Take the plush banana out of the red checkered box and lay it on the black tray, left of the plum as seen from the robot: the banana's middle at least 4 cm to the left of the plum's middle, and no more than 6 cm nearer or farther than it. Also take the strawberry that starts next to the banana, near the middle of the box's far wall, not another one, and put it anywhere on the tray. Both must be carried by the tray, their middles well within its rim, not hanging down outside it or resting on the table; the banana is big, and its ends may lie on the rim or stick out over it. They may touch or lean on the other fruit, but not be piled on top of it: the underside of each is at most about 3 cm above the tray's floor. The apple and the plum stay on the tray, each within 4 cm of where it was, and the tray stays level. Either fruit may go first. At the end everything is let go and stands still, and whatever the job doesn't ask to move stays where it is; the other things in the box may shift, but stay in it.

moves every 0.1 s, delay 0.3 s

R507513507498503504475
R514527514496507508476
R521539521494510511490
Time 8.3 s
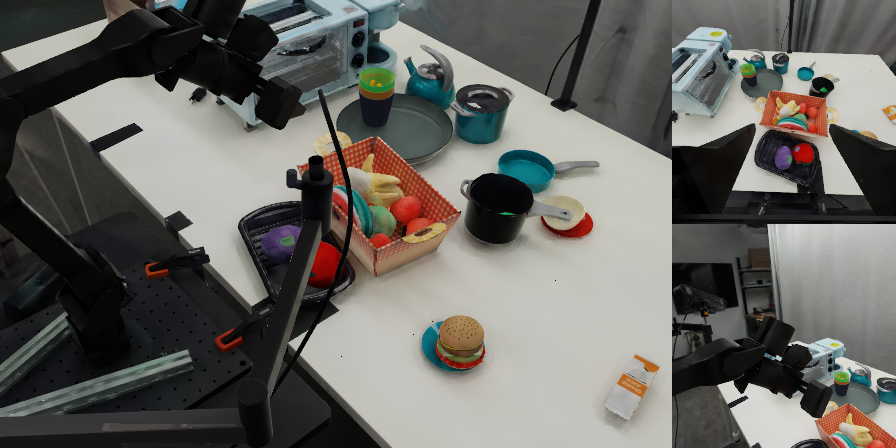C543 R483642470557564552568499427087

R525543525493512513509
R526546525493513514500
R525547525493513514500
R526546525493512513500
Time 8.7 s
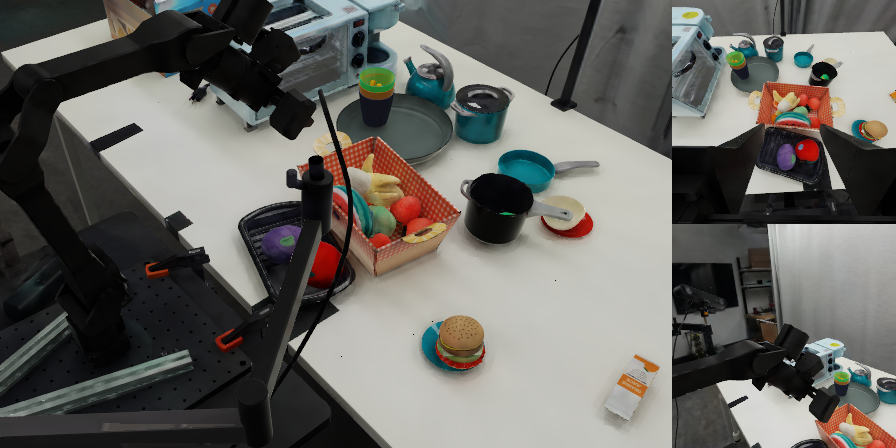C543 R489654476553574541561501420064

R525546526493512513500
R523543524494512513500
R521540522494511512500
R517531518495508509500
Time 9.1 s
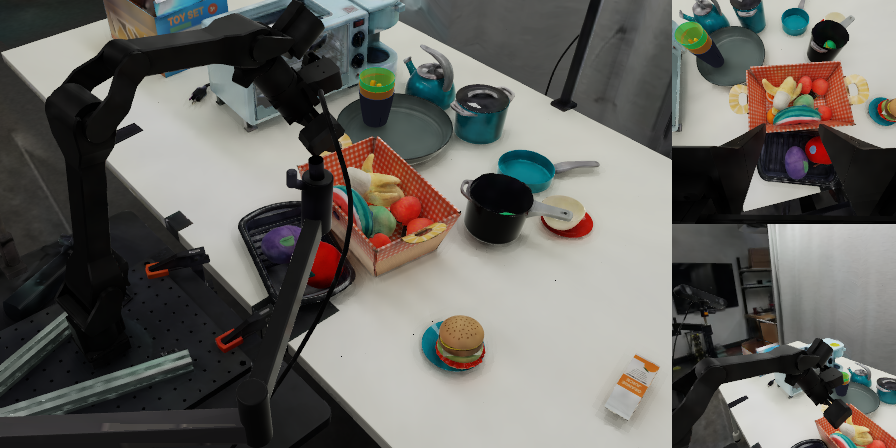C543 R499673486543587524545502411062

R514525514496507507500
R508512507498504504500
R503504502
hold
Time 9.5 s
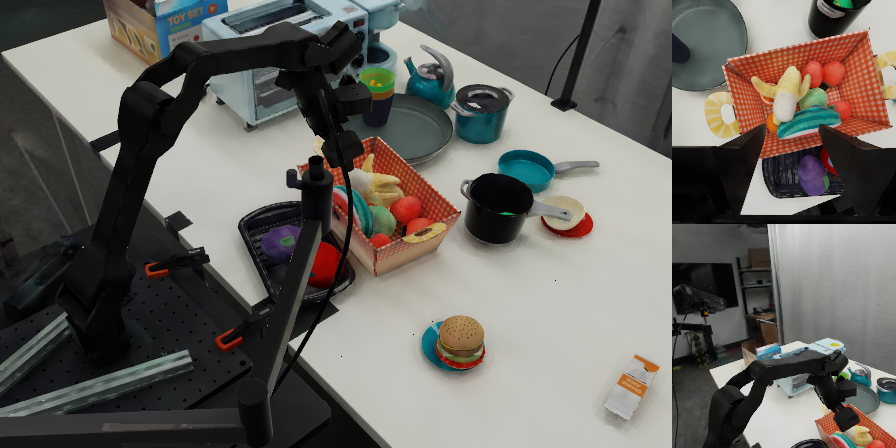C543 R507688494532594511533500406062

R501498501
hold
hold
hold
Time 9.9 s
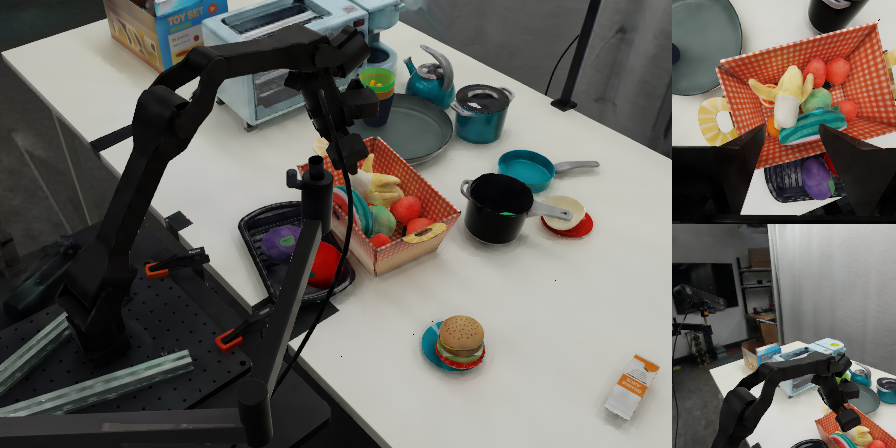C543 R508690496530595509530499405062

hold
R503510502
R506521503
R507526504
R507525504501500500500
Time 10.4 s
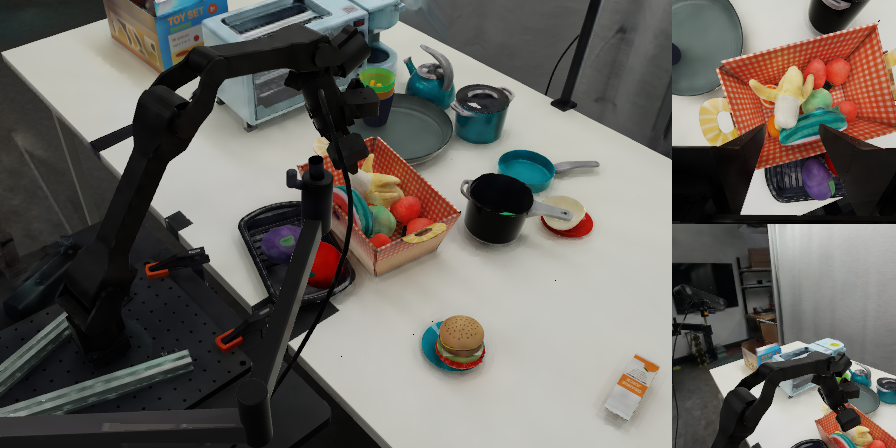C543 R508691496530595509530499405062

R507519503
R505518502
R504513502
R503512501
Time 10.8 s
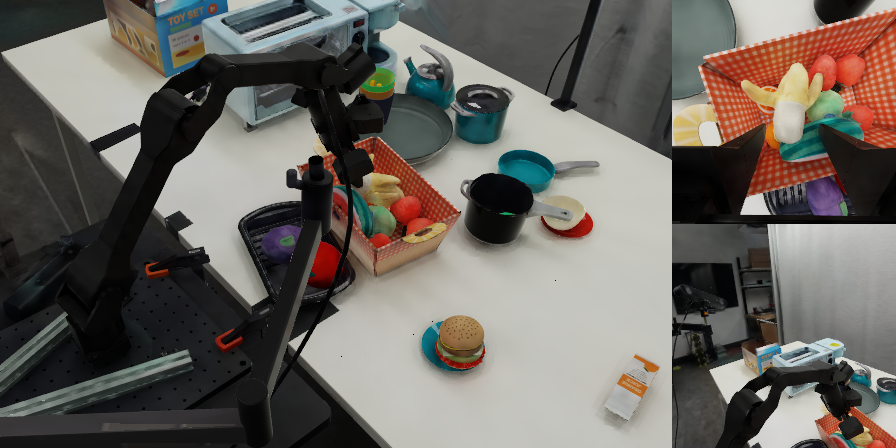C543 R511700497530595510530500405062

R502507500
R500504500
hold
hold
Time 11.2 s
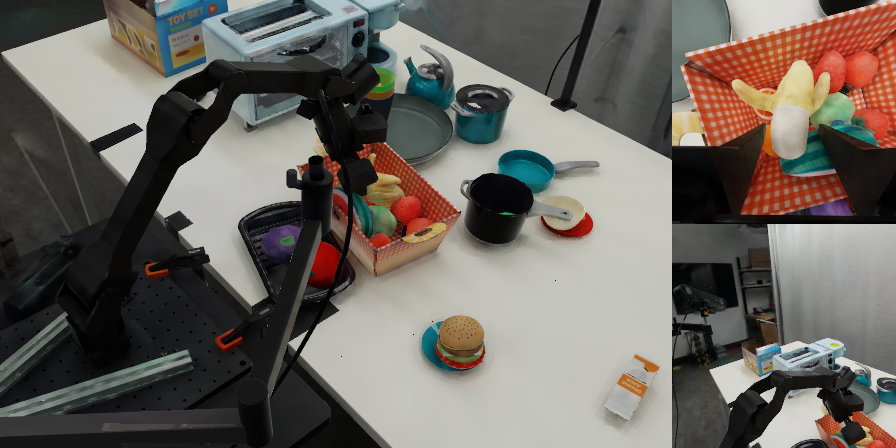C543 R513704498531595510530501405062

hold
R500500500500500500494
R499500501500500500494
R499500500500500500489
R500500500500501500489
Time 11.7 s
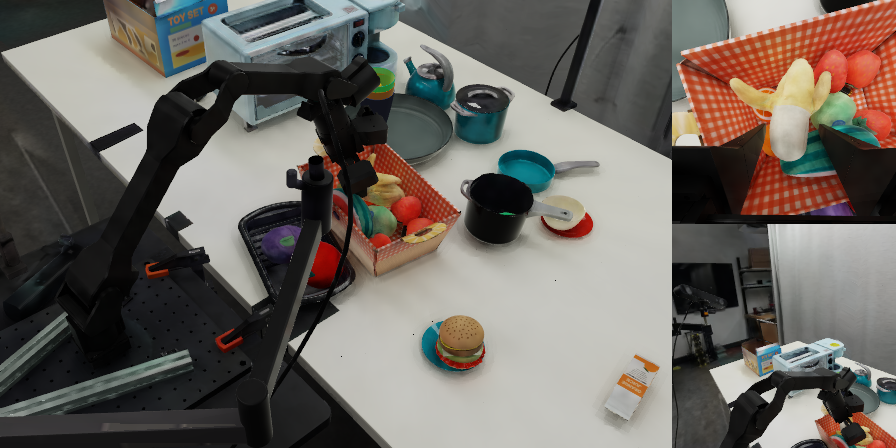C543 R513705498530595510530501405060

R501500499500501500489
R500499501500500500489
R500499500500500500489
R500499501500500500489
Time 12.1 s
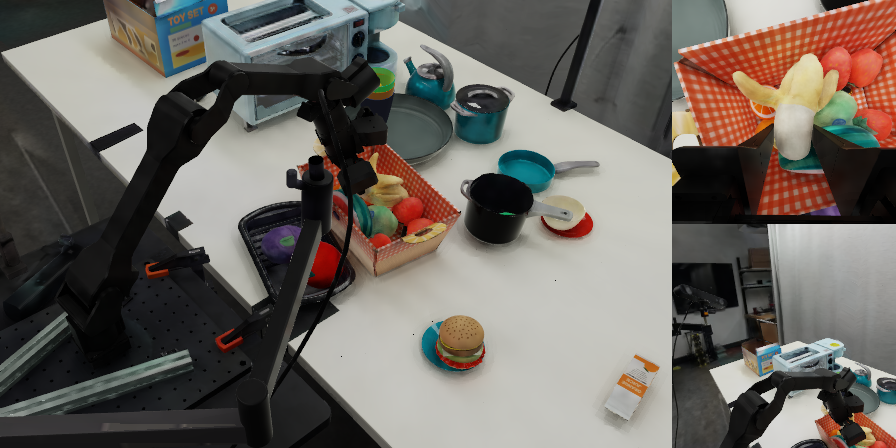C543 R513705498530595510530500405042

R501500500500500500489
R500500500500500500494
R500500500500500500489
R500500499500500500494
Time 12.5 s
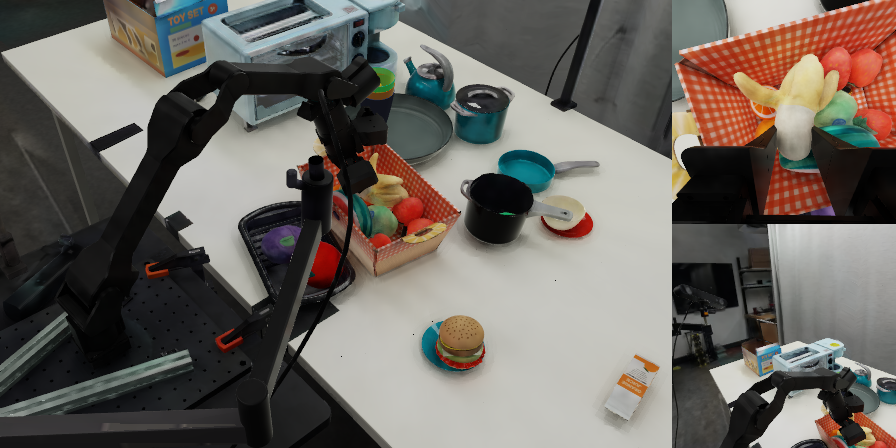C543 R513705498530595510530500405031

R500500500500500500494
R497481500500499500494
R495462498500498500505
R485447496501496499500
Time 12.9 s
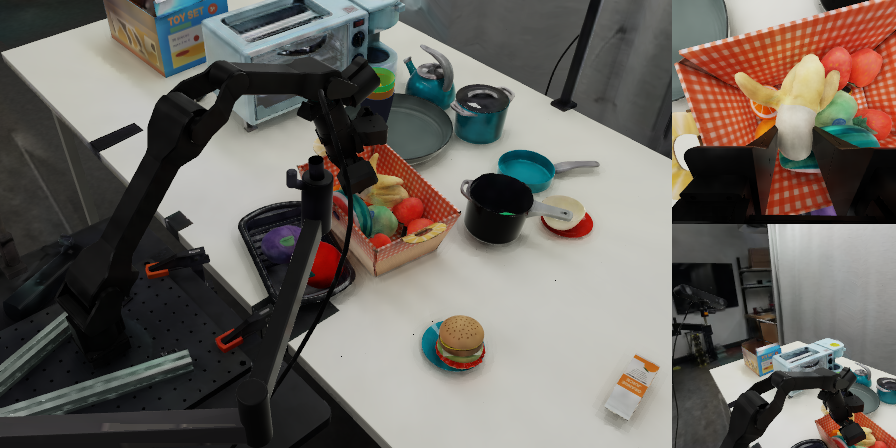C543 R513705498530595510530500405030

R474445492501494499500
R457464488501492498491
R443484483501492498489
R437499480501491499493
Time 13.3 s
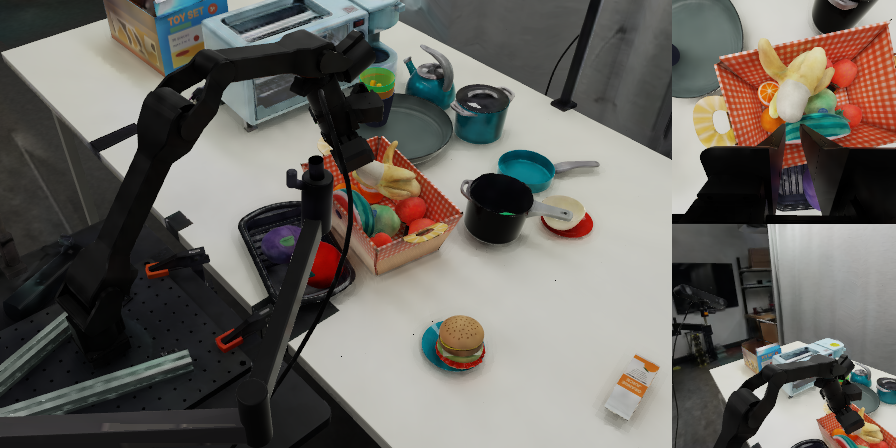C543 R509690496530595511533501406021

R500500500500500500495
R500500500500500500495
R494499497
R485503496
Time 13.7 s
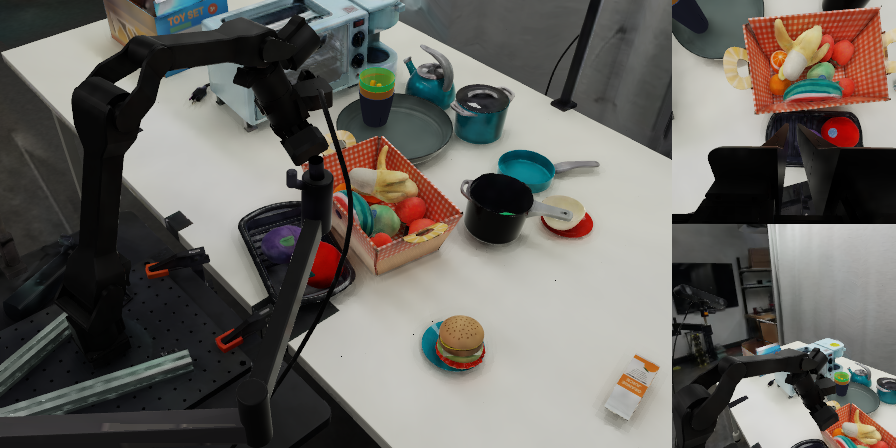C543 R490683491530594515543501410005

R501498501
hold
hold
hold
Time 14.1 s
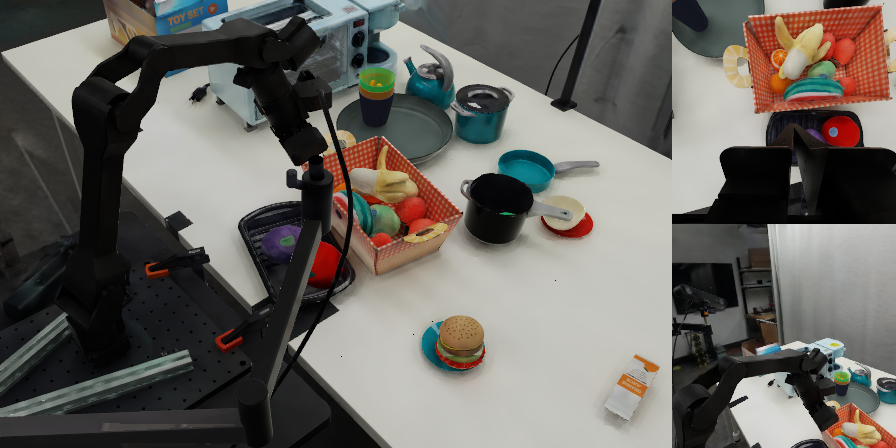C543 R490683490530594515542501409000

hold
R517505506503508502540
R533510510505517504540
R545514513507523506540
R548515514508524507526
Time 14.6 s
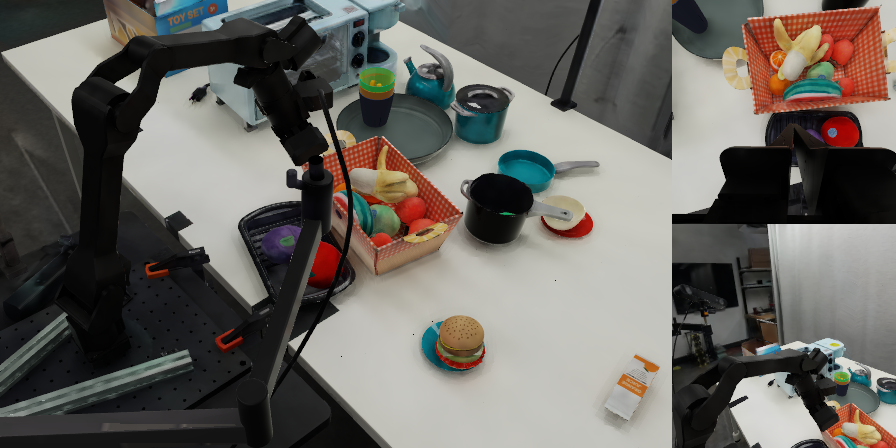C543 R491683491530594515541502409007

R541512513507520506513
R533509509505516505500
R516505505502508502500
R505503502501503501500
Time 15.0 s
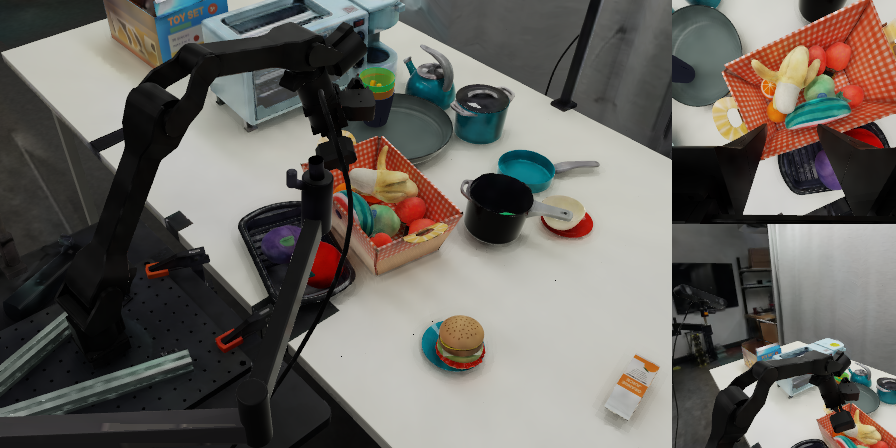C543 R508689496528595515512512401060

hold
hold
hold
hold
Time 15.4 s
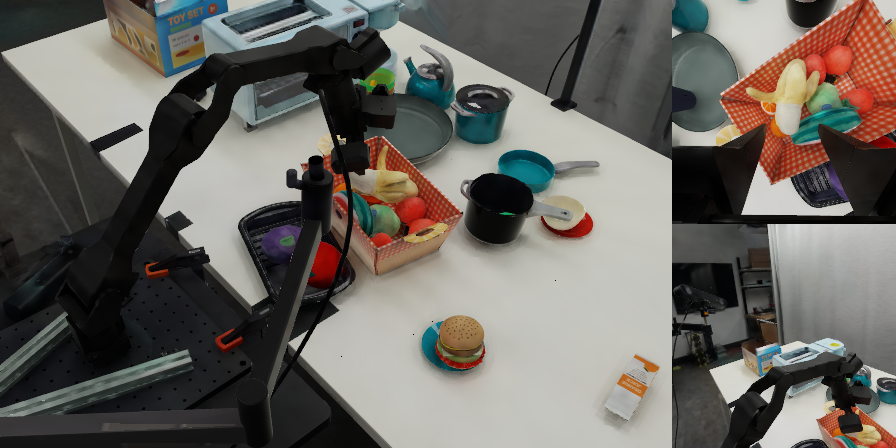C543 R514691498527595515501515401061

R503510501
R507521504
R508526505499499500500
R507525505
R506519504
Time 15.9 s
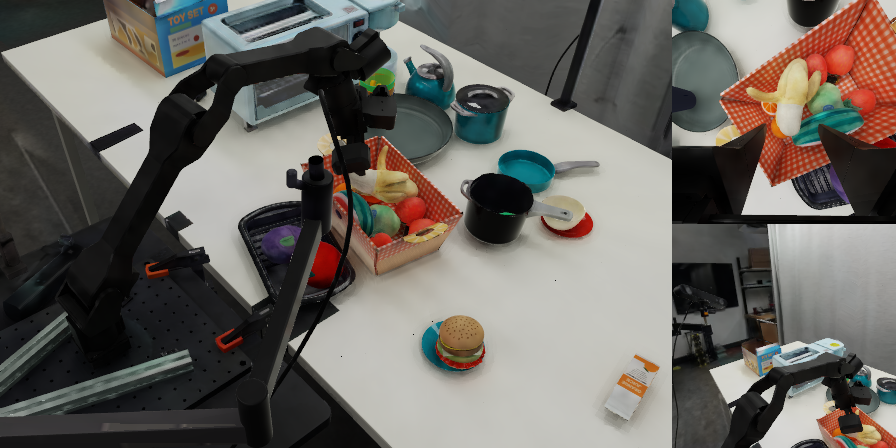C543 R515693498527595515501515401061

R505517503
R505513503
R504512502500499500500
R503505501
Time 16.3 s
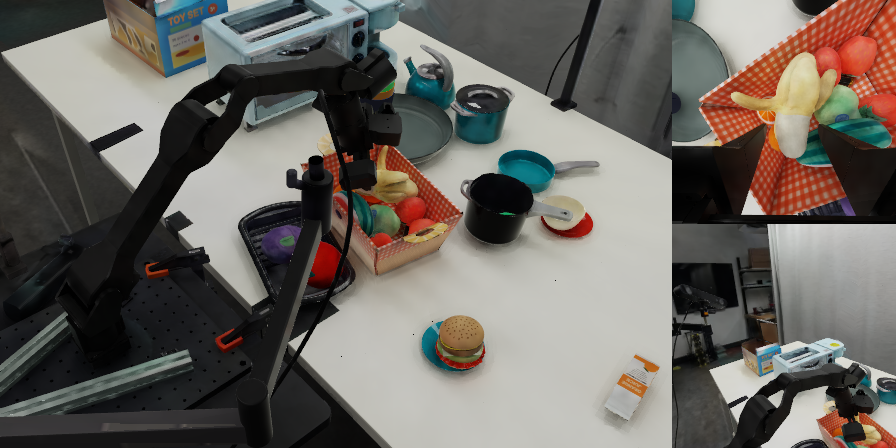C543 R517702500526595515502515401061

hold
hold
hold
hold
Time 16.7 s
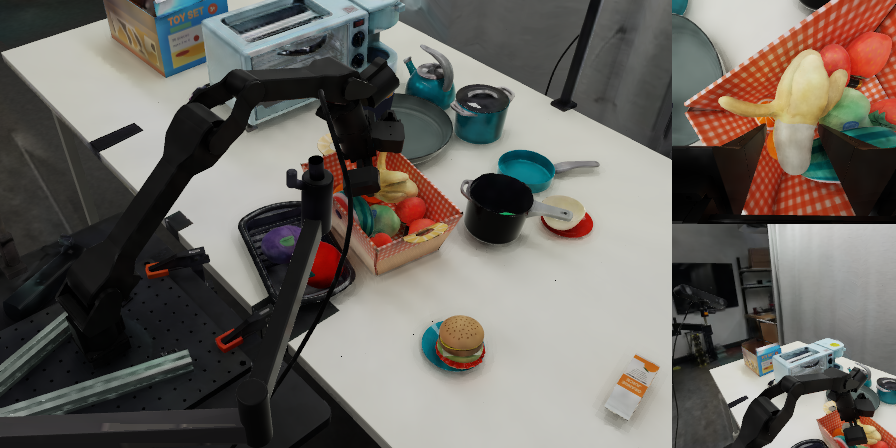C543 R519706501526595515503515401061

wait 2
R499500500500500500494
R500500500500500500494
R500500500499500500489
R500500500500500500489
R500500500500500500494
R500501500500500500489
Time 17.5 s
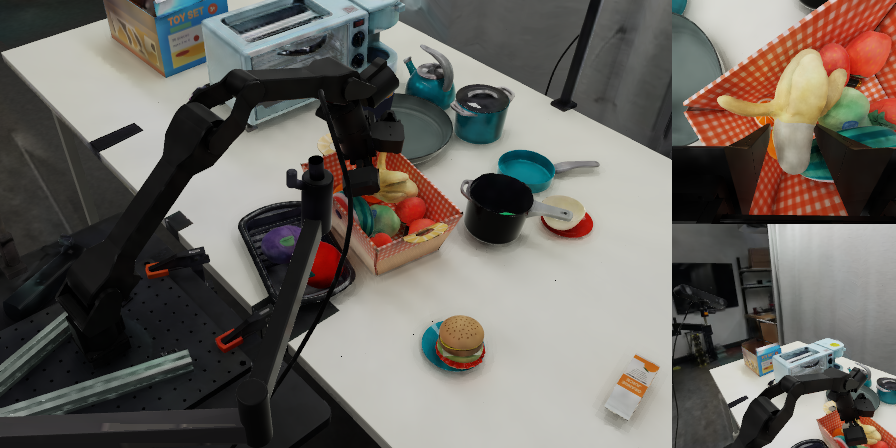C543 R518706501526595515503515401052

R501499500500500500489
R500500500500500500489
R500501500500500500489
R500500500500500500494
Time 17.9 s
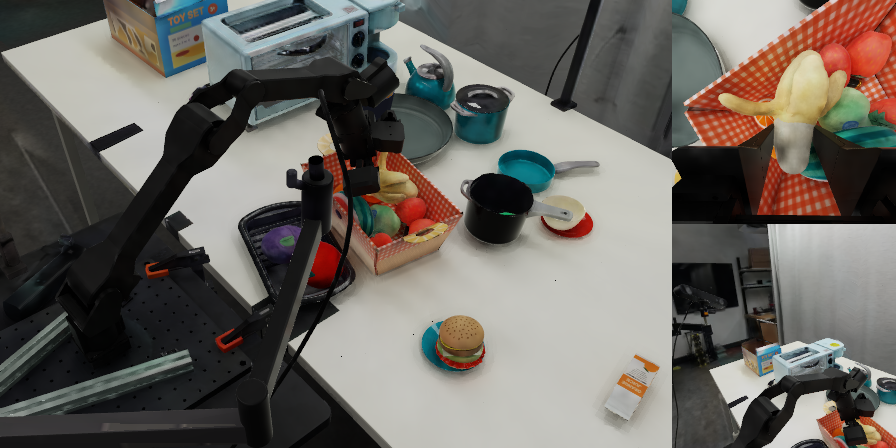C543 R518706501526595515503514401038

R499500500500500500489
R500500500500500500494
R499501500500500500494
R500499500500500500494
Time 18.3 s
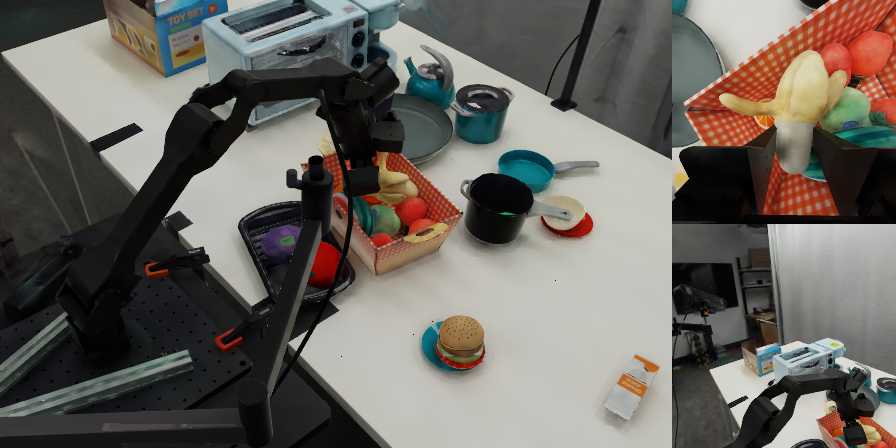C543 R518706501526595515503515401033

R500500499500500500505
hold
hold
hold
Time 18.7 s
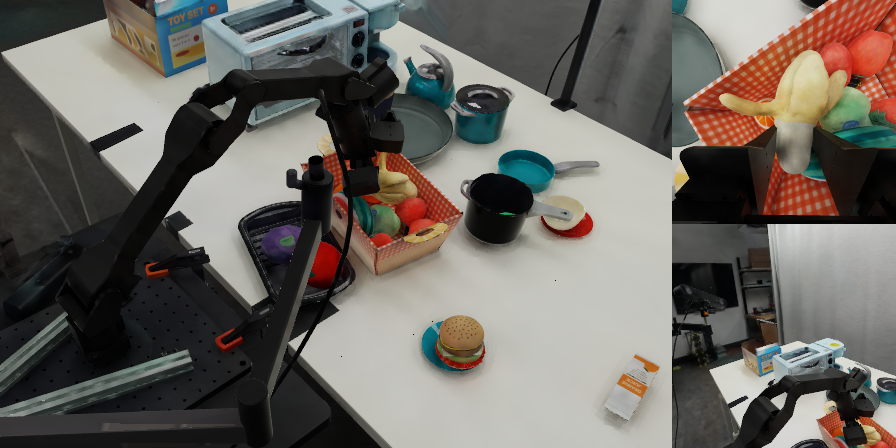C543 R518706501526595515503515401033

hold
R494482496499499501500
R488465492499497502500
R478451488498492503500
R470450485497489504500
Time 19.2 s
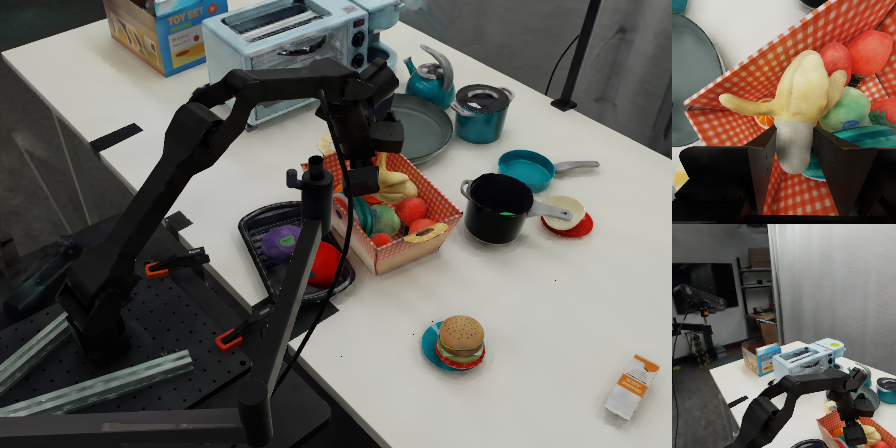C543 R518705500526595515503515401033

R455464484497486505500
R444480483496486506500
R438496484495483508500
R437502484495481508500
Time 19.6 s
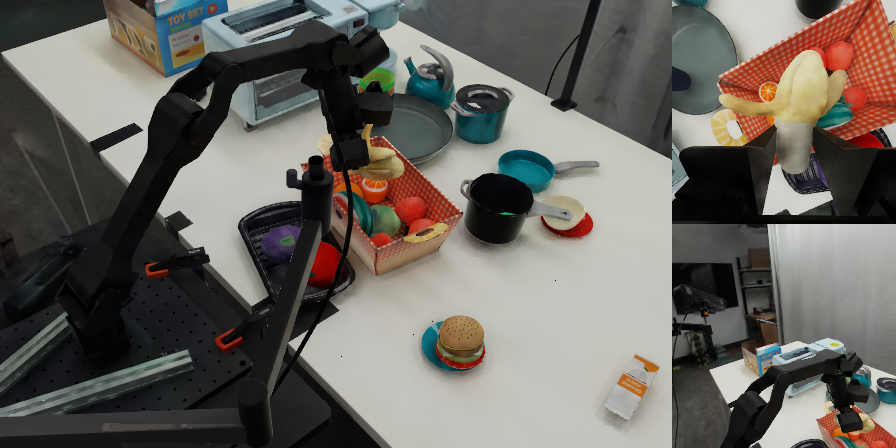C543 R508687495520597514513511402033

R438512485495482508500
R441520485495484507500
R460535490496486506500
R477548494497487506500
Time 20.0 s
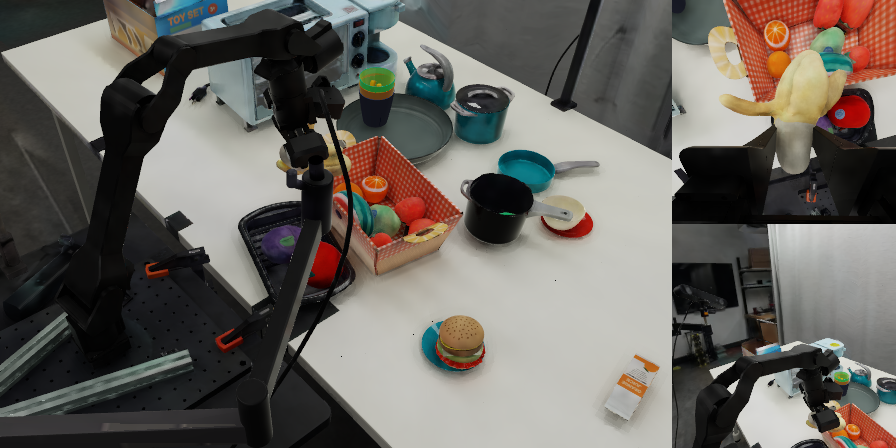C543 R484684488507599511535508407033

R492545497498492504500
R498537498498496502500
R500519500
R500507500
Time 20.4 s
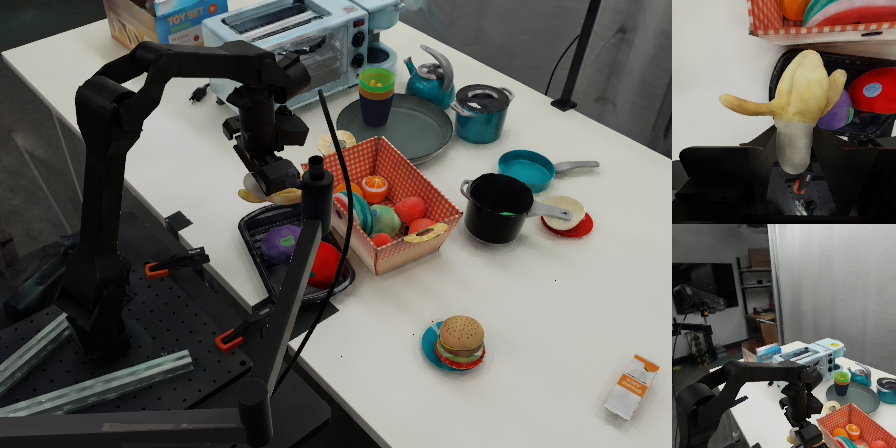C543 R470698484497600507551507415033

hold
hold
hold
hold
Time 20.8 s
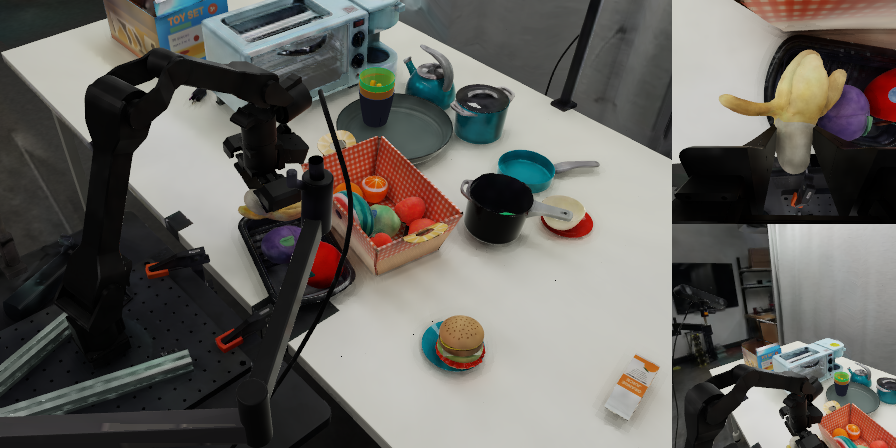C543 R470705484496600505553507415033

hold
R501508500
R502515501
R502517501
R502516500
R501512500
R501510500501500499500
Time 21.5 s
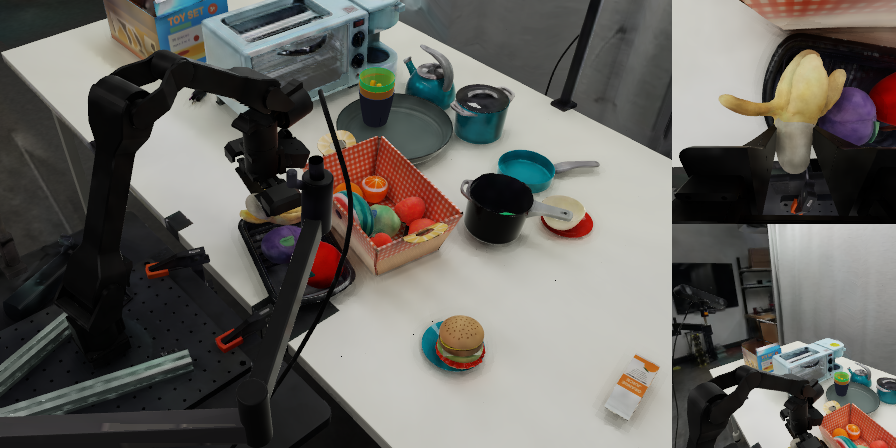C543 R470709485496600506553507416033

R500506500
R500502500
hold
hold
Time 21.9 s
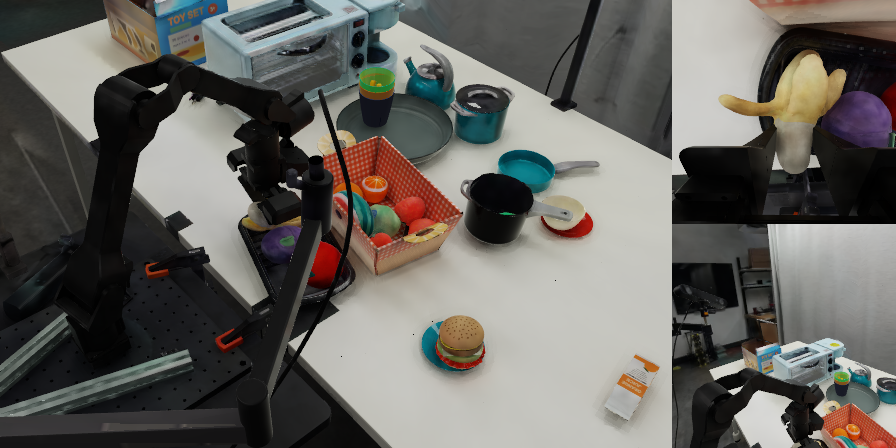C543 R471713485497600506553507416033

hold
hold
R499501500500500500524
R499501500500500500524
R500500499499500501514
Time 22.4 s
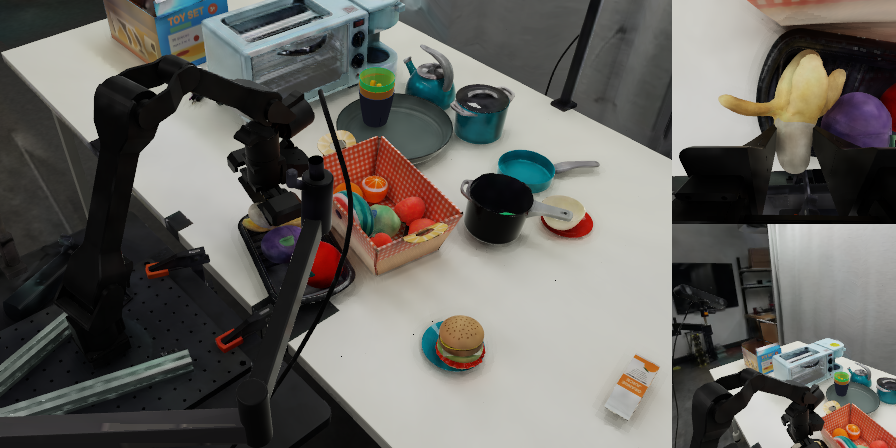C543 R471714485497600507553507416033

hold
hold
hold
hold
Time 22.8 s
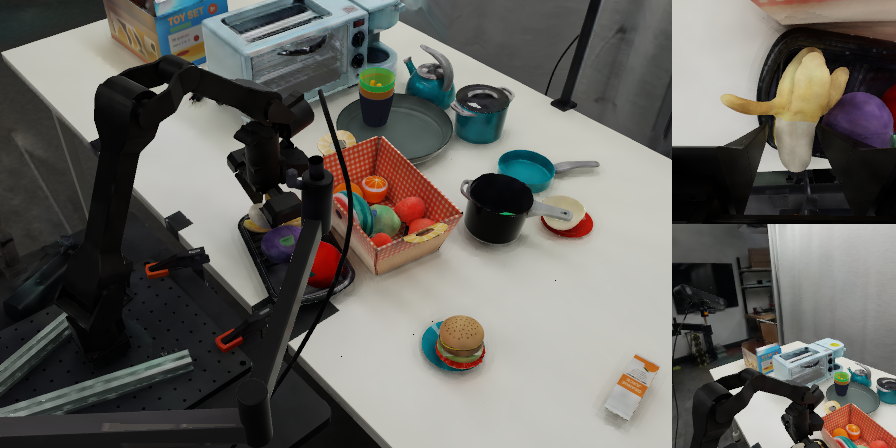C543 R471714485496600506553507416058

R500481500500501499500
R500462499501503498500
R511447500502507495500
R522444500502510492500
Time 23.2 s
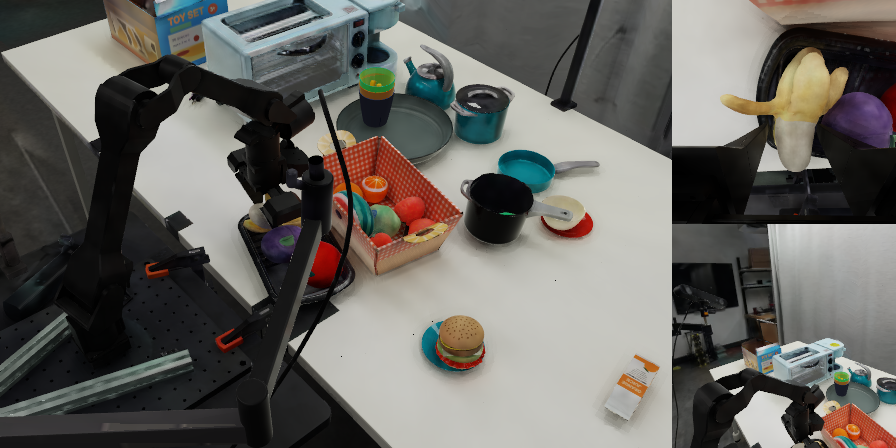C543 R471713485497600506553507416058

R543460502503511491500
R558479503503512491500
R566493503502513490500
R566496503502514489500
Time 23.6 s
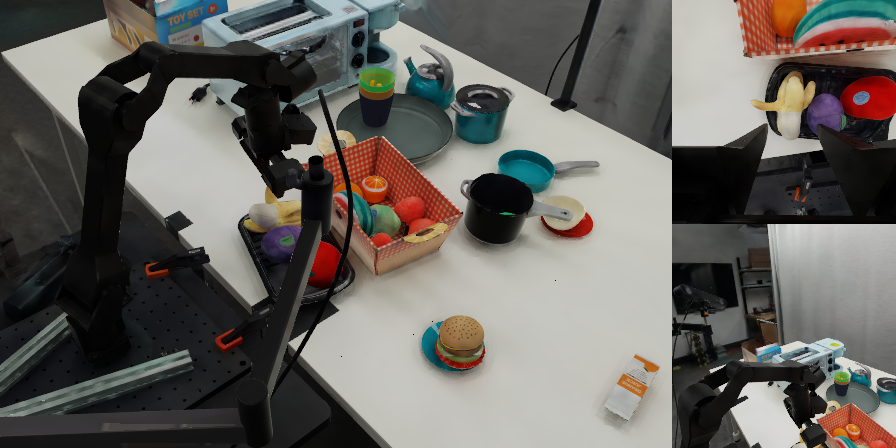C543 R477694485505600509545506411058

R566498503503514489500
R566499503503514489500
R561506503503513491500
R556512503502511492500
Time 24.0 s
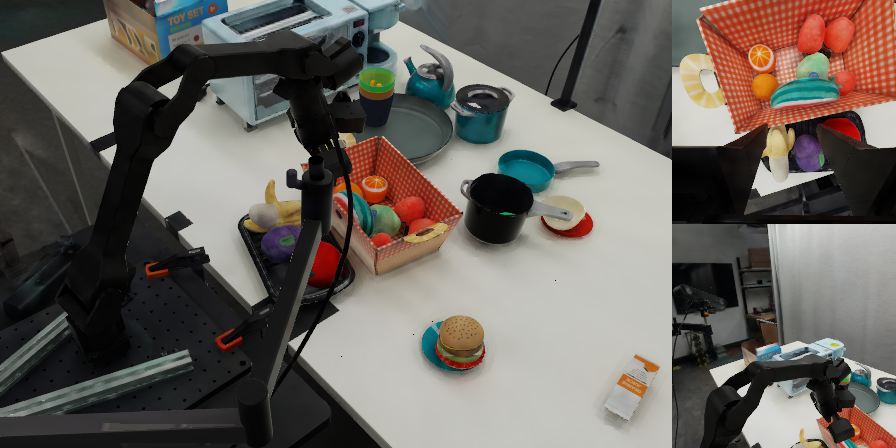C543 R502691487520597510529504405058

R539520502501508494500
R525524501501506495500
R511517501501503498500
R503506501
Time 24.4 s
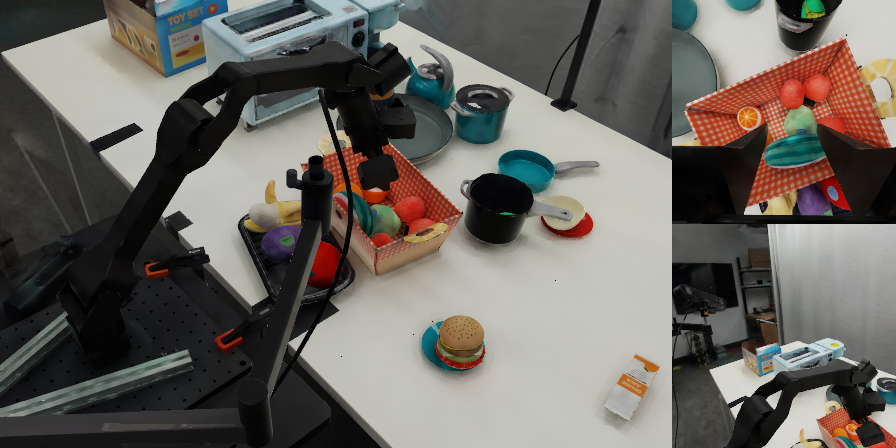C543 R525695488533594509514505401058

R502498500
R500498500
hold
hold
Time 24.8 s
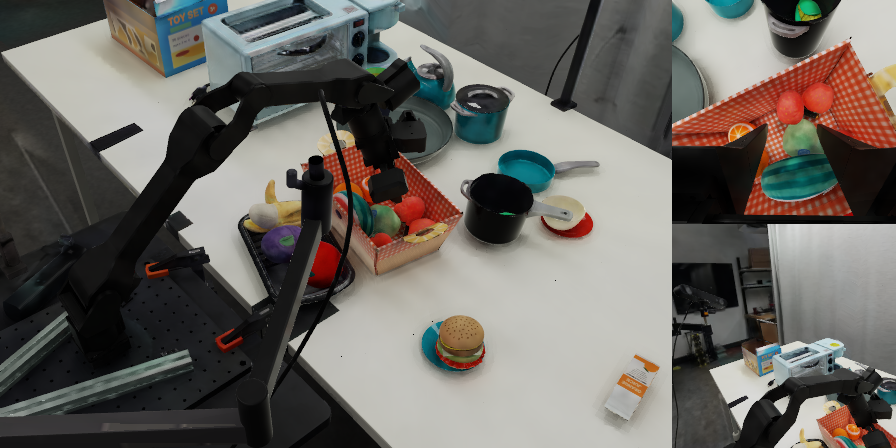C543 R530700489536593508510505401058

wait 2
R504511501
R508521502
R509526503
R509526502
R507521503
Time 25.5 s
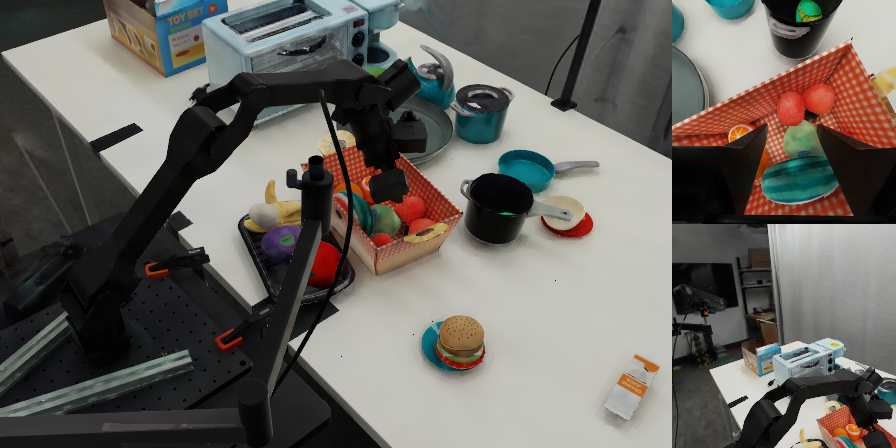C543 R531702489536593509510505401058

R506518502
R505514502
R505511502
R503506500
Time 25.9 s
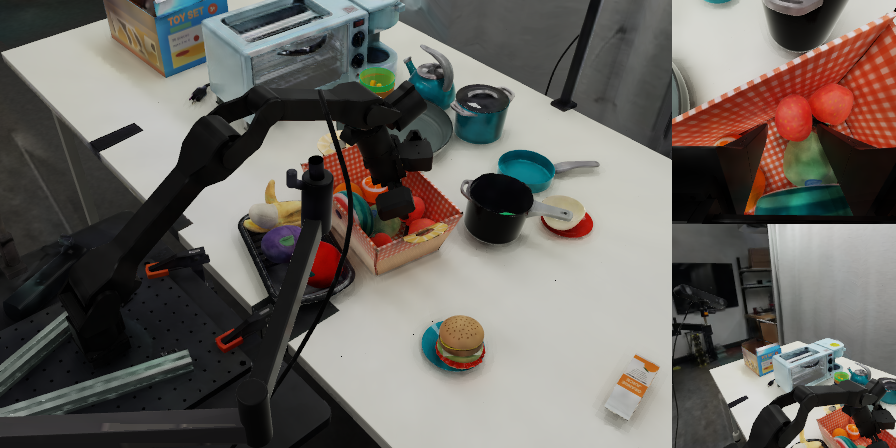C543 R534712490536593508510505401058

R501502500
hold
hold
hold
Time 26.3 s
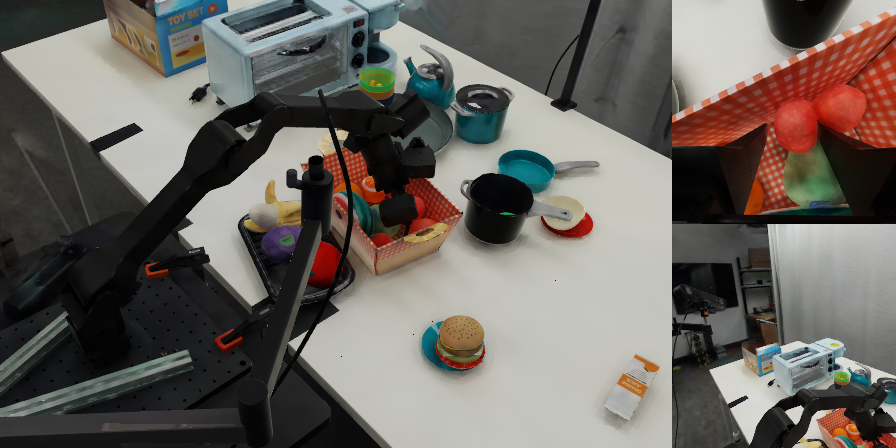C543 R535715490536593508510505401058

R500501499499500500494
R500500500500500500494
R500500500500500500489
R500500499500500500489
R500500501500500500489
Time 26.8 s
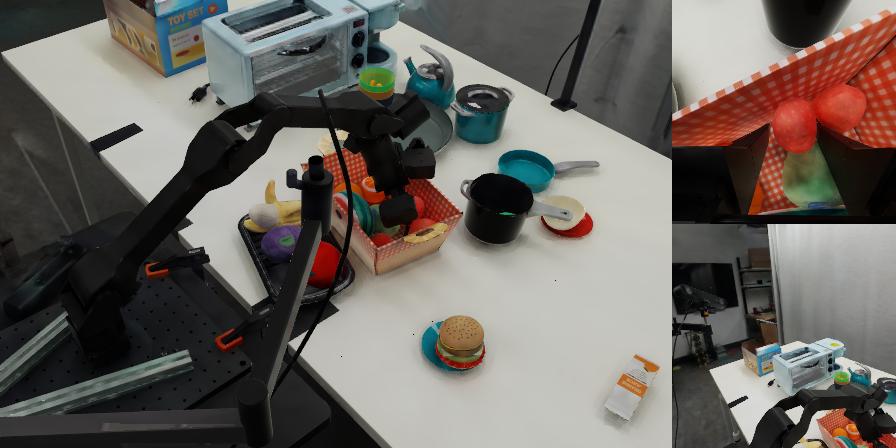C543 R535716490536593508510505401051

R499500500500500500489
R501500500500500500494
R500500500500500500489
R500499501500500500494
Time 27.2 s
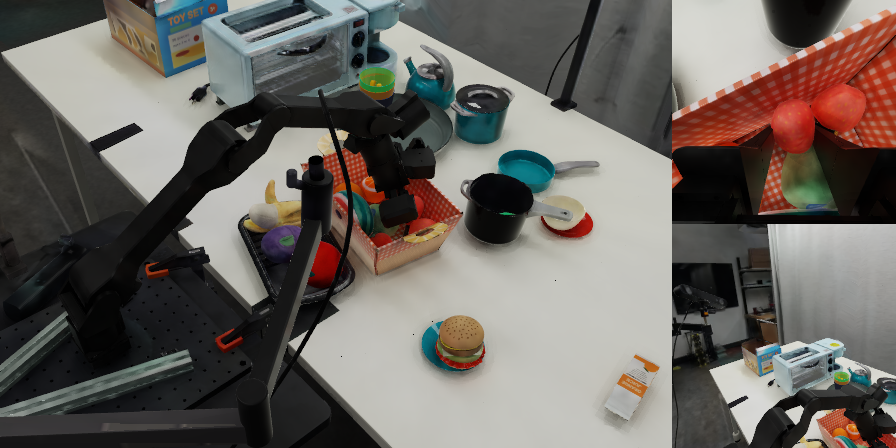C543 R535716490536593508510505401038

R500501499500500500494
R495482499500499500494
R487466497499498501505
R480449494499496501500
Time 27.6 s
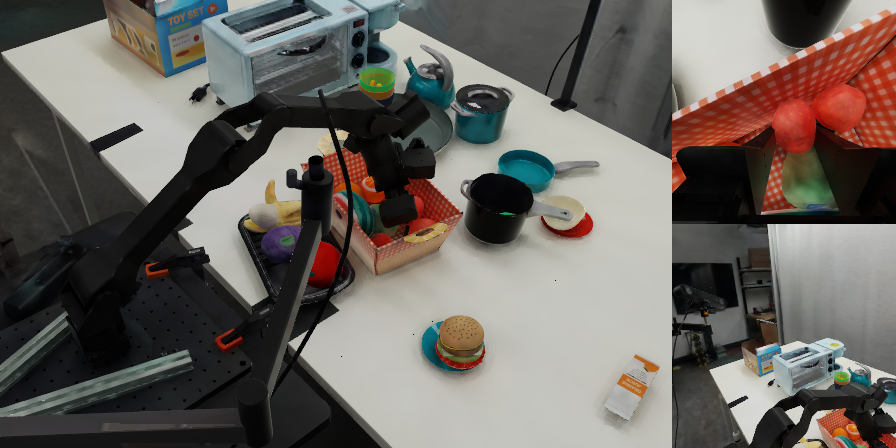C543 R535716490536593508510505401036

R477443492499494501500
R466455480499493502500
R458467471498492502500
R453485464498491502500
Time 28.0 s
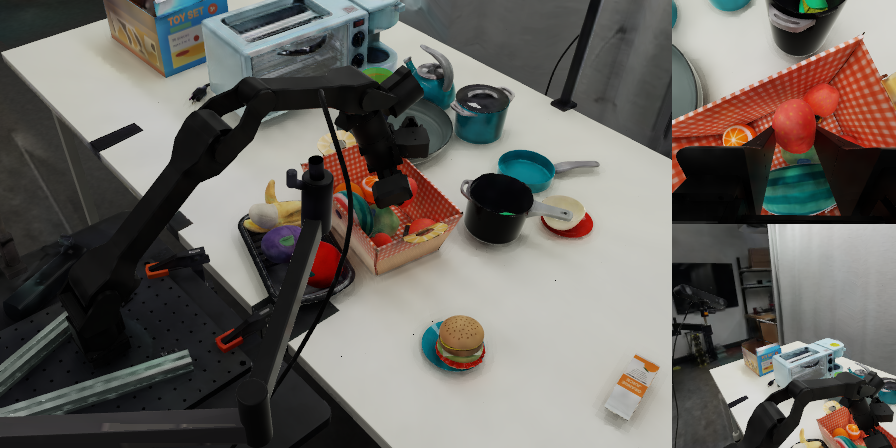C543 R530701489535593508513504401036

R451495462498490503500
R450501460498490503500
R450501460498490503500
R451501459498490503500
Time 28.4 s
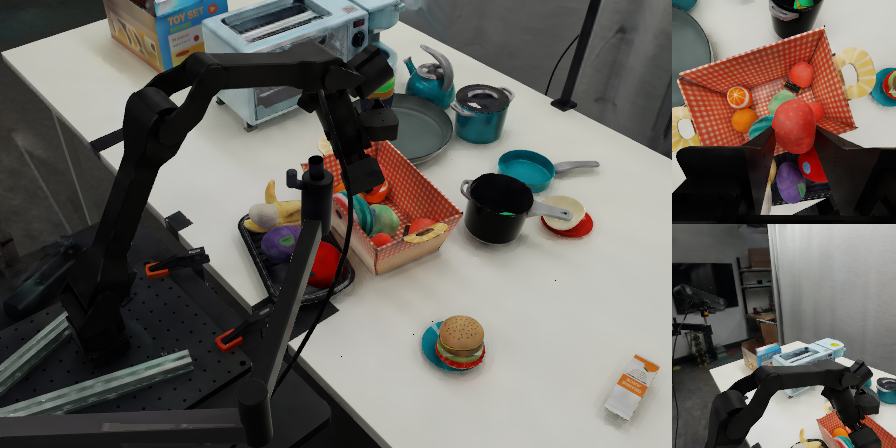C543 R513689477531594510525502403036

R451501459498490503500
R455514463498490503500
R458526467498490502500
R475542479498491502500
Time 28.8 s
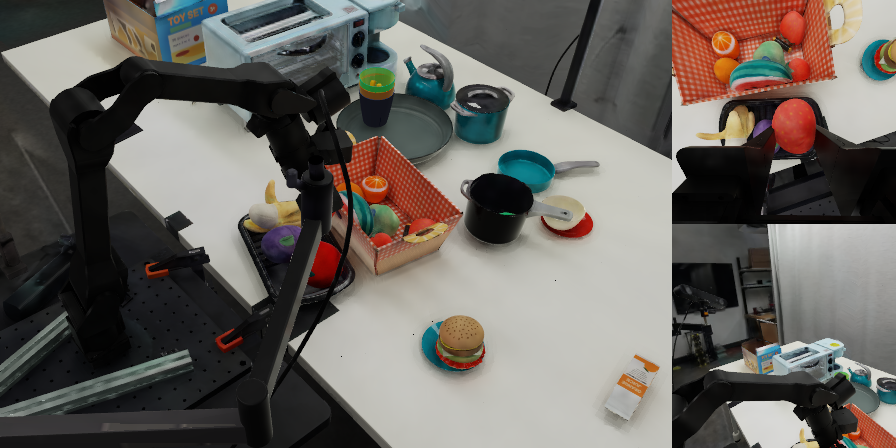C543 R494688460526596512538501407036

R490550491498492502500
R500544499499495501500
R500537501499497501500
R500519501
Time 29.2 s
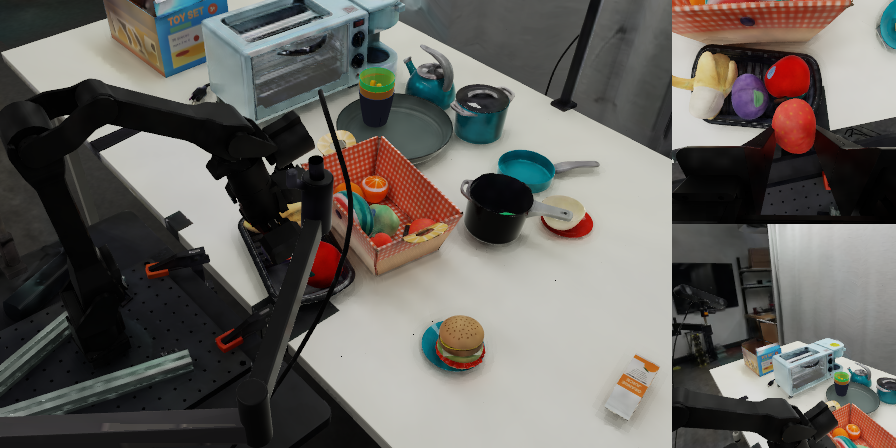C543 R480700448521597512549500413036

R500506500
hold
hold
hold
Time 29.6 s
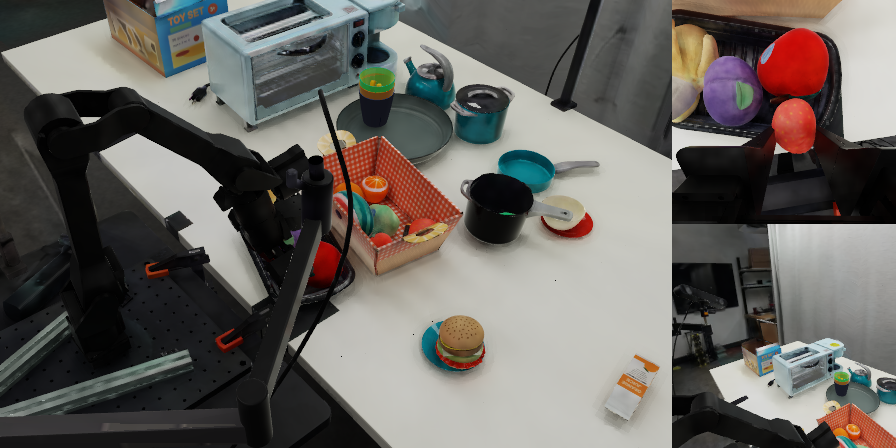C543 R480712449520597512553500415036

hold
R500508504
R500516507501499501500
R500518507
R499515505
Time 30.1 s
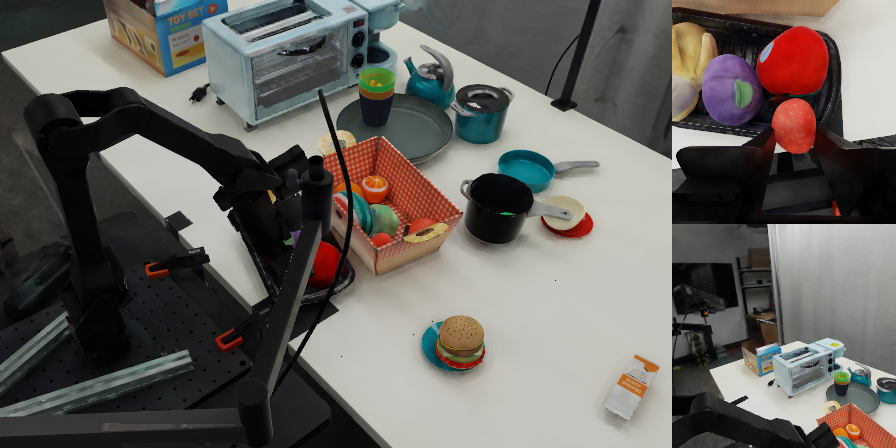C543 R480712449519597512553500415036

R500511504
R500510503
R500506502
R500502500
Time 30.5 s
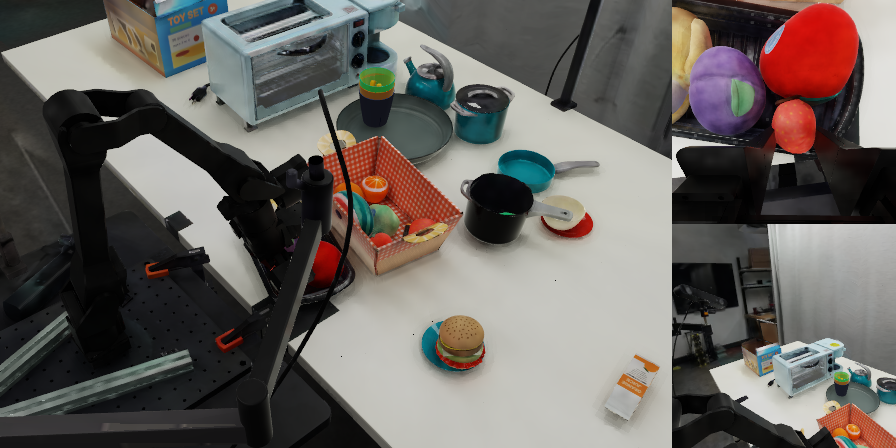C543 R480718451518597513554501416036

hold
hold
hold
hold
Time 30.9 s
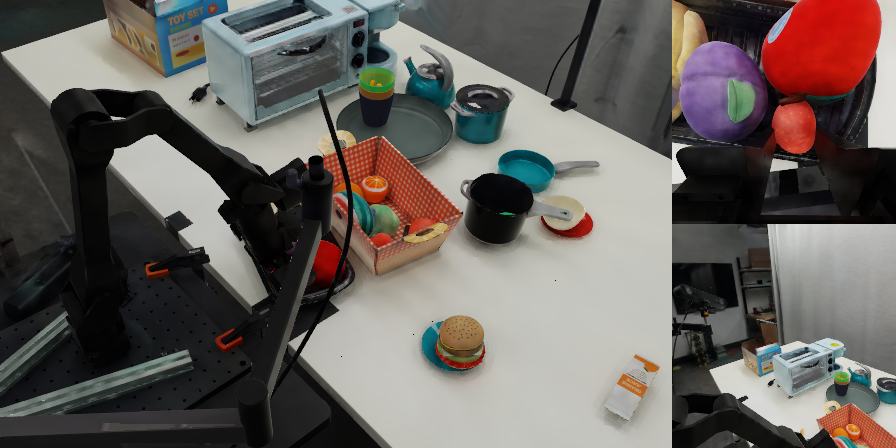C543 R480720452518597513554501416036

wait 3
R500501500500500500521
R500501500500500500521
R499500500500500500512
hold
hold
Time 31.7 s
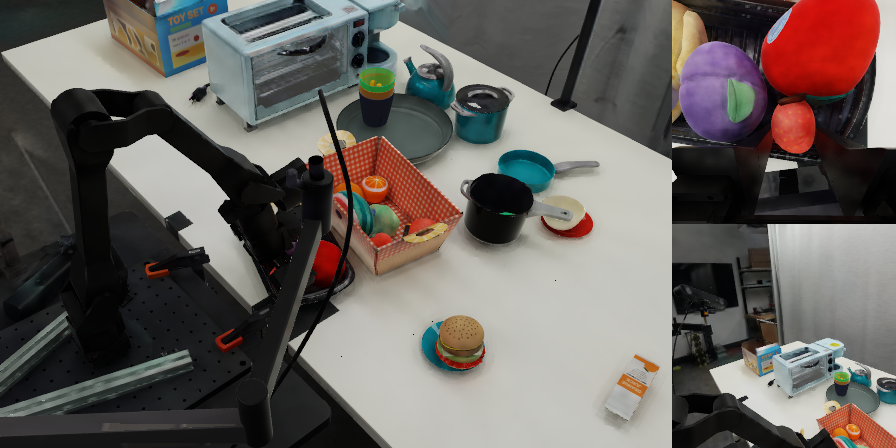C543 R480720452518597513554501416052

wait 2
R496482497
R493463496
R489448493
R487441491
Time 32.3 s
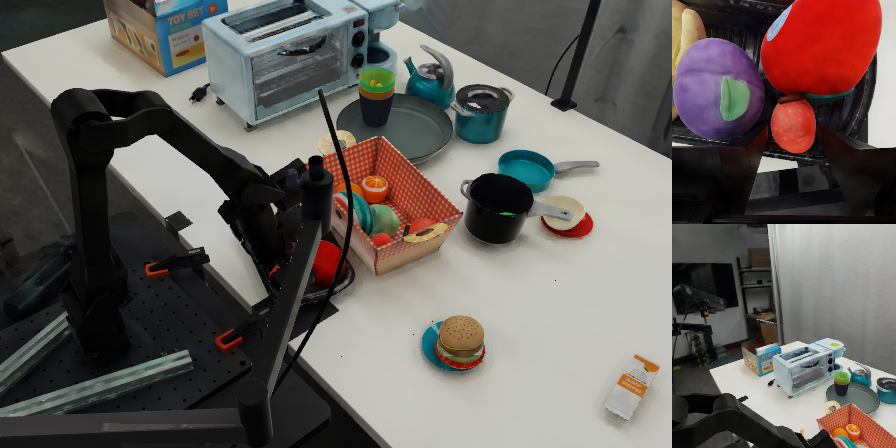C543 R480720452519597513554501416057

R490444494
R491452494
R495474497
R498491499
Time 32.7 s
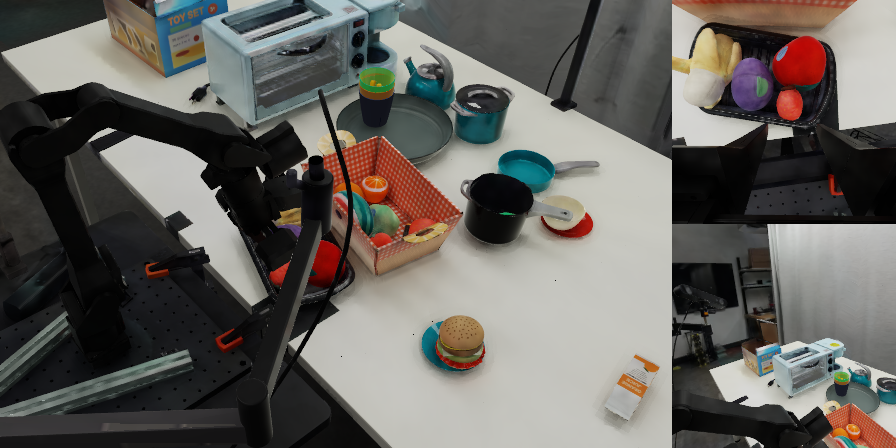C543 R476699449518597513554501416057

hold
hold
hold
hold
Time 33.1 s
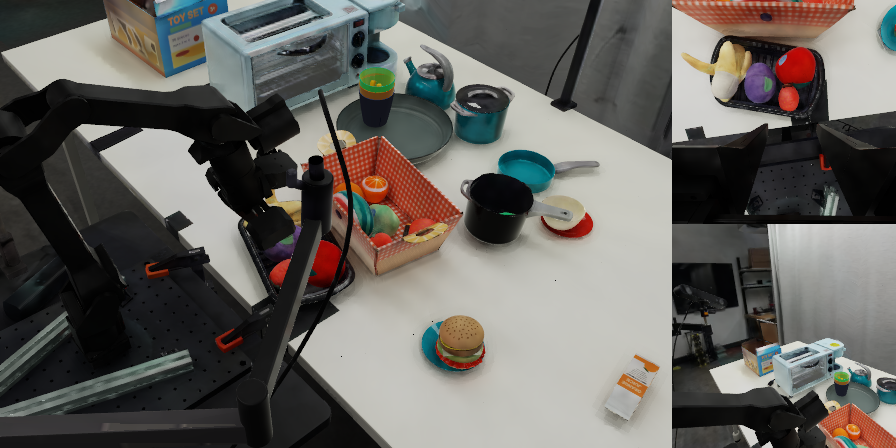C543 R474690448518597513554501416057

hold
hold
hold
hold
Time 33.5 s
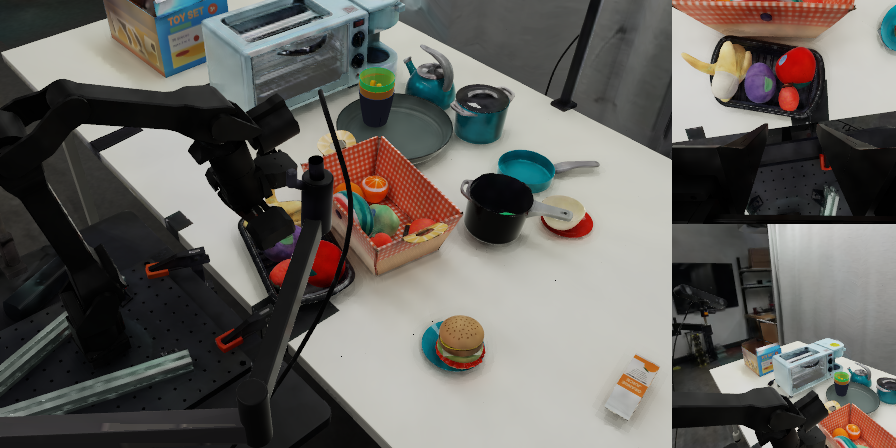C543 R474690448518597513554501416057

hold
hold
hold
hold
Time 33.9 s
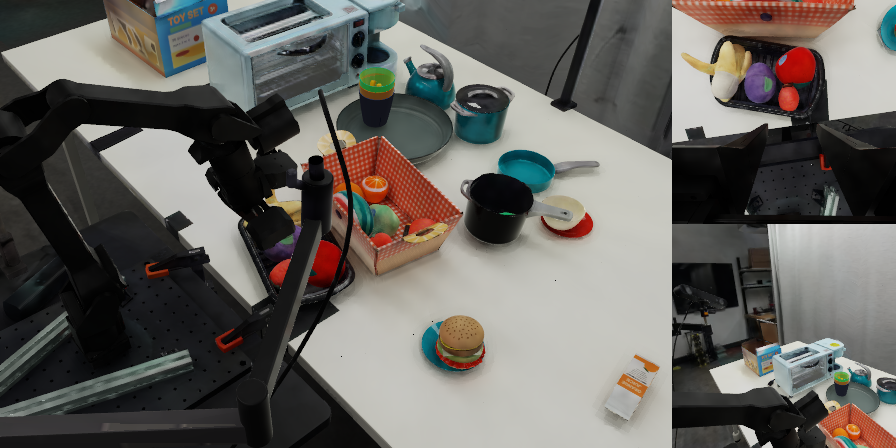C543 R474690448518597513554501416057

hold
hold
hold
hold
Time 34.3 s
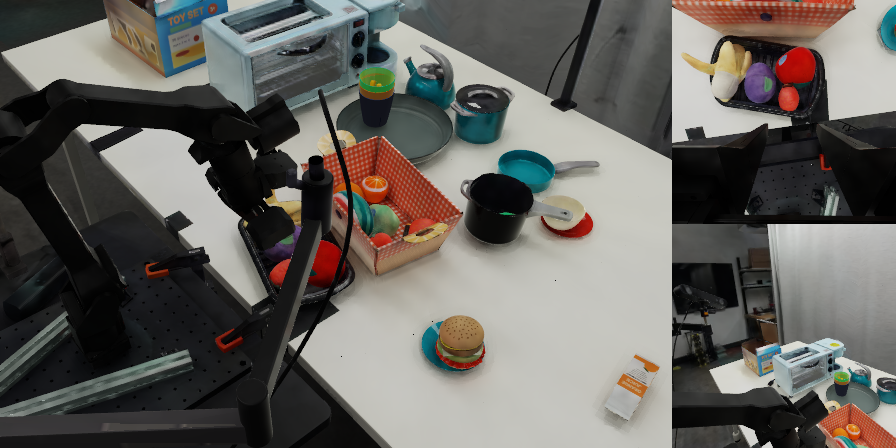C543 R474690448518597513554501416057

done
